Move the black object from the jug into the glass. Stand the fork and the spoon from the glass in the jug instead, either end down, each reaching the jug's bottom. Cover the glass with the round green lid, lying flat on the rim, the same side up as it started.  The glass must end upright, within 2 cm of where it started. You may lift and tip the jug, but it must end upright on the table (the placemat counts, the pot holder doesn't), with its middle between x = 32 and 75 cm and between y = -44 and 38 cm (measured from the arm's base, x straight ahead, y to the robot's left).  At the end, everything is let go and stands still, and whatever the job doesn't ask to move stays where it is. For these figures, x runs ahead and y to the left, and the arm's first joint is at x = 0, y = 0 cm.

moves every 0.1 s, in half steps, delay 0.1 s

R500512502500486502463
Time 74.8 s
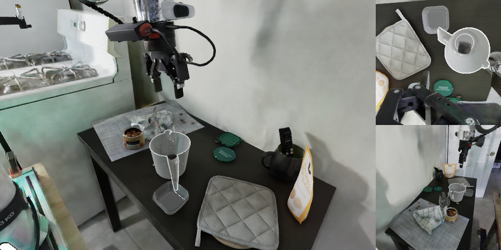C532 R488556373514599491434516573088e392456303

R499524506499474504463
R498536508499460506466
R500544510501452506475
R502548511503448507485
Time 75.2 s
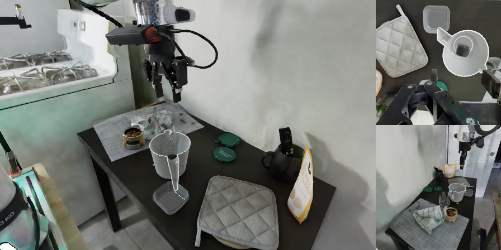C532 R488558373513599491426516565062e393455304

R502548511503448507494
R502546511503448507500
R499546512503446507500
R499546514503446507500
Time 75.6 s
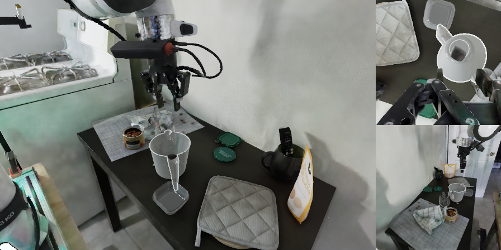C532 R488565374512599494411513544051e397455305

R499546514503446507500
R499546514503448507500
R498546516503448507500
R498546516504448509500
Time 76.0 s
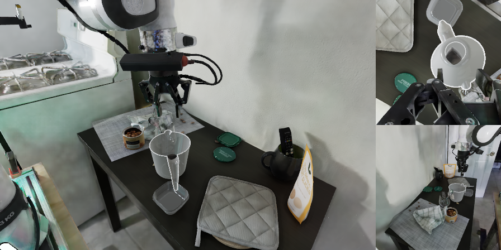C532 R488571375510599495402510519051e401455306

R498546516504446509500
R501546515504446509500
R501546515504448507500
R500546516504448507500
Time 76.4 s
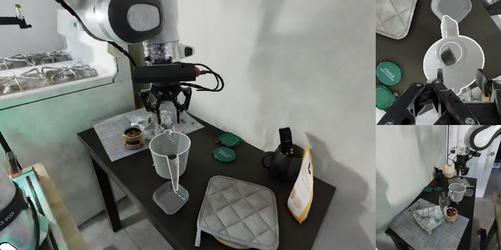C532 R487578376506600497400506493051e406455309

R500546516503448507500
R500546516503448507500
R501544515503452507500
R503532513503462505500
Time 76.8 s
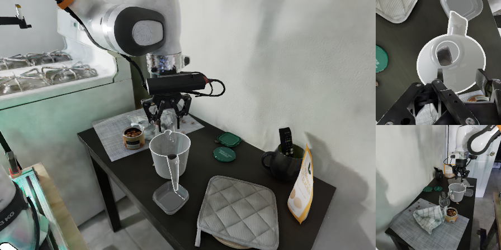C532 R487585378503600498405502468051e410455313

R505526512503472503500
R507520512505480503500
R507518512506486501500
R507518512504488501500
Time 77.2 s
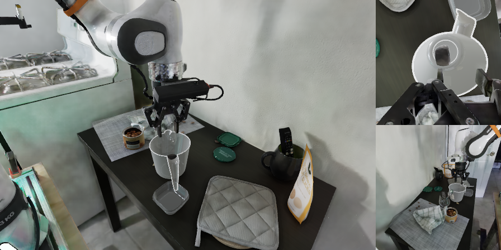C532 R486589378501600498411500455051e413455316

R508520510504488501500
R507520512504488501500
R508514510504492501500
R508508510504494501500
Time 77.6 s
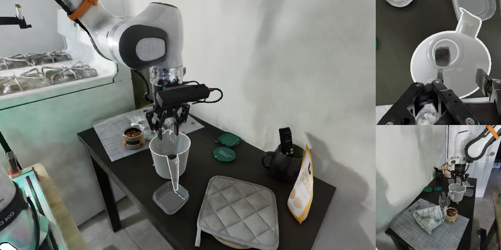C532 R486592378500600498413499450051e414456318

R508502510
R508500510
R510498511
R510498509
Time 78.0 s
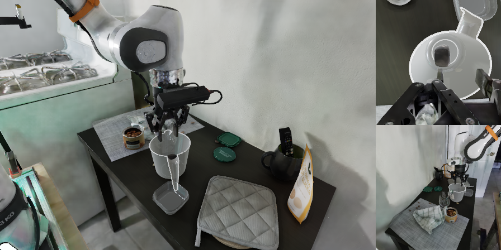C532 R486593379500600498414499449051e415456319

R508498508
R505500505
R503500503
hold
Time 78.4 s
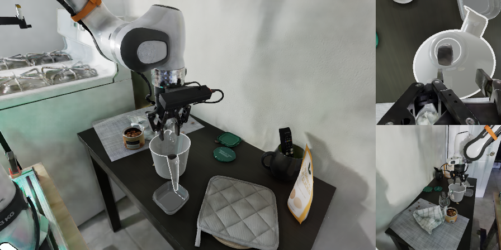C532 R487593380500600499415500448051e415456319

hold
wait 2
R502526500
R507554504500496500500
R507582504
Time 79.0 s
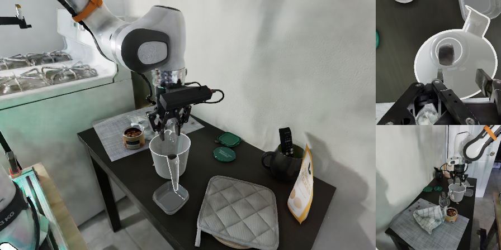C532 R488594380500600500415500448051e417456321

R504600501
R500598498
R499590498
R498558500
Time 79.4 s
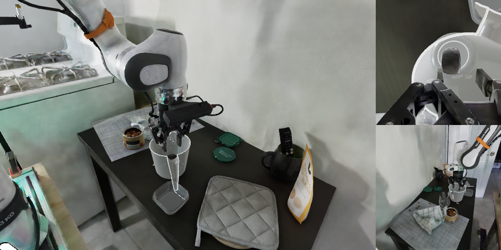C532 R489606380500600500415500447051e423459329

R498548501
R497538505
R496532507
R496530507500498500491
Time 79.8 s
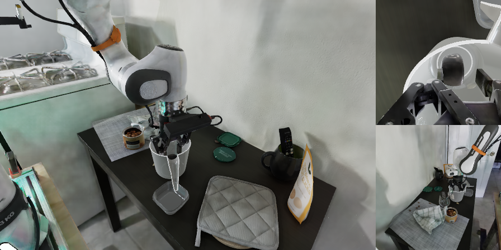C532 R489614379500600499415500447051e427462335

R497528505500498500491
R497526505502498500493
R497522503
R495522503
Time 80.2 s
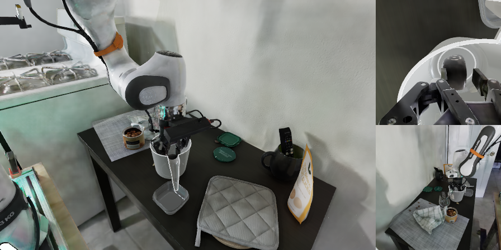C532 R489617380501600500416501446042e429463338

R492524500
R492528500
R494522501
R496516499
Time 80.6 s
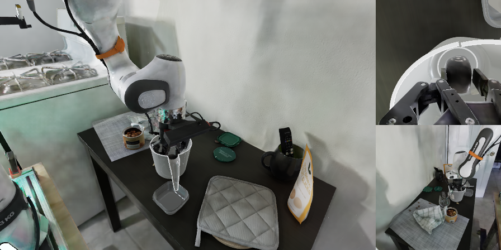C532 R489620380501600500416501446043e430464340

R496514499
R494512499
R494512499
R494512499
R496512499
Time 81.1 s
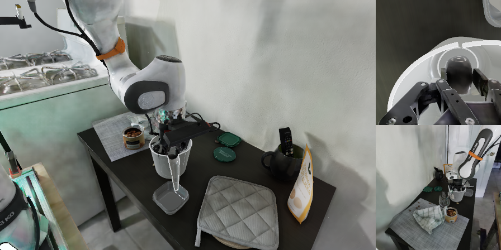C532 R488620380501600500416501446043e430465340

R497510497
R499508498
R499506498
R499506498
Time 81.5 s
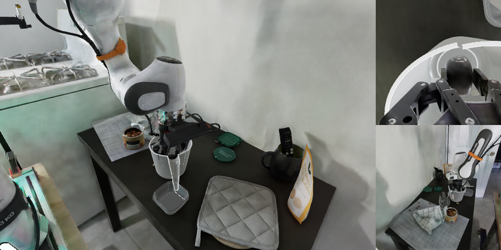C532 R488621380501600500416501446043e431465340

R499506498
R499506498
R499506498
R499506498
R499506498
R499506498
R499506498
R499506498498500500460
R499506498498500500460
R499506498498500500460
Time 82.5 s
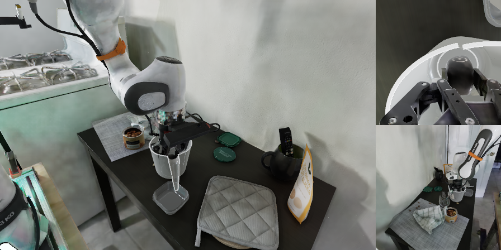C532 R488621380501600500416501446036e431465340

R497506497498500501468
R497506497498500501472
R497506497498500501472
R497506497498500501472
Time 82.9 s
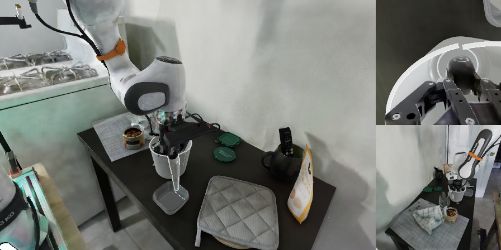C532 R488621380501600500416501446027e431465340

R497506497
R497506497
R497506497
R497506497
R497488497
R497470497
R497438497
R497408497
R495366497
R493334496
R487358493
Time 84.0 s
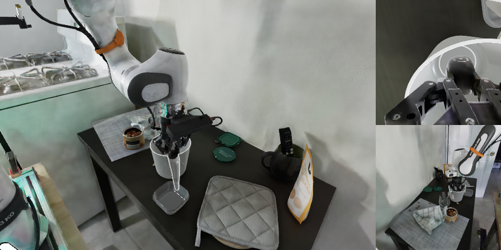C532 R490613381500600500417500444026e428462335

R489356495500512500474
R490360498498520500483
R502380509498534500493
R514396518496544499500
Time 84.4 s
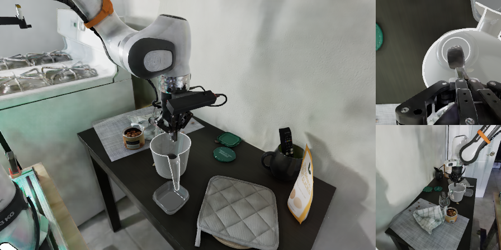C532 R491597383500600501415501447001e420457325

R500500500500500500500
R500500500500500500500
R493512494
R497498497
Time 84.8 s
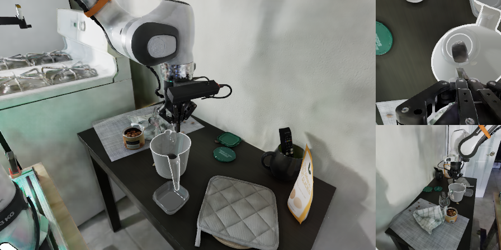C532 R493590385500600501411501454000e418457323

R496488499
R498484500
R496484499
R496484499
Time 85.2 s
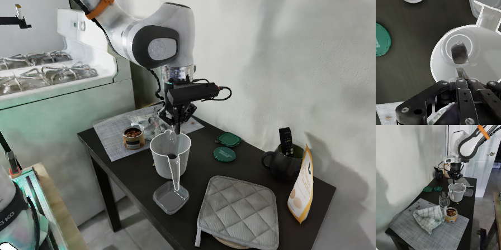C532 R493591384500600501411501454000e418457323

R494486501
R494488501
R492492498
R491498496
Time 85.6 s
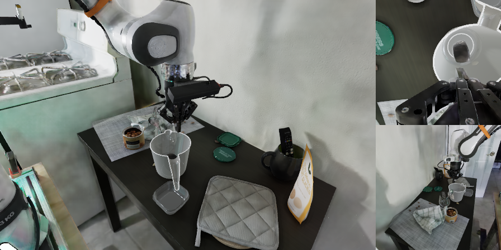C532 R493590385501600502411502454000e418457322

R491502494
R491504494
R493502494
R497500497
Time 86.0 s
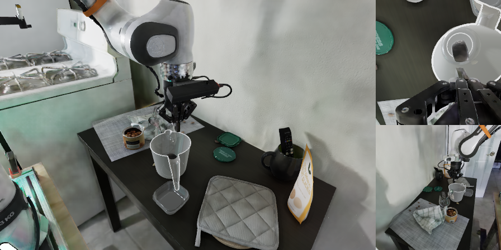C532 R493590385501600502411502454000e417456322

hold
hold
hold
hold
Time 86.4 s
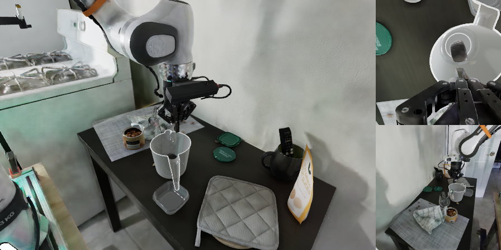C532 R492589384500600502411501455000e417456322

hold
R490516491498486500540
R479534485496472499540
R474560481496464499540
R476580480496460499540
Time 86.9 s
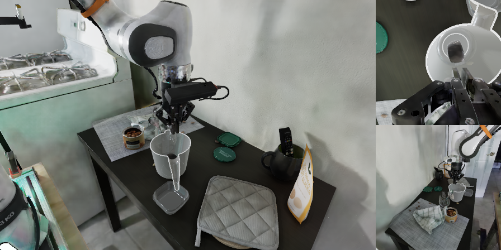C532 R490591383499600501413500450015e417456322

R491596487499470496532
R503606495499480496523
R510584500499488496514
R513578505500492498505
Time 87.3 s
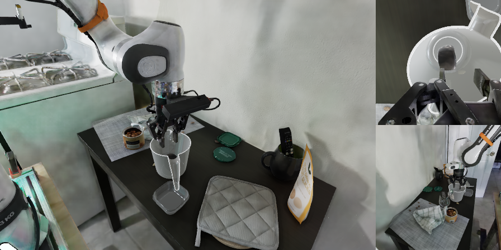C532 R486602380499600499420499441049e420458326

R514572510503492497500
R516570512503494497500
R514568511503494497500
R514560510502494499500
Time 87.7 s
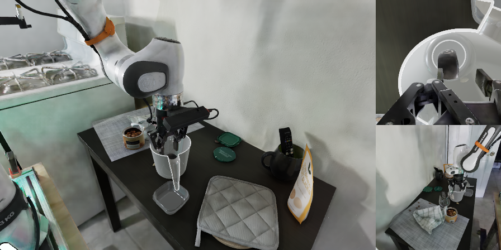C532 R486610380499600499420499440051e424460332

R514552510502494499491
R517546508502494499491
R519540509503494497493
R519534509503494497500
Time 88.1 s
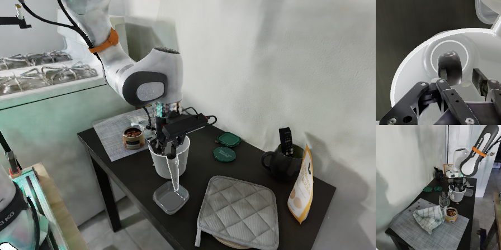C532 R485616380499600499420498440042e427462336

R517534506503494497500
R516538504
R514540503
R514540503
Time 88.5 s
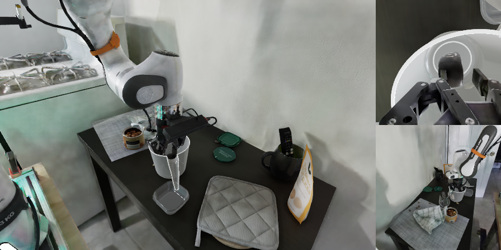C532 R486617381500600500420500439043e428463338

R512536501
R510534500
R508532500
R506532499
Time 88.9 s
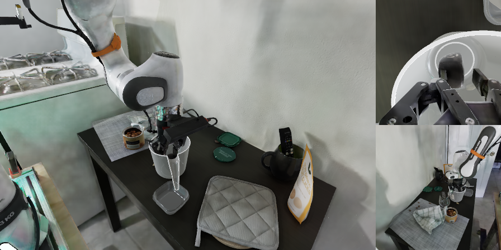C532 R487618381501600500420501439043e429463338

R506532499
R504532499
R501528496
R499528494
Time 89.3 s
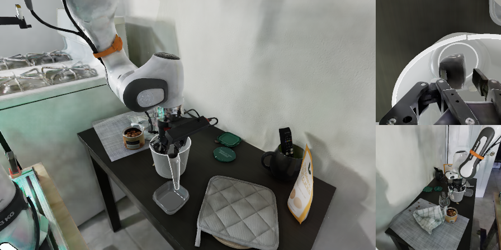C532 R488618382502600501421502438043e430464339

R497528493
R497528493
R497528493
R497528493
R496528493
R496528493
R496528493
R496528493
R496512493
R497498493
R497482493
R497468493495500503500
R496454493495500503509
R497442493495500503509
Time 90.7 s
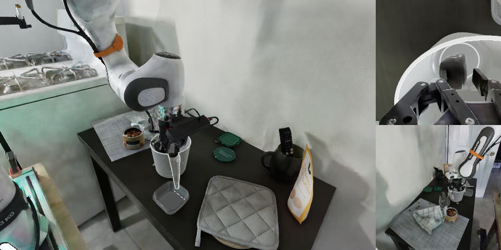C532 R488618382501600501422502438043e430464339

R499448494498502501507
R501456496
R501466496
R501474494
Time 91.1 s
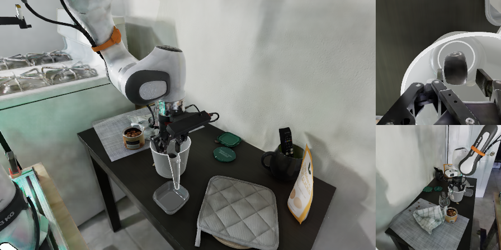C532 R488614382500600501422500437052e427462335

R499478494
R501480496
R498484500
R496490499
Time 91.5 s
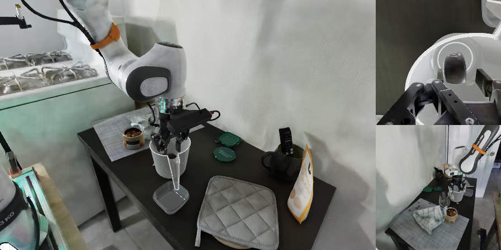C532 R488612381500600500422500438051e426461334

R496498499
R497502497
R497506497
R499504498
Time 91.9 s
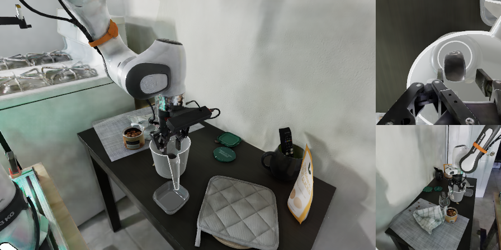C532 R488610382500600500421500438051e425461333

hold
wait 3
R501516502500496498500
R501530504
R501540504
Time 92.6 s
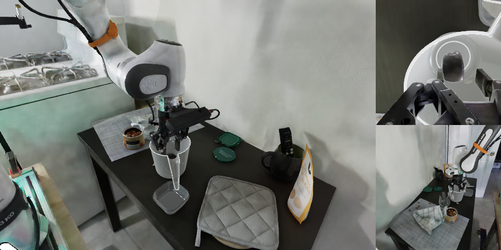C532 R487611381500600500421500438051e426461333

R503546507
R504540507
R506538510
R505534512
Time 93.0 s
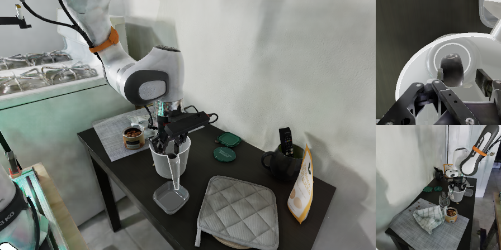C532 R487614380500600499422499438051e427462335

R505532512
R505534512
R505534512
R506536510
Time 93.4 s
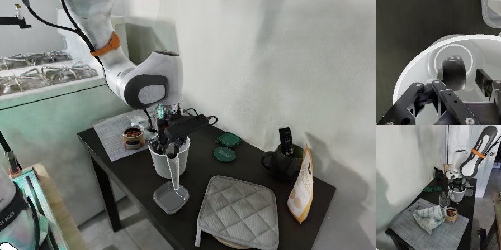C532 R487617380501600499422500438051e428463337

R506534510
R506530508
R504528507
R504526507
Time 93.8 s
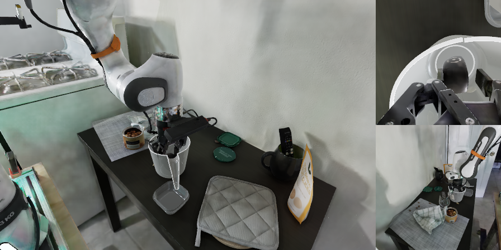C532 R487618381501600499422501438051e429464339

R504526507
R505524505
R503520503
R503514503
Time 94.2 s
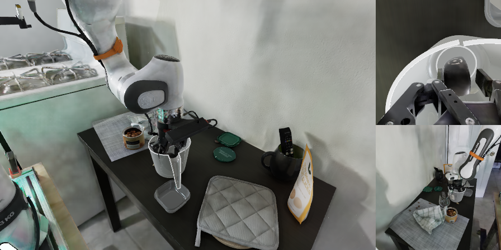C532 R487620381501600500422501437051e431465340

R502508500
R502504500
R502504500
R502504500
R502504500
R502504500
R502504500
R502504500
R502504500
R502504500
R502504500
R502504500498498500460
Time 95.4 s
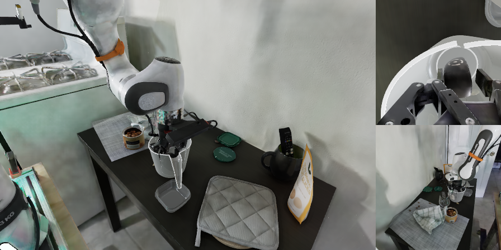C532 R487621382501600500422501437051e431465340

R502504500498498500460
R502504500498498500460
R500504500498498501460
R500504498498498501469
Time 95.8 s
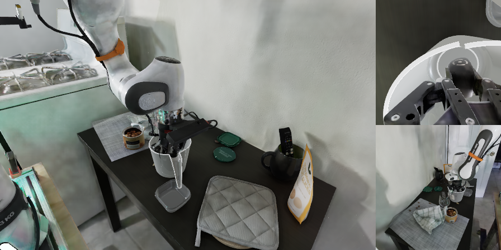C532 R488621382501600500423501437029e431465340

R499504498498500501471
R499504498498500501472
R499504498498500501472
R499504498
R499504498
R499504498
R499504498
R499504498
R499504498
R499504498
R499504498
R499504498
R499504498
R499504498
R499504498
R499504498
R499504498
R499504498
R499504498
R499504498
R499490498
R499474498
R499456498
R499438498
R499404498
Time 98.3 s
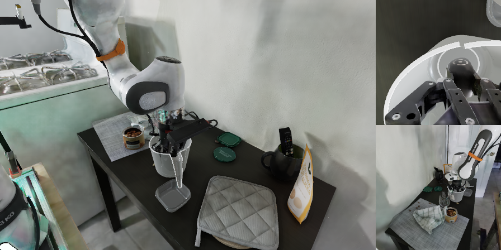C532 R488621382501600500423500436027e431465340

R497374495
R497352493
R494340490
R496340491500510498490
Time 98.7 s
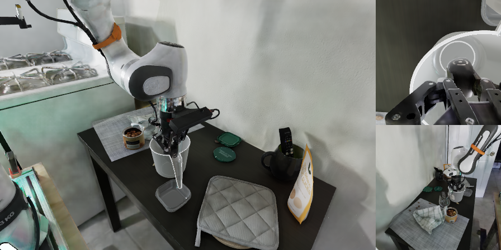C532 R489610383499600499424499435027e426461334

R497344493500516498490
R510366500499530498490
R520388509499544498490
R527418515497552497490
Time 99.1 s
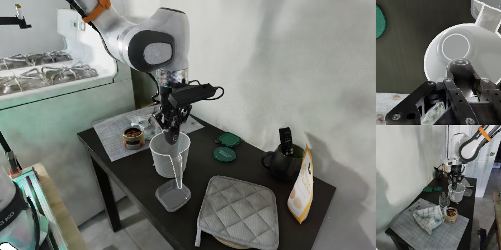C532 R490592386499600501420500440027e418457324

R533440518496556499490
R534458520494556499490
R537470525494558501490
R538480530494558501490
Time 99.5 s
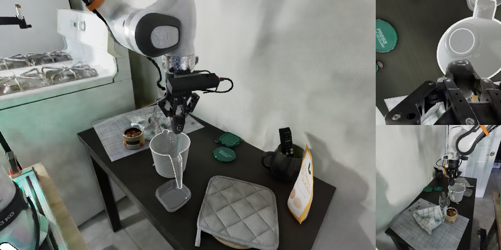C532 R494586389500600502408501462027e418457324

R540484532496560501490
R542486532496560501490
R539484534498560501490
R539482534498560501490
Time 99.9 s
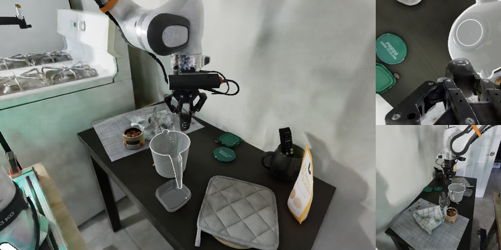C532 R500587395501600501401501488027e422459329

R539482534498560501490
R539484534498560501490
R539486536497560503490
R539496536497560503490
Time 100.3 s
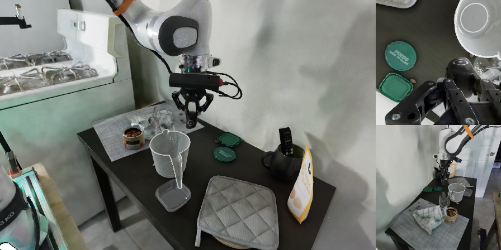C532 R505588400501600501401501514027e426461334

R540504538498560501490
R535526533496554501490
R532546528496548501490
R527544525496538499490
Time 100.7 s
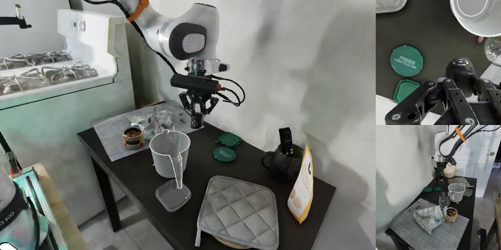C532 R510593405499600500408499539027e432465340

R522554520499528498490
R517558514499518496490
R512562511501512496490
R510540509501510496490
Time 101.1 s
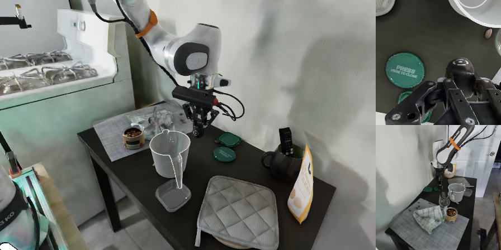C532 R512605406498600499413499549027e437471347

R510532509501508496490
R513522507501508496490
R513518507501506496490
R513514507501506496490
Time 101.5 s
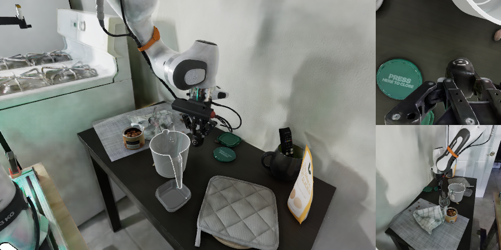C532 R511615407498600499413499550027e440475351

R513508507501506496490
R513500507503506497490
R513494507503506497490
R513490505503506497490
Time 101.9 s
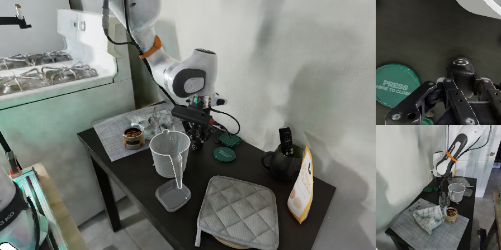C532 R511621407498600499414499550027e442478354

R513488505
R513490505
R513494505
R511494505
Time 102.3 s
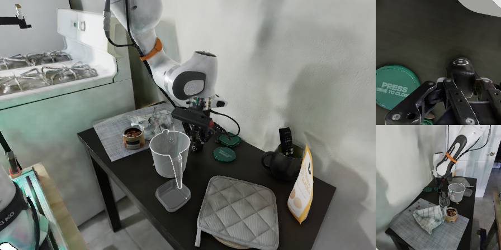C532 R511622407498600499414499551027e443479354

R511492505
R511490505
R511490505
R509490504
R509490504
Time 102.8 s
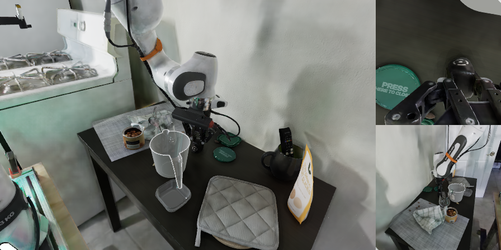C532 R512623407499600500414499551027e443479354

R508492502
R506492501
R504494499
R502494499
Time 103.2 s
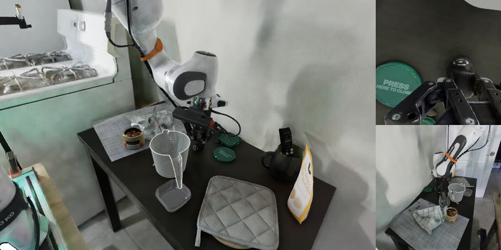C532 R513622408499600500415500552027e443479354

R500494498
R501494496
R501496496
R501496496
R499496496
R499496496
R499496496
R499496496
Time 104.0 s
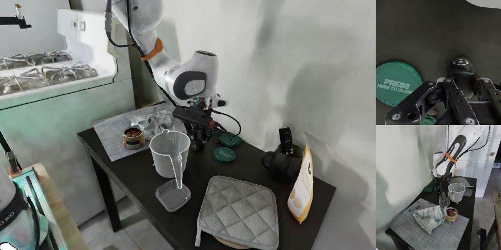C532 R513622408500600500415500553027e443479354

R499496498
R499496498
R498496500
R496496499
R496496499
R496496499500500500528
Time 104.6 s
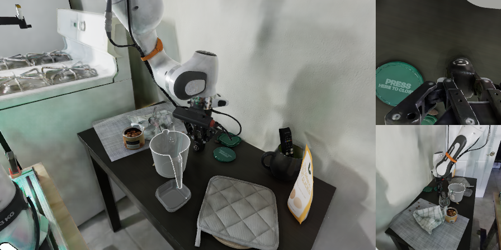C532 R513622407500600500415500552027e443479354

R496496499500500500528
R496496499500500502528
R496498499500500502522
R494500499500498502513
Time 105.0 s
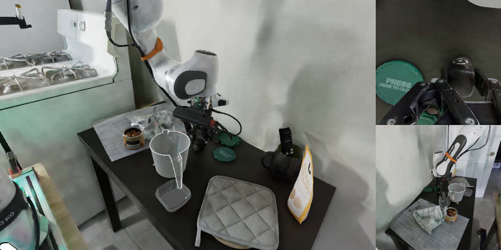C532 R514621408500600500415500552047e443479354

R495500497
R495500497
R495500497
R496500499
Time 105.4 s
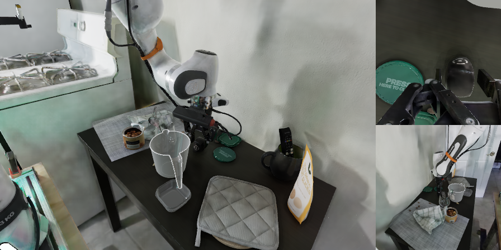C532 R513621408500600500415500552056e443479354

hold
hold
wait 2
R498472500
R496446499500500500500
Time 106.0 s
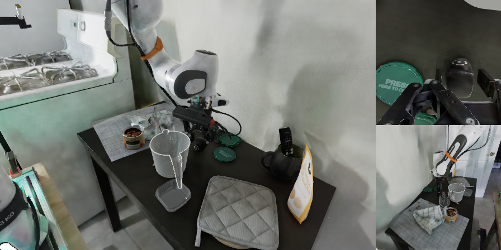C532 R513621407499600499415500552056e443478353

R482406498503508503500
R468376495507516504500
R445370489512528509500
R424376484518538512500
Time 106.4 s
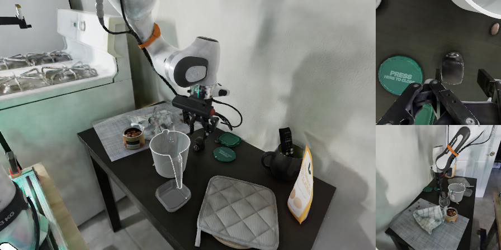C532 R511609408498600501416498554056e439473349

R408398482521546515484
R399418482523548518484
R397434484523550518486
R398444486523550518500
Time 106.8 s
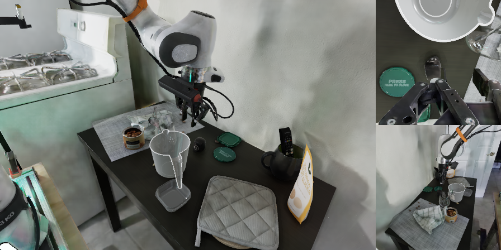C532 R500594406492599511428487568041e429463337

R402452487523552518500
R408456488523550516500
R436468493518540510500
R446474495517538506500
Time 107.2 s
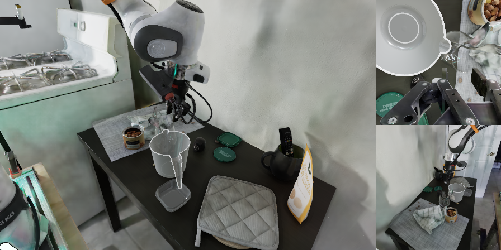C532 R486587403485596523445473579039e420458327

R455480498515536506500
R459484500515534506500
R469486503514530503500
R476488505512526503500
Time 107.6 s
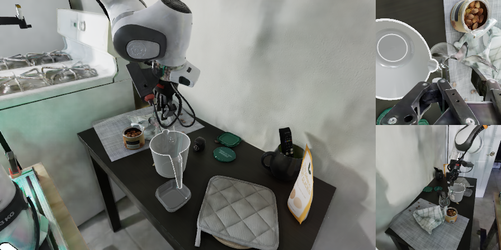C532 R479585402484594530456466583039e414456321

R482488506510524500500
R486490507508524500500
R488490507508522500500
R490490508508522500500
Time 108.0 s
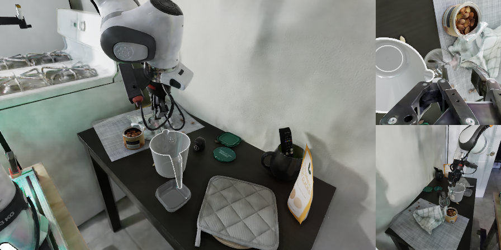C532 R473584401484592535464461585039e410455317

R492490508506520499500
R492490508506520499500
R498492510504518499500
R504494509504516499500
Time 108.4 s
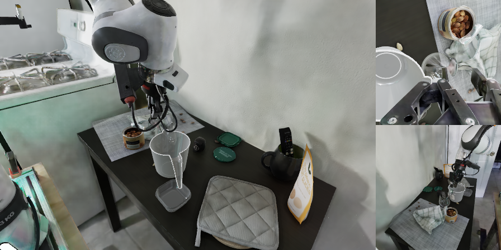C532 R471583401484591538469459586039e408455314

R510494511505512497500
R512496511503512497500
R514496511503510497500
R514496511503510497500
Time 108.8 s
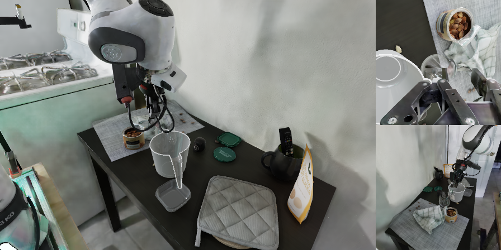C532 R470582400485591539471458586039e407455313

R510498511502508499500
R506500508500506498500
R503500505
hold
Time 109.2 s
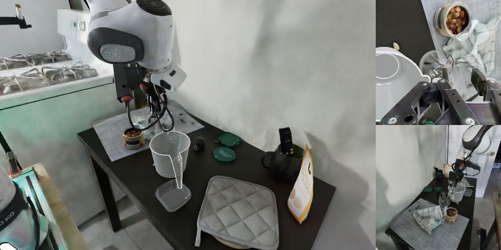C532 R471582402487591541474458587039e407455313

hold
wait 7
R500522502494492499500
R499540506490484498500
R501540506488484497500
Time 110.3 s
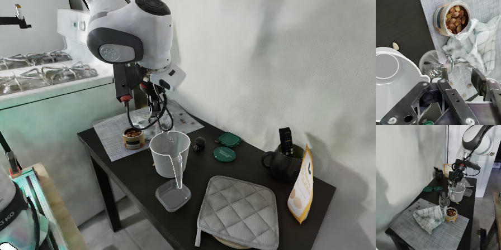C532 R471582402487591540474458587039e407455314

R504544511491486496500
R508542516495488497500
R508540518497490497500
R510532519499492498500
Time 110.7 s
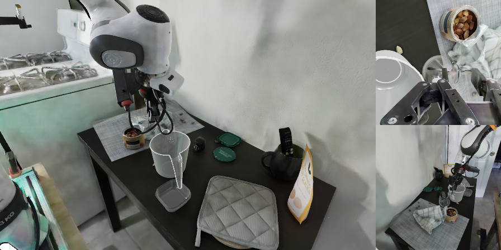C532 R469588402487593535470462588039e410455318

R509526521500494498500
R509522521
R508520520
R508522520
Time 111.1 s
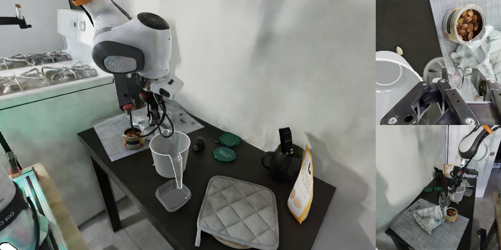C532 R469592403487593534469464588039e412456321

R508522520
R508520518
R510514517
R511510515
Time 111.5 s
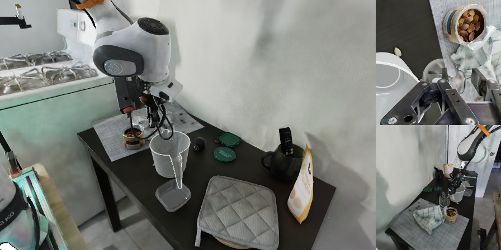C532 R468595404487593534468464588039e414456324

R511504515
R509502513
R509502513
R509502513
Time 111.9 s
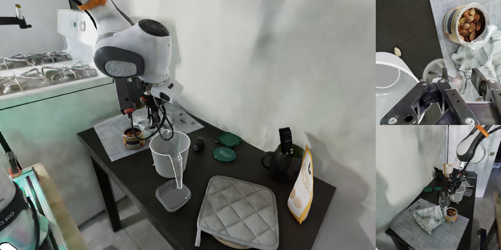C532 R469595404487593534468464588039e414456325

R508504510
R506504508
R503504505
hold
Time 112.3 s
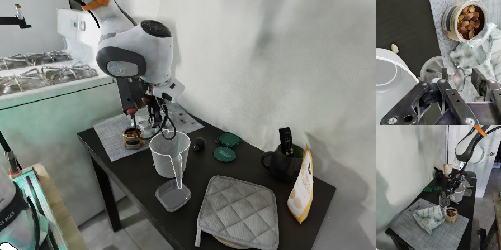C532 R470596406487593534467463587039e415457326

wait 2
R499496498
R499496498
R499496498
R499496498
R499496498
R499496498
R499496498500500500460
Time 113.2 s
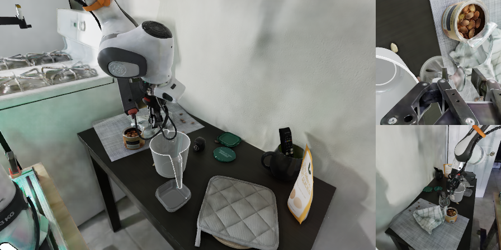C532 R470596406486593534466463587039e416457326

R499496498500500500460
R499496498500500500462
R499496498500500500472
R499498498500500502481
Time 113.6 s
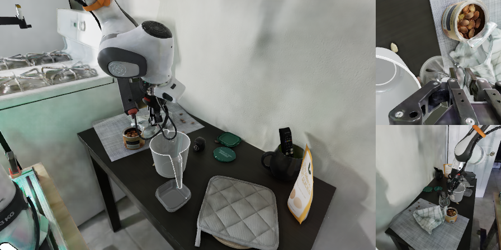C532 R470596406486593534466463587014e416457326

R497498497500500502489
R497498497500500502490
R497500497500500502490
R497500497
R497500497
R497500497
hold
R499478498
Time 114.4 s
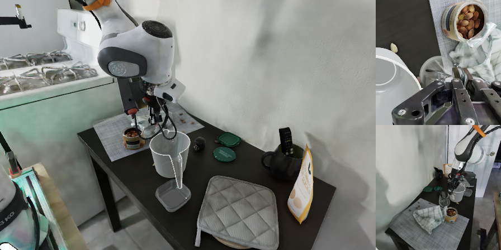C532 R470596406486593535467463587010e415457326

R499458498
R495420497
R491388496
R491364494
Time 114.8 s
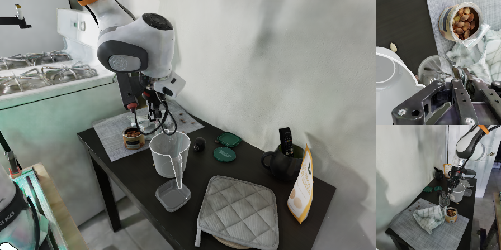C532 R469590406485593534466463586010e413456322

R492352492
R497350487499502498490
R504352484497502497490
R516396461481500491490
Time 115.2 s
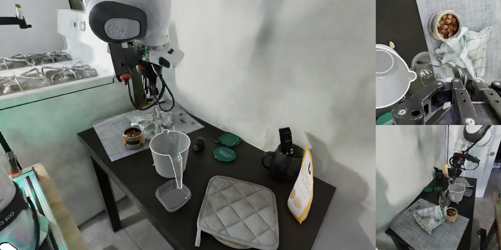C532 R467569405485593534466462586010e403455309

R527440439470500489490
R525478448472500489490
R528504451471500491490
R527516457473498492490
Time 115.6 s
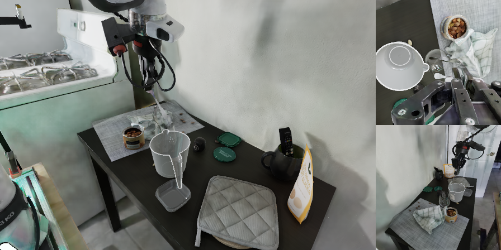C532 R469559396488596524463473589010e396455302

R528520459473498492490
R526516467475498492490
R524514475479500493490
R521514482483500494490
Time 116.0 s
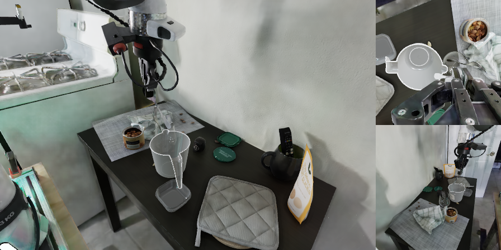C532 R471561389492599512461485591010e395455303

R521512489484500496490
R518512492486500497490
R518512492486500497490
R520512494486500497490
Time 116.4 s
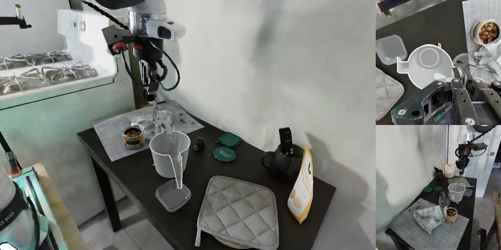C532 R473562385494600506460492591010e394455303

R520512494486498497490
R518510500490498498490
R517508508492500498490
R514506511
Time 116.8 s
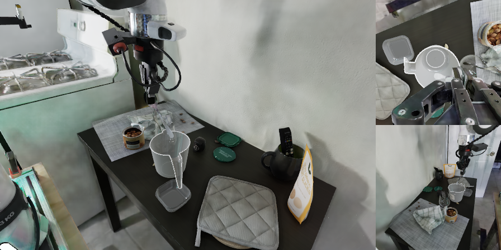C532 R473563382495600502460496591010e394455304

R513504513
R513504513
R513504513
R513504513
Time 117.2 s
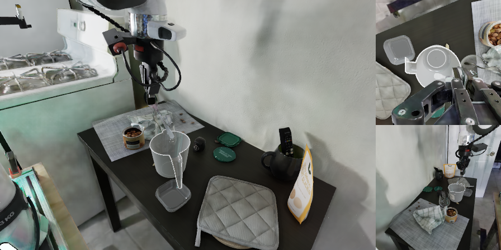C532 R474564382495600501460497592010e395455305

R510502511
R507502506
hold
hold
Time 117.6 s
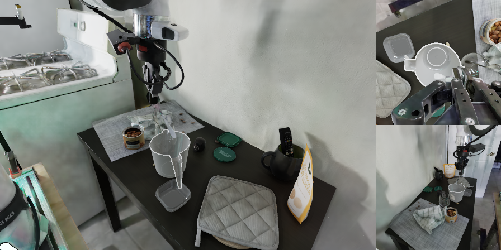C532 R475564384495600500460498592010e396455307

R499498498
R497496497
R497498497
R497498497
R497498497
R497498497
R497498497
R497498497
R499528498
R499560498
R499560498
R504580501
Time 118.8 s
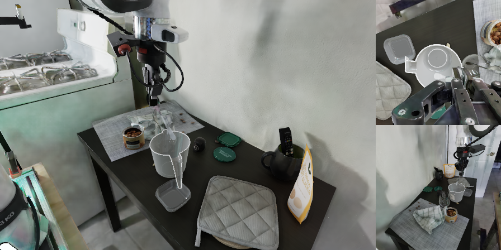C532 R475566383495600499460499592010e397455308

R507592506
R508604508
R508590508
R508584508
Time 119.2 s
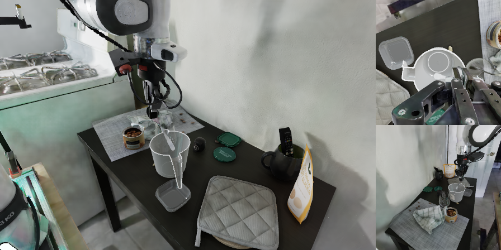C532 R474577382495600499460499592010e401455311

R508574510
R508566510
R506560508
R506554508
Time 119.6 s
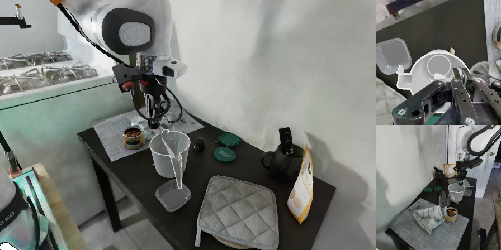C532 R474586382494600499461499592010e406455315

R506544508
R506538508
R504536507
R504536507
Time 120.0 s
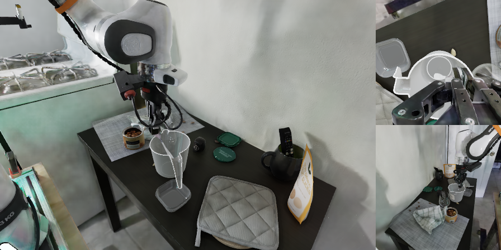C532 R475590383494600498461499592009e409455318

R504536507
R504534507
R504530507
R504524507
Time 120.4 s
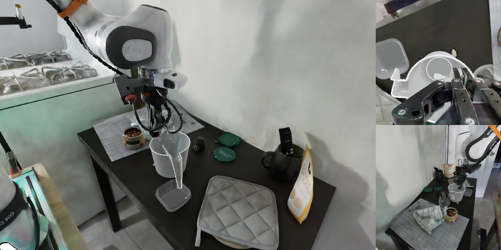C532 R475593383494600498461499592009e410455319

R505520505
R505516505505498497490
R505514505505498497490
R501514504
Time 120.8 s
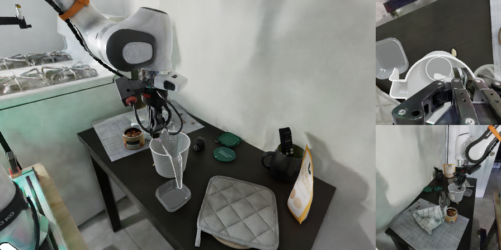C532 R475594383495600499461499592009e411455320

R500510502
R500506502
hold
hold
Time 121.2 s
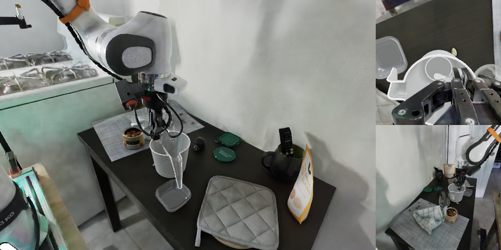C532 R475596383496600500460499592009e412455321

hold
hold
hold
hold
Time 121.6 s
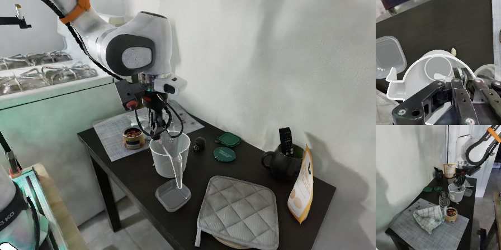C532 R475596383496600500460498592009e412455321

hold
R500498500500500500520
R500498500500500500520
R500498500500500500520
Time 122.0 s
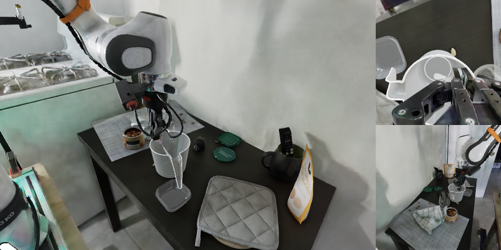C532 R475596383495600500460498592014e412455321

R500498500500500500512
hold
hold
hold
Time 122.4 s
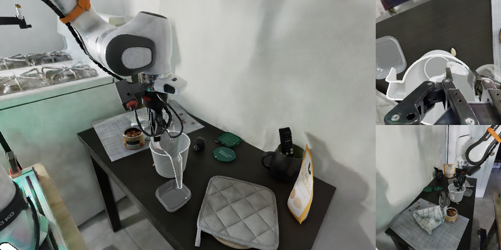C532 R475596383495600500460498592030e412455321

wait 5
R500472502
R499446504500498500500
R494418523500486500500
R488400540500474500500
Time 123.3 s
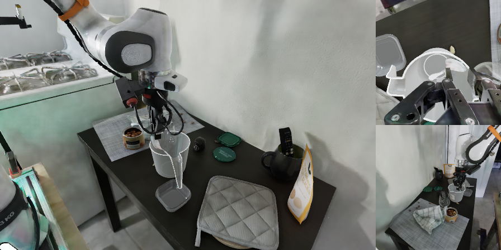C532 R476593384496600501459497591030e410455319

R484416558500462500500
R482440568498456500500
R482470574498452501506
R484490576495450503506
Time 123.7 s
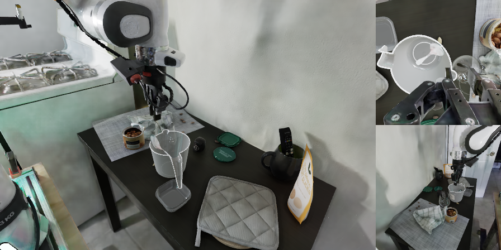C532 R474580393498600503443496582030e406455316

R487502579495450503505
R491510580495452503500
R496514561495466503500
R497514555493468503500
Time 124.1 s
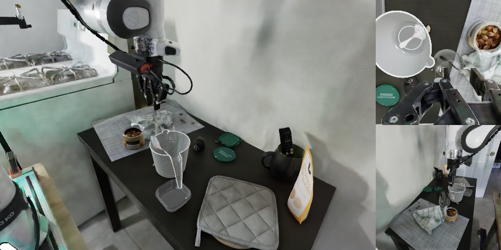C532 R471578404498600504425496566036e408455319

R499512549493470503500
R497510547493470503500
R499510539493476503500
R498512533493480503500
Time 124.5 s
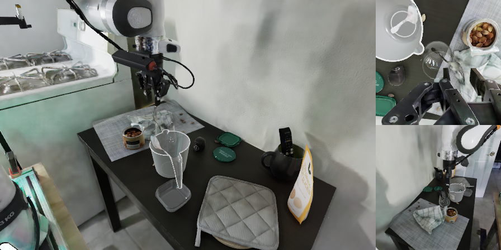C532 R471578410498600504417496556036e411456323

R499512529493482503500
R500512525494484501500
R500510525494486501500
R501510523494486501500
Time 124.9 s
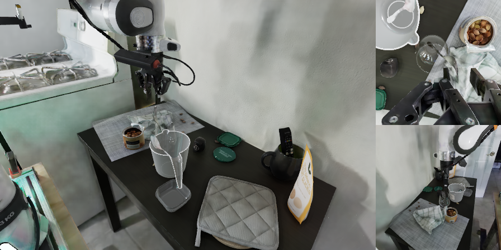C532 R470578415498600504412496548036e412456326

R501510523494486501500
R502510519494488501500
R504512511494492501500
R503512507492494500500
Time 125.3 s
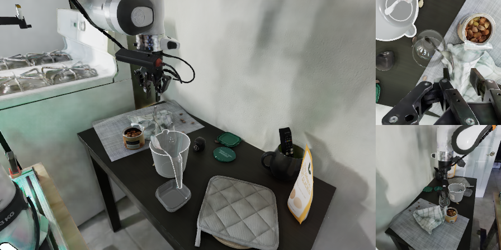C532 R469578418498600504410496543036e413457327

R503512503491496502500
R504512501492496500500
R504510501494498501500
R504510501494498501500
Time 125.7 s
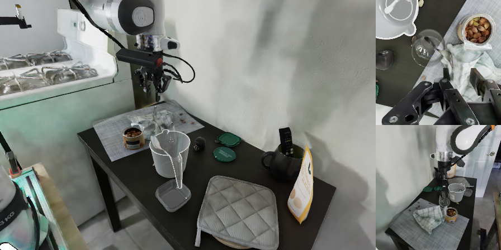C532 R469578418497600503409496541036e414457328

R504508501
R504504499
R504500499
R503498497
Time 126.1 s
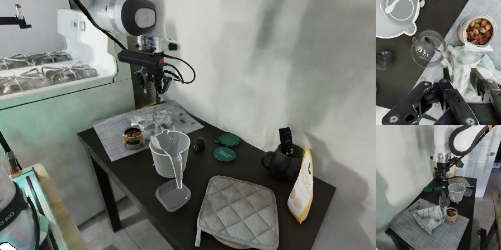C532 R470580419497600501408497540036e415457330

R500498498
hold
hold
hold
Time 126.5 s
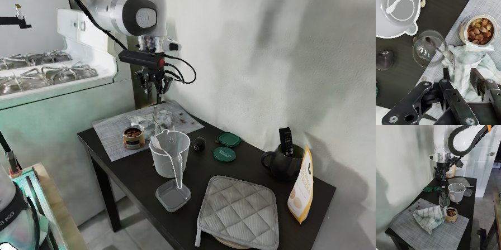C532 R470580419497600501408497540036e415457330

hold
hold
hold
hold
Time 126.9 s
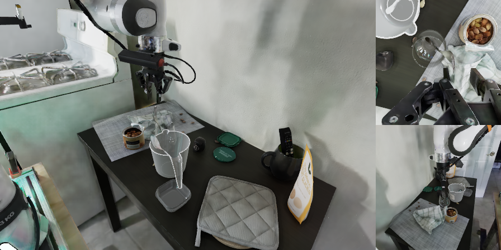C532 R470580419497600501409497541036e415458330

R501518494502502500500
R502538492501504502500
R502538492
R501548496
R501550502
R501550506506502499500
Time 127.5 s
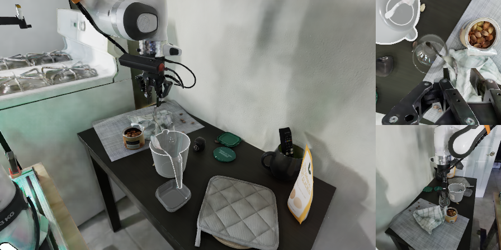C532 R470584417495600499409496542036e417458331

R501542506506502499500
R501538506506502499500
R501532506
R501530506
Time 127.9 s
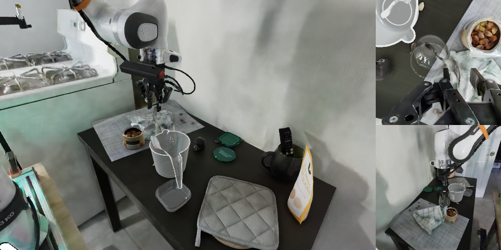C532 R470589417495600499409496542036e418459333

R501530506
R501532506
R501530506
R501526504
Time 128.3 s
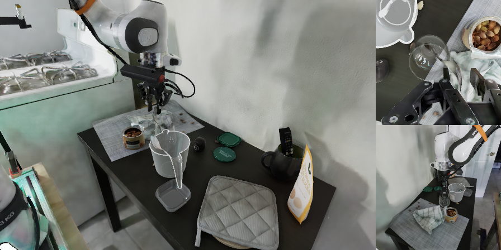C532 R470591417495600500409496542036e419459335

R501518504
R501514504
R501512504
R501510504
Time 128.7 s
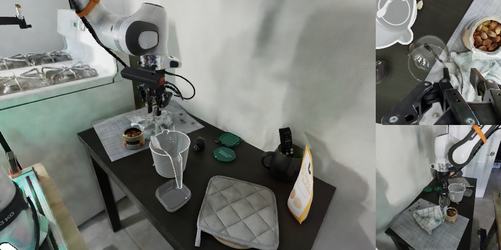C532 R470593417495600500409496542036e420460335

R500510502
R500508502
R500504502
hold
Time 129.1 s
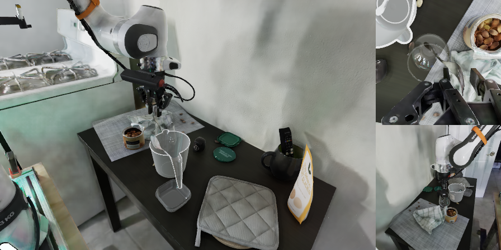C532 R470594418496600502410496542035e420460336

hold
hold
hold
R500498500500500500464
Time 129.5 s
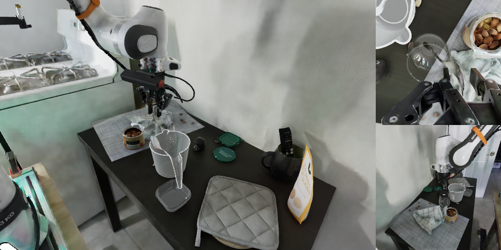C532 R470594418496600502410495543035e420460336

R500498500500500500464
R500498500500500500466
R500498502500498500476
R498498501500498500485
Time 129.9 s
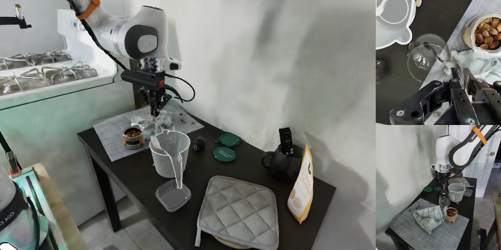C532 R470594418496600502410495543009e420460336

R498498501500498500495
hold
hold
hold
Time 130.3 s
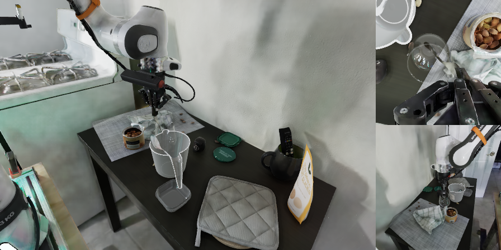C532 R470594418496600502410495543003e420460336

hold
hold
hold
hold
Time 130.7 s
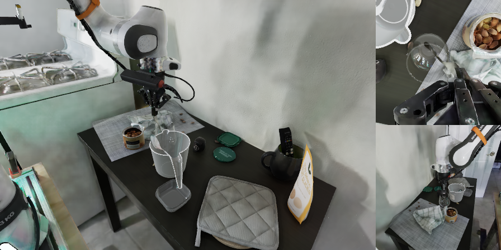C532 R470594418496600502410495543003e420460336

R500476500
R500454500
R499412504
R497378505
R495352505
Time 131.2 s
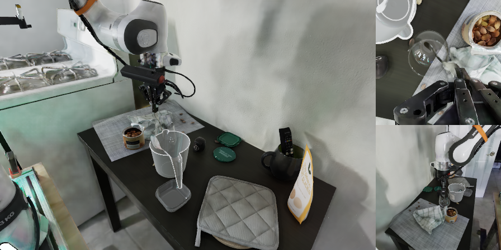C532 R470589419496600503410495542003e418459333

R493340503
R495350478498492501496
R498366456497482503496
R503412429497470503496
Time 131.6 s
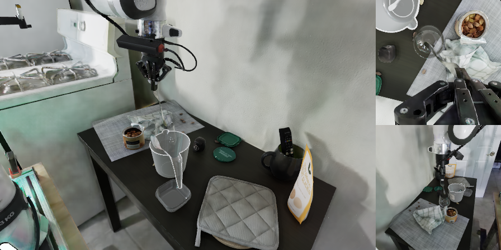C532 R470567420496600503409495540003e412456325

R505450409499460506496
R508480399499454506496
R505498390499452506496
R504504388499450504496
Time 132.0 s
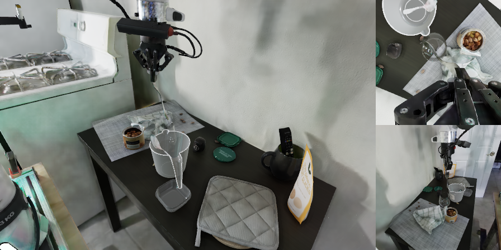C532 R472558410494600503402494521003e406455317

R502502387499450504496
R501500385501450504496
R502498387500450502496
R500496412500464500496
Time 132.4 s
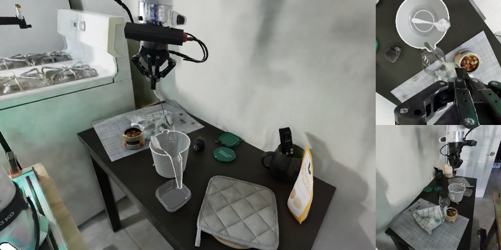C532 R474559396491600502401491495003e403455311

R501496418498468500496
R502498424496470499496
R503500425496472499496
R506500433497478497496
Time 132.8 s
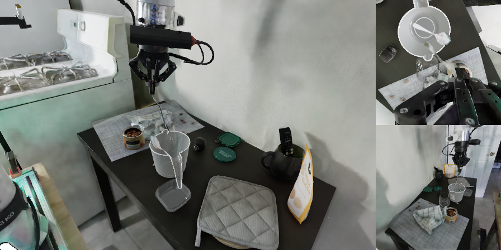C532 R474558387489599502403489477003e400455305

R506498440495482497496
R505498444495484497496
R504498450495486497496
R505498452495486497496
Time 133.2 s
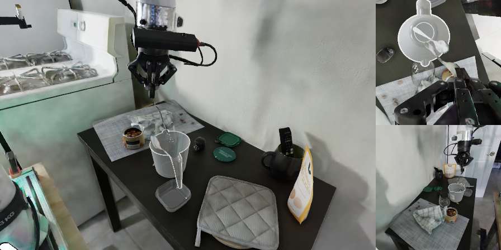C532 R474559381488599502406490468003e399455302

R505498454495488497496
R505496454495488497496
R505496454494490499496
R506496458495492497496
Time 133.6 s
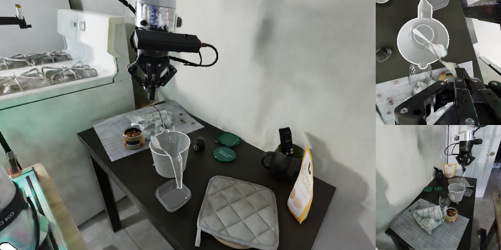C532 R475559378488599502408490462003e398455301

R504498464495496497496
R505498470493498496496
R505498472493500496496
R504498474493500496496
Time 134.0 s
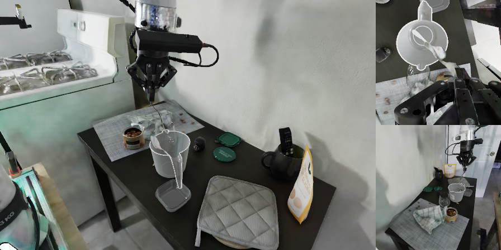C532 R475559377488599502409490459003e397456300

R504498474493500496496
R503498480
R501498488
R499498494
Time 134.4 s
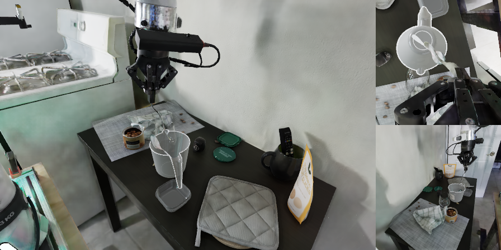C532 R476559374489599500409490459003e397456299

hold
hold
hold
hold
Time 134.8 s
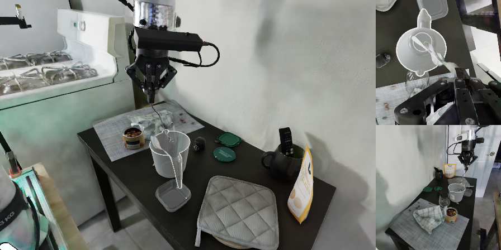C532 R475558373490599499409490459003e396456299

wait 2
R503524503
R506548501
R507576504
R511596507
R513598507
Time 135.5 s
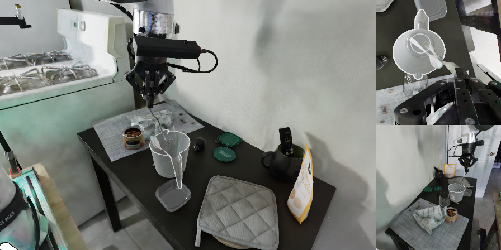C532 R474563372489599498409489459003e397456300

R513602507
R515598508
R515592508
R514570510
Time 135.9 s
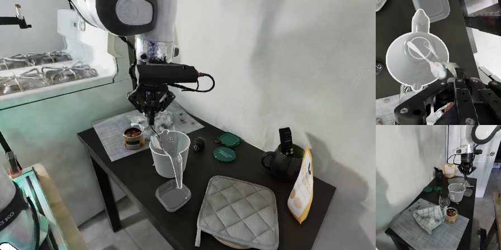C532 R474577372489599497409489460003e401455305

R514560510
R514550511
R514546511506500501496
R512542511506500501496
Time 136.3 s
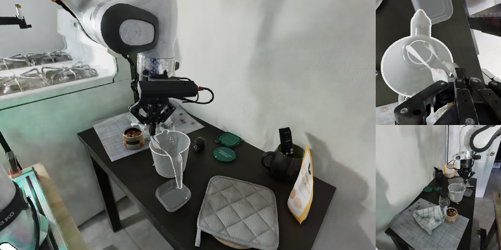C532 R475584372490599496409489460003e405455309

R509538513506500501496
R509530513508498502496
R509528513508498502496
R509526513508498500496
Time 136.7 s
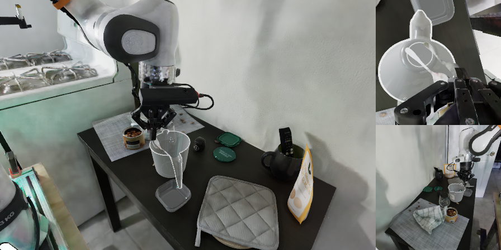C532 R475589372489599496409488461003e408455312

R507528512508498500496
R507530512506498499496
R507524512506498501496
R507520514506498501496
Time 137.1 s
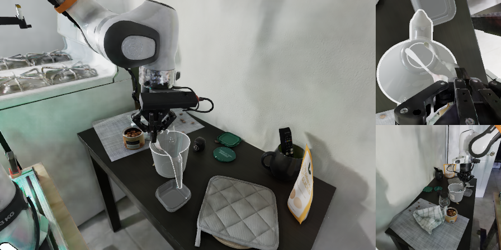C532 R475591372489599496409489461003e409455313

R507514514506498501496
R509512514506498499496
R509510514508498500496
R509510514508498500496
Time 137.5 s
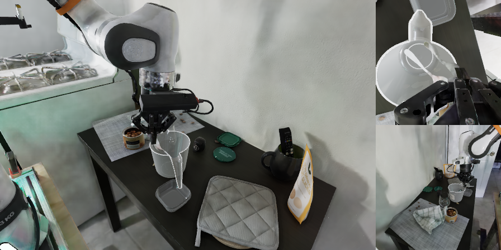C532 R475592372489599496409489461003e409455314

R505510512
R503508507
R501504504
hold
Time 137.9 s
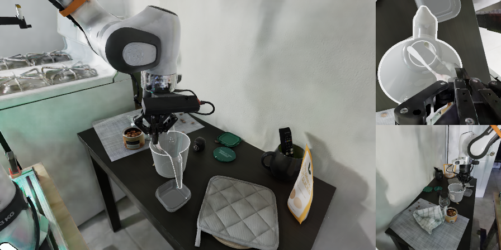C532 R476593373489599499409490460003e411455314

hold
hold
hold
R500498500500500500520
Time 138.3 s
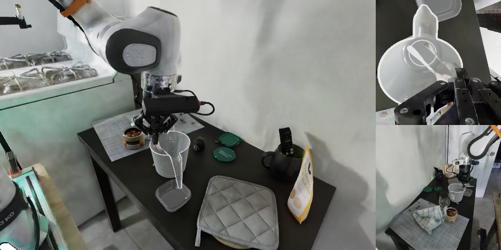C532 R476593373489599499409490460003e411455315

R500498500500500500520
R500498500500500500519
R500498500500500500510
hold
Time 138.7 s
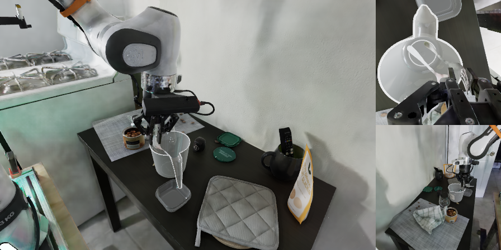C532 R476593373489599499409490460023e411455315

hold
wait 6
R500470500
R500442500
R506408516498510500500
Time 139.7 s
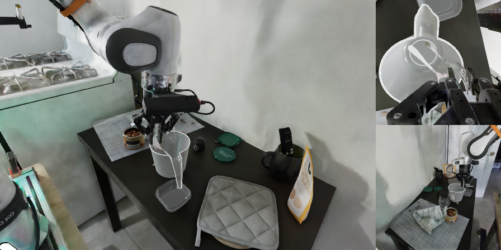C532 R476593373489599500409490460023e411455315

R513384530496520499500
R522404553495534497536
R529436569493544496536
R519472550492536498534
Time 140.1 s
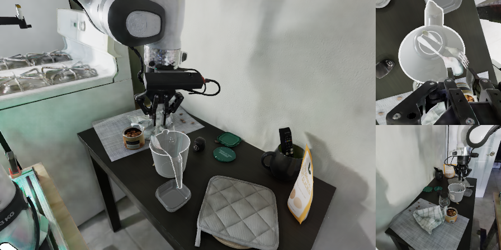C532 R480578380491600503406493468030e406455310

R524504555490540500525
R530522563489544502516
R544538574489552502507
R554550583492554500500
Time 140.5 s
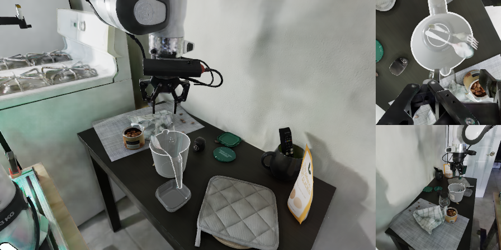C532 R483575387494600503401494486060e409455314

R546546564492540498500
R550558557494540499500
R555564552494542499500
R551558545494538499500
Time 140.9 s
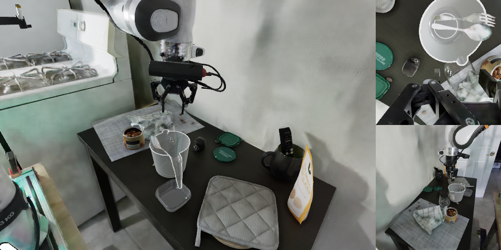C532 R490580396495600502400495506059e416457323

R556568540494538499500
R563576538495538497500
R566582534495538497500
R571586531495538497500
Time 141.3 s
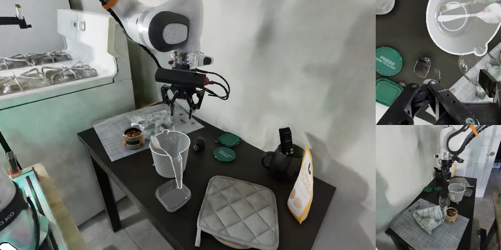C532 R497587401497600502403496523059e423460331

R568584526497536497500
R562578525496534499500
R553568521496530499500
R541552518496524499500
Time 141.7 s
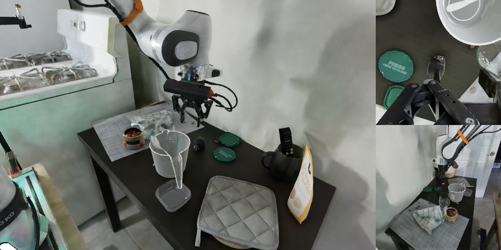C532 R505597404499600501407498537059e431465339

R534544514498520500500
R528538513498518500500
R526536510498516500500
R523536507498516500500
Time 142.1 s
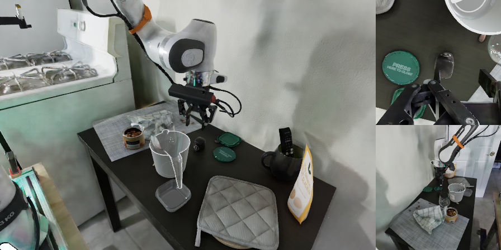C532 R509601406499600501410499544059e435468343

R521534507498516500500
R521534507498514500500
R519534507498514500500
R517532506498512500500
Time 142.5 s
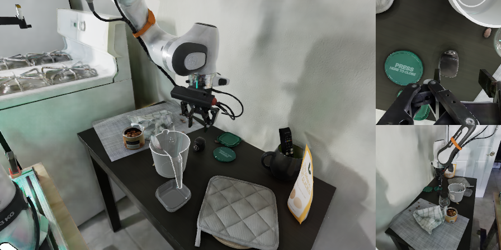C532 R511603407500600501412499548059e437470345

R513528505498510500500
R509524504498508500500
R506520501498508500500
R506518501498508501500
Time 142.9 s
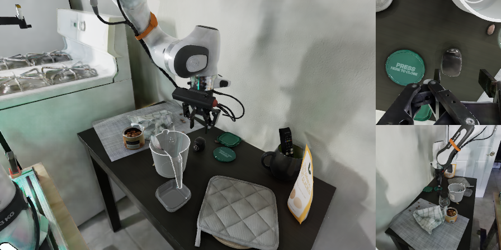C532 R513605408500600500413500549059e438471347

R504518501498508501500
R504518501498506501500
R502518499
R502514499
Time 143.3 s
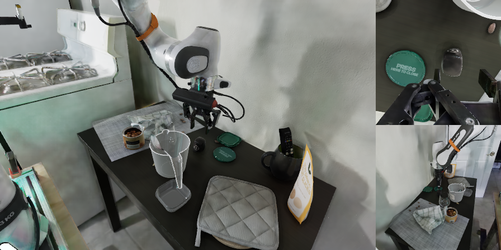C532 R513606408500600500414500551059e438472347

R502506500
hold
R500496502
R498496501
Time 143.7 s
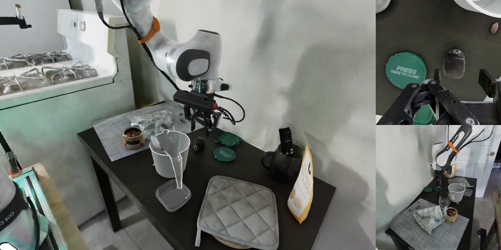C532 R514607408499600499415500552059e439473348

R496496499
R496498499
R497498497
R497498497
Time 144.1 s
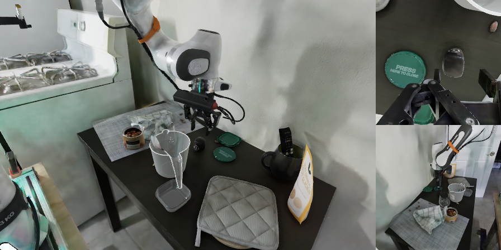C532 R514607408499600500415500552059e439473348

R497498495
R499498496
R499516498500502500500
R500534498500504500500
R500536500
R502546500
R503546503500504498500
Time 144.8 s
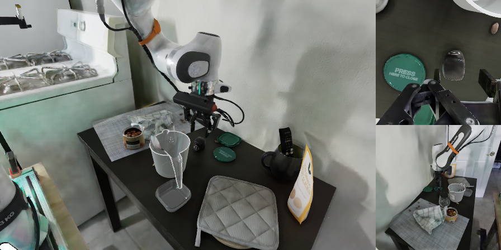C532 R513610408499600499415499553059e440474349

R505544505
R504536507
R504532507
R506528508
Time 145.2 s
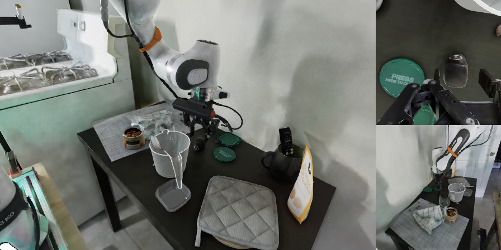C532 R513615407499600499416500554059e442476350

R506528508
R506528508
R506528508
R508526508
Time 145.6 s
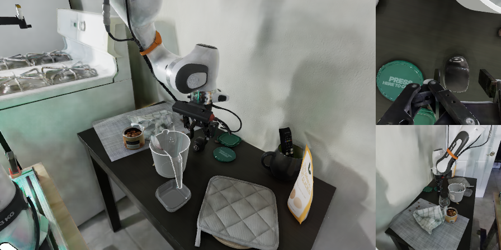C532 R513618407499600498416500554059e443477351

R508520508
R508514508
R508510508
R508508508
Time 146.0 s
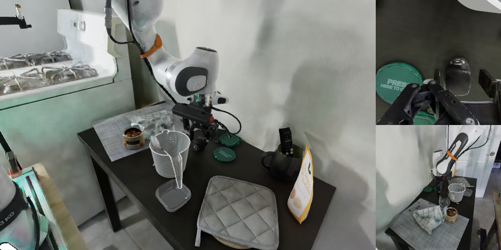C532 R513619407499600498416500554059e444478352

R508508508
R506508508
R504506507
R501504504
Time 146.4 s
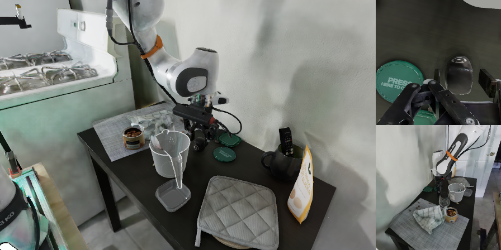C532 R513620408500600499416500554059e444478352

hold
hold
hold
hold
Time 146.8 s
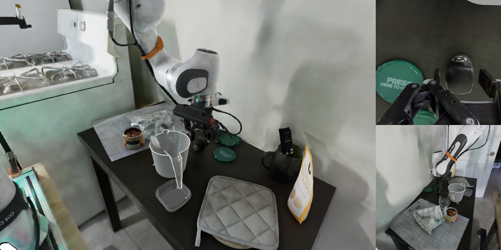C532 R514621408500600499416500555059e444479353

R498498500500498500460
R498498500500498500460
R498498500500498500460
R500498498500498500460
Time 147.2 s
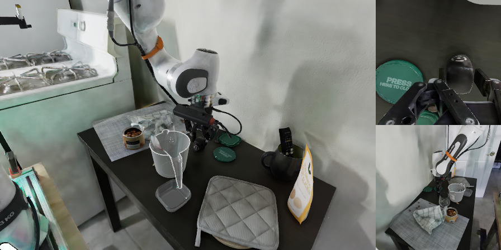C532 R514621408500600500416500555043e444479353

R500498498500498500462
R500498498500498500471
R500498498500498500473
R500498498500498500473
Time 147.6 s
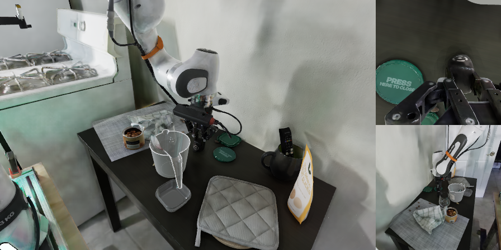C532 R514621408500600500416500555027e444479353

R500498498500500500473
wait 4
R499472498
R499444498
R499402498
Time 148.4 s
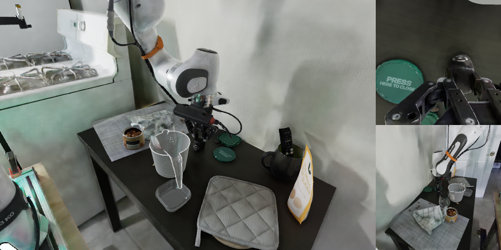C532 R514620409500600500416500554027e444478352

R493368494
R469350491498494501490
R449348490496490501490
R412368489494482501490
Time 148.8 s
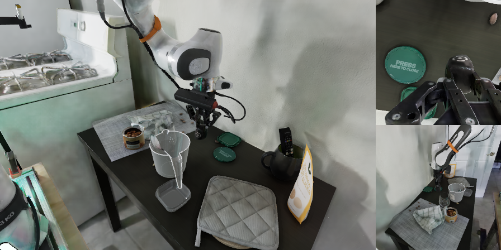C532 R515604411500600502416499554027e439472347

R381392488494476501490
R369422487494474501490
R372440484494474501490
R385450481494476501490
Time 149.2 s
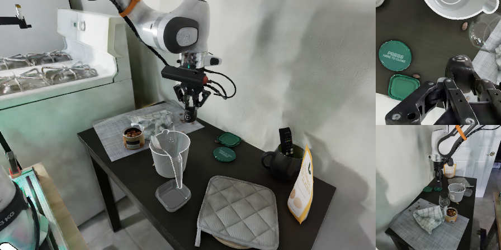C532 R502588413500600503411499545027e428464339

R396470479494476501490
R407484478494478499490
R417496478492480498490
R430502481494484499490
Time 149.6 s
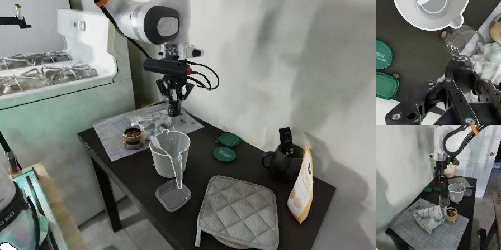C532 R488583414499600502406498535027e421460333

R453500483495488497490
R471508485497492497490
R485514486497496495490
R491520487497496495490
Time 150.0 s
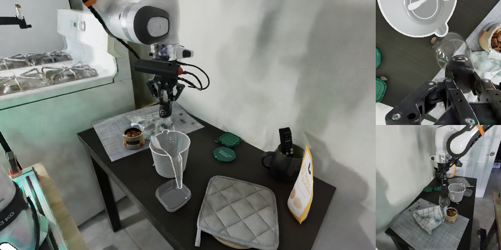C532 R481584413498600500405498530027e419459332

R492522490499496496490
R494522492499496496490
R495524497
R494524499
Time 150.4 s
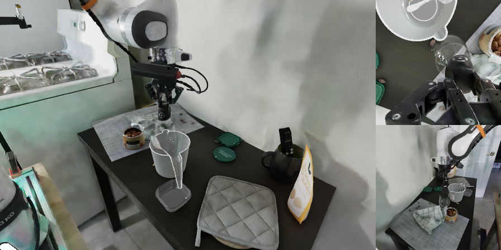C532 R480587412498600500404498529027e419459332

R496522499
R498518500
R498514500
R498510500
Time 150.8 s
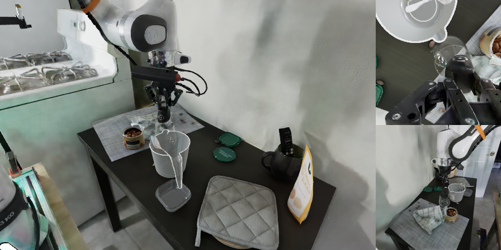C532 R479589411498600501404498529027e419459332

R498508500
R500508500
R500506500
hold
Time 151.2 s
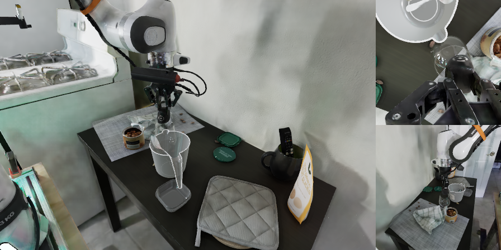C532 R479589411499600500404499528027e419459333

hold
hold
hold
hold
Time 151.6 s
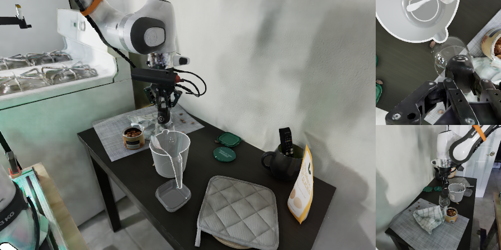C532 R479590411500600500404500527027e419459333

R500522502
R501546502
R501566502
R500574502
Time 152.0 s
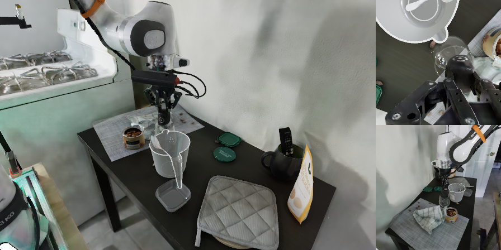C532 R479591412500600500404500528027e420459334

R501570502
R501558502
R501544502
R501534502
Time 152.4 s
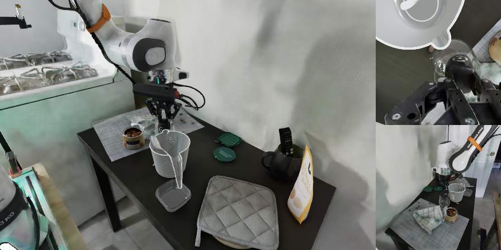C532 R479603412500600500404500528027e424462339

R501524502
R501520502
R501518502
R501518502
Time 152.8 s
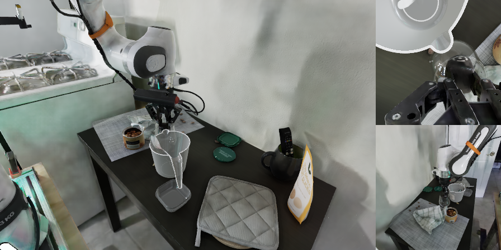C532 R479607412500600500404500528027e426464342

R501520502
R500516502
R500512500
R500506502
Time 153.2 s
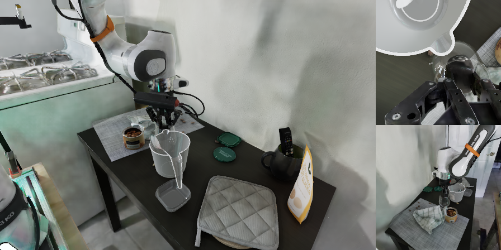C532 R479609412500600500404500528027e427465343

hold
hold
hold
R501500502500500500514
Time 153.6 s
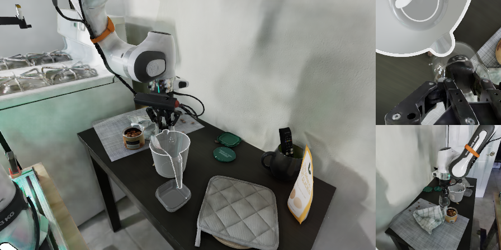C532 R479610412500600500404500528027e427465344

R501500502500500500507
R502500500500500500507
hold
hold
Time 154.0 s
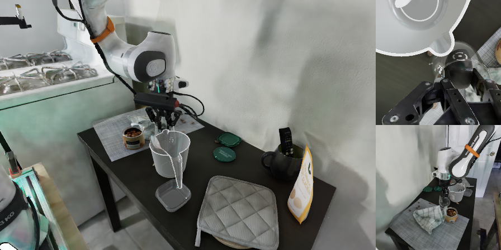C532 R479610412500600500404500528033e427465344

hold
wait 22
R500500500500500500508
R500500500500500500508
R500500500500500500506
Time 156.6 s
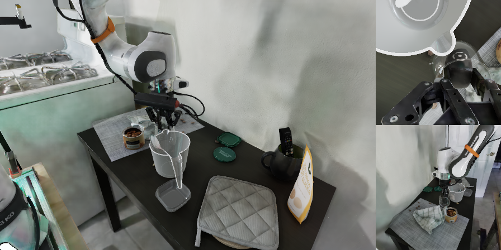C532 R479610412500600500404500528035e427465344

R500500500500500500506
R500500500500500500506
R500500500500500500506
R500500500500500500506
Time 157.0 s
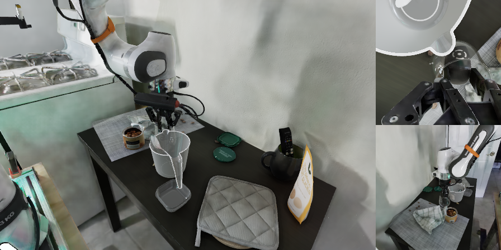C532 R479610412500600500404500528035e427465344

R500500500500500500506
R500500500500500500506
R500500500500500500506
R500500500500500500506
R500500500500500500506
R500500500500500500506
R500500500500500500492
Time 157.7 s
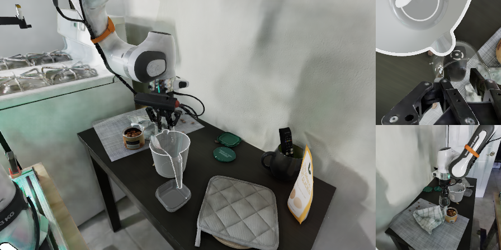C532 R479610412500600500404500528035e427465344

R500500500500500500492
R500500500500500500492
hold
hold
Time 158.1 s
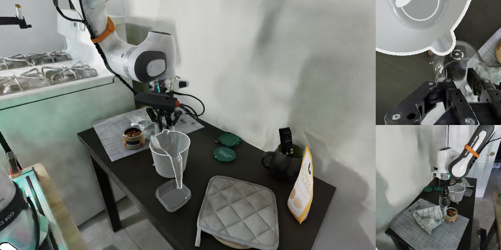C532 R479610412500600500404500528027e427465344

hold
R500500500
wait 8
R500478500
R500458500
R499432498
R495412495
R517398490
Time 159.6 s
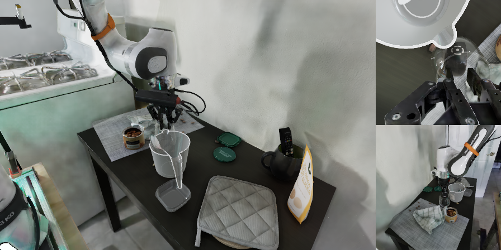C532 R480606413500600500404500528027e426464342

R540394489
R565430485502502500500
R580468484
R588502484
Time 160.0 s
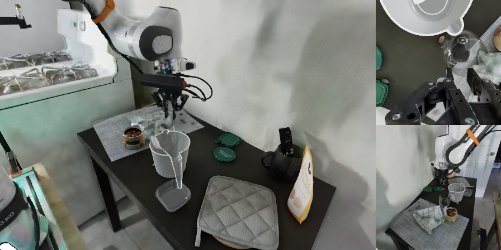C532 R485594413501600501404501530027e424461337

R560514488
R563526496501498504540
R567530502501498504540
R581532505503498503540
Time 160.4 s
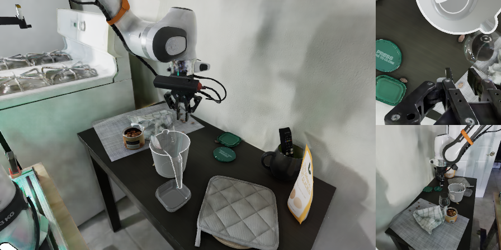C532 R498595410502600501405502531034e428463339

R563526505503498503540
R567530506505498503540
R570536508505500503532
R582540509506500501523
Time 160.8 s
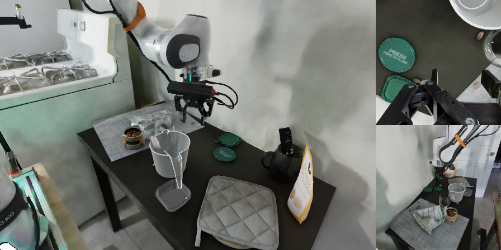C532 R508598409502600501405502531070e434467342

R564532509506498501514
R568540510506498501505
R569544510506498501500
R582550511506498499500
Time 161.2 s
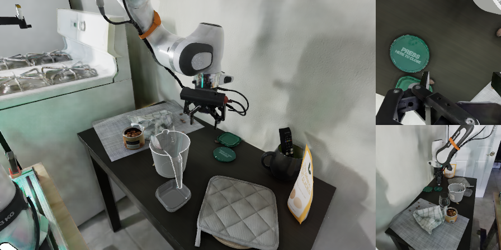C532 R517603409502600502405501532088e441472345

R563540511506498499500
R567544512506498499500
R565542513506498499500
R564540515506498499500
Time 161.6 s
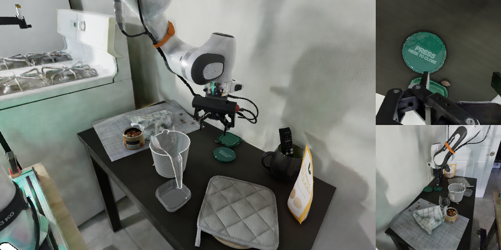C532 R527609408502600502406501533088e447478348

R560538514506498499500
R546530513506498499500
R540526514506498499500
R532520514506498499500
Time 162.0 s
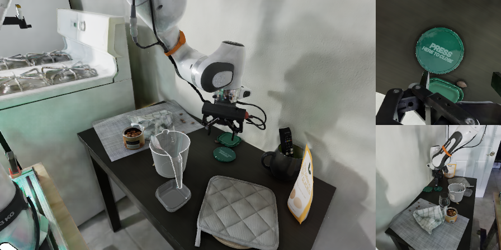C532 R535615408502600503406501534088e452484350

R527516515506496499500
R525514514506496499500
R522514513506496499500
R522512513506496501500
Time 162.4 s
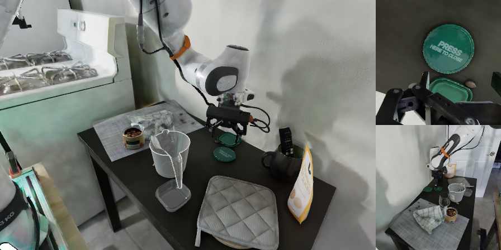C532 R538617408502600503406501534088e455487351

R520512513506496501500
R518512512506498501500
R509508513506498501500
R505504514506496501500
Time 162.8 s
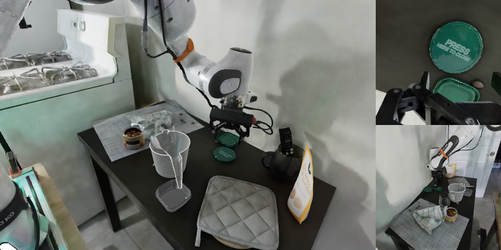C532 R541619408503600503406501535088e456489351

R501502513506496501500
R499500512506496501500
R499500512506496501500
R499500512506496501500
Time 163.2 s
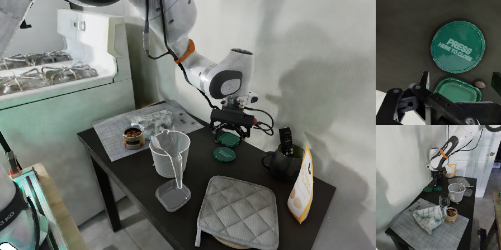C532 R542619408503600504406501534088e457489352

R500500510
R501500506
hold
hold
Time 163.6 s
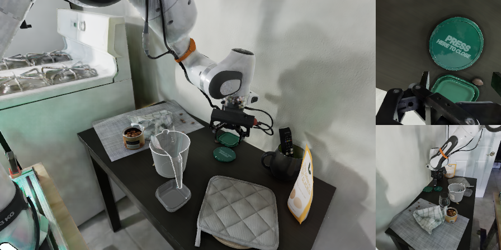C532 R541619410502600506406500533088e457490352

hold
hold
R500524500
R500542500
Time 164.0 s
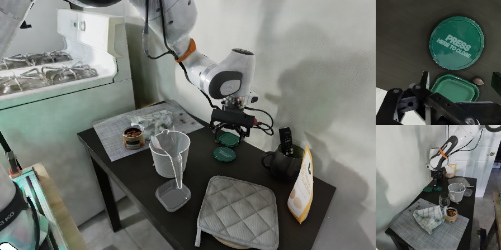C532 R542619410502600506406500533088e457490352

R500546500
R500548498
R502542500
R504534501
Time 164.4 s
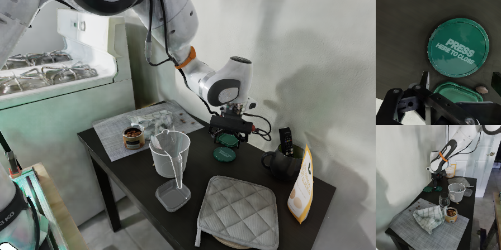C532 R541626409502600506406500533088e459493353

R504528501
R502522499
R500520498
R500514498
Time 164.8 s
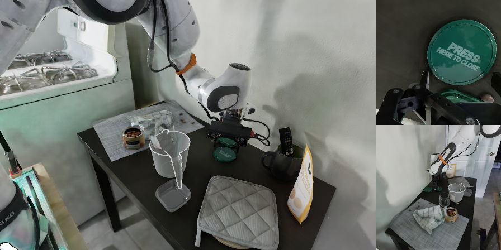C532 R541630409502600506406500533088e460496354

R499508494
R496502489
R495500485
R493498486
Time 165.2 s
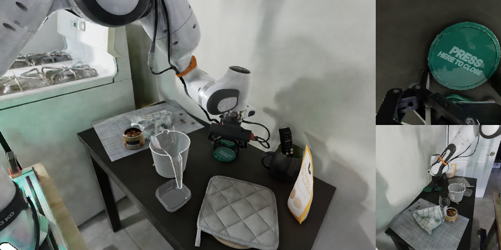C532 R542632408502600506406500533088e461497354

R490498489
R490498491
R487498493
R487498493
R489498493
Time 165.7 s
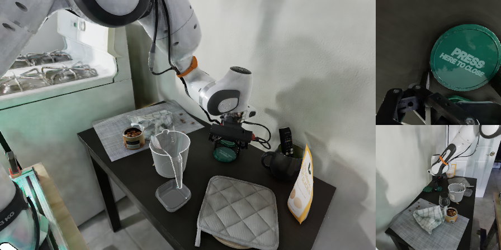C532 R542632408502600506406500533088e461497353

R487498493
R487498493
R489498493
R493498496
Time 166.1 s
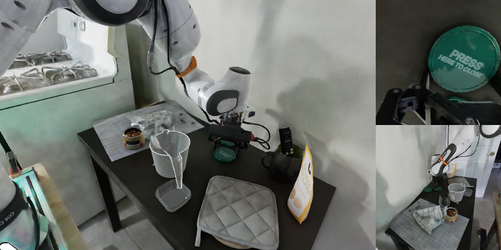C532 R541632407502600507406500533088e461496353

R497498497
hold
hold
hold
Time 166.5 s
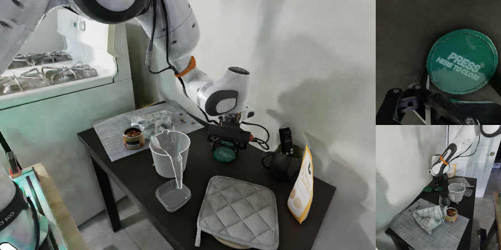C532 R540632407502600506406500533088e460495353

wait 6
R502498500500500500479
R502498500500500500479
R502498500498500500481
R500504500498500501484
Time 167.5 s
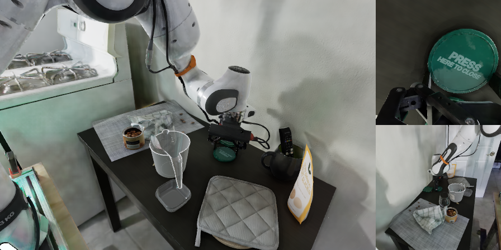C532 R541631407503600507406500533083e460495353

R500504500498500501484
R500504500498500501484
hold
R503502503
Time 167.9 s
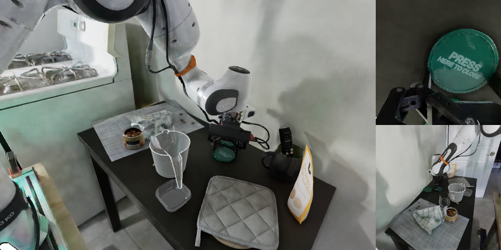C532 R540631407502600506406500533083e460495353

R503502503
R503502503
R503476503
R501452502
R485416505
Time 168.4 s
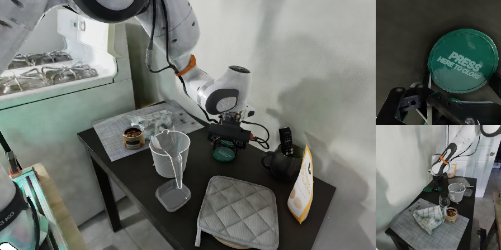C532 R540631407501600506405499533083e460494353

R464384504
R433372507
R404374504
R378390502
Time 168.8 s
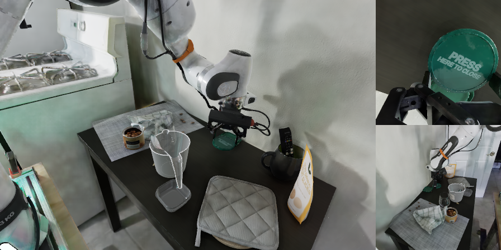C532 R538618411501600507405499532083e455488351

R365404499
R368424495
R375438491
R390450488
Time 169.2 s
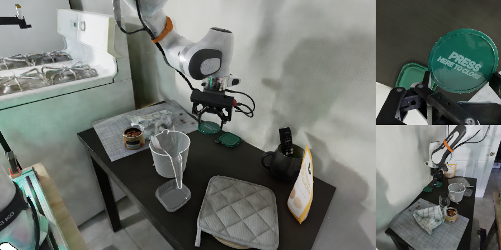C532 R522605416501600506405499531083e444476348

R398460488
R408468490
R417474493
R430476494
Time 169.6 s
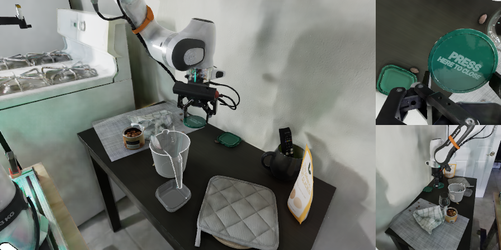C532 R508600417500600505405498532083e437470346

R448480494503504495490
R458482494503504495490
R465486494503502495490
R468488495503502495490
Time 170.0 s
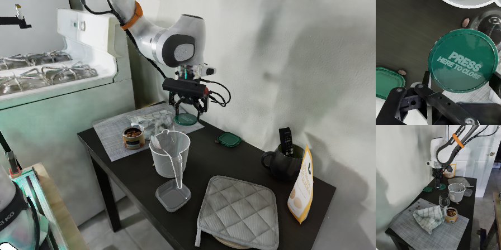C532 R501598418499600505405498532083e433467344

R470488495503502495490
R474488498504502493490
R474488498504504493490
R474488498504504493490
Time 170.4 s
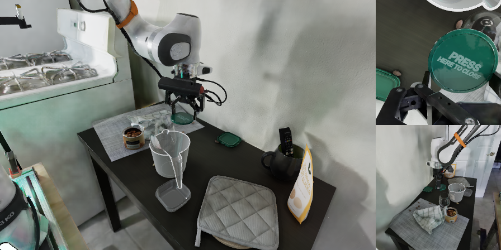C532 R498598418499600504405498532083e431466343

R478488497503502495490
R485490494503502495490
R491490494503502495490
R494492492503502495490
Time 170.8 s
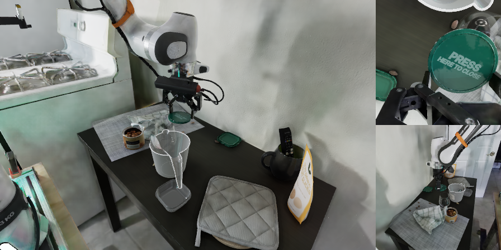C532 R496597419499600504405498532083e430466343

R494492492503502495490
R494492492503502495490
R493492494503502495490
R493494494
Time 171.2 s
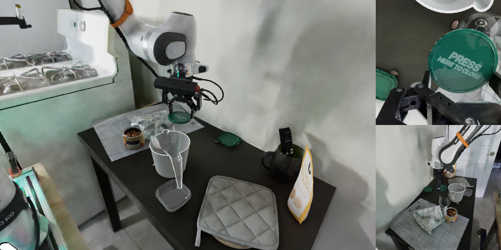C532 R495597418501600505405499532083e430465342

R497496497
hold
hold
R504502501
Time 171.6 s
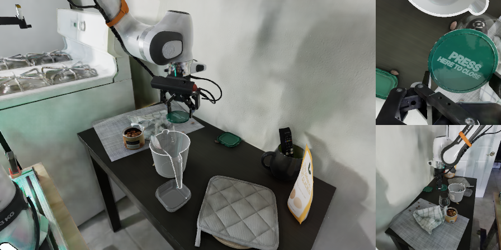C532 R494596418502600506406500533083e428464341

R504502501
R504504501
R504502501
R503502503
R503502503
R503502503
R503502503
R476504505
R450506504
R429512504
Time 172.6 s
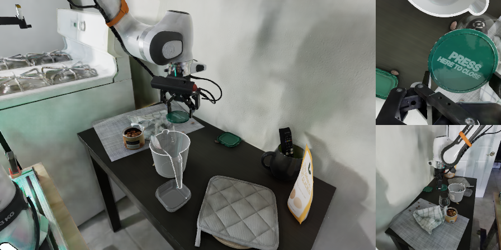C532 R493596418502600506406500533083e428464341

R422512500
R433506496
R452512493
R472516489
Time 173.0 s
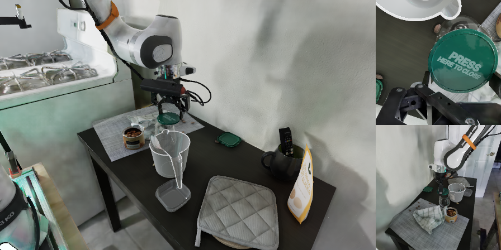C532 R484599419501600506405500532083e427464341

R484518488
R490520491
R493520494
R495522497
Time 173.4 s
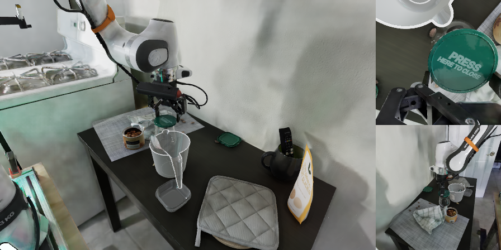C532 R482602418502600506405500532083e426463341

R496520499
R496520499
R498522500
R498520500
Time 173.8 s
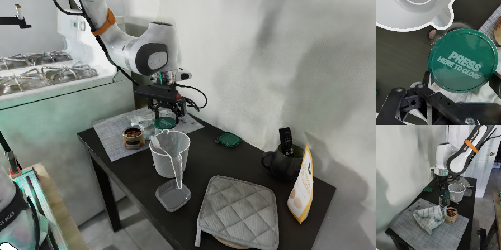C532 R482604418502600506405500532083e427464342

R498516500
R498512500
R498508501
R498506501
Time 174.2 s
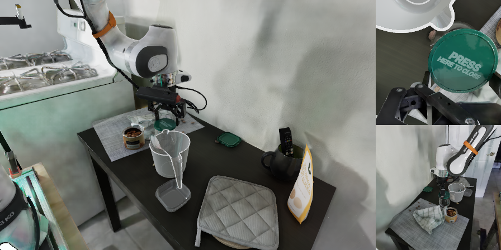C532 R482605418502600506405500532083e428465343

R498506500
R498504500
hold
hold
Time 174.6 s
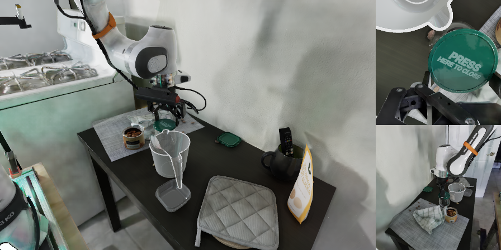C532 R481606418502600506405500533083e428465343

hold
hold
hold
R500502498500500500514
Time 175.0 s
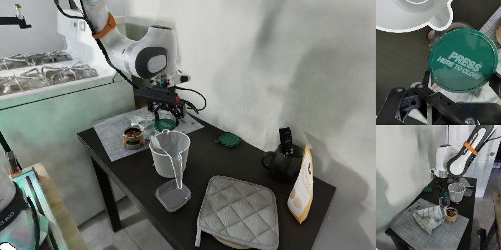C532 R481606418502600506406500533083e427465343

R500502498500500500505
R500502498500500500505
hold
hold
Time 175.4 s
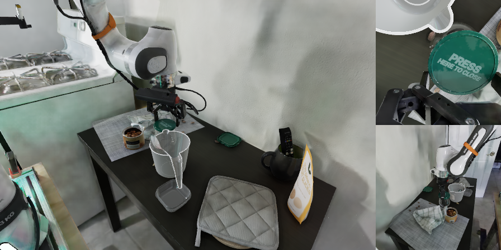C532 R481606418502600506406500533088e427465343

R501496504
R500496502
R500496502
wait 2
R505486515
R510476529
R508438527
R506406520
R499390506
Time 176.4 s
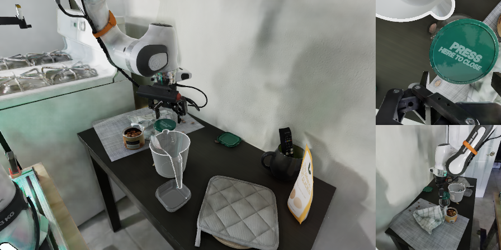C532 R483604420503600508405501532088e427465343

R495384497
R492416492
R490448489495502503500
R490478491495502505500
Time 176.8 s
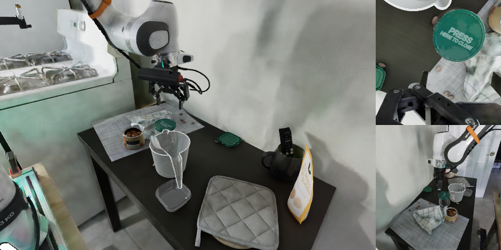C532 R484589422504600508405501533088e423461337

R490494491495500505500
R489498493495500505500
R491496494495500503500
R493496496
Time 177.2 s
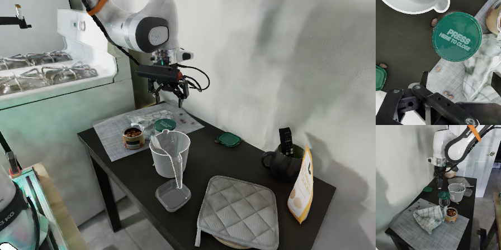C532 R483588421503600507406501533088e422460336

R496494499
R498494501
R500494500
R502496499
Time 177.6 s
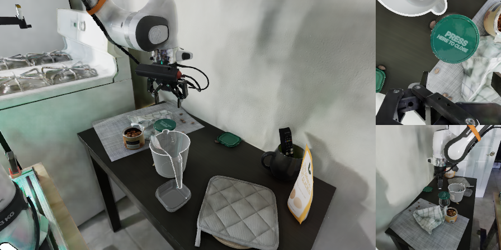C532 R483588421502600506406500533088e422460336

hold
hold
hold
hold
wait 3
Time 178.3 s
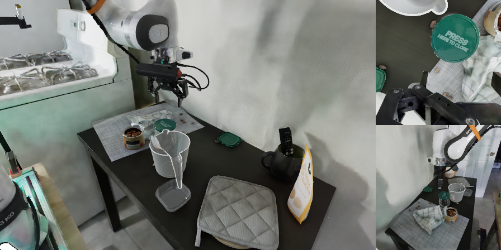C532 R483587421503600506406501533088e421460336

hold
hold
hold
hold
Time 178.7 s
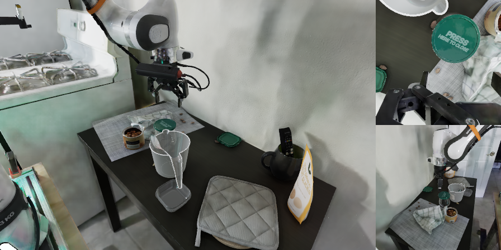C532 R483587421503600506406501533088e422460336

hold
hold
hold
hold
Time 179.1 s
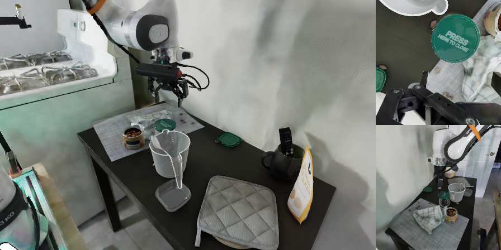C532 R483587421503600506406501533088e422460336

done
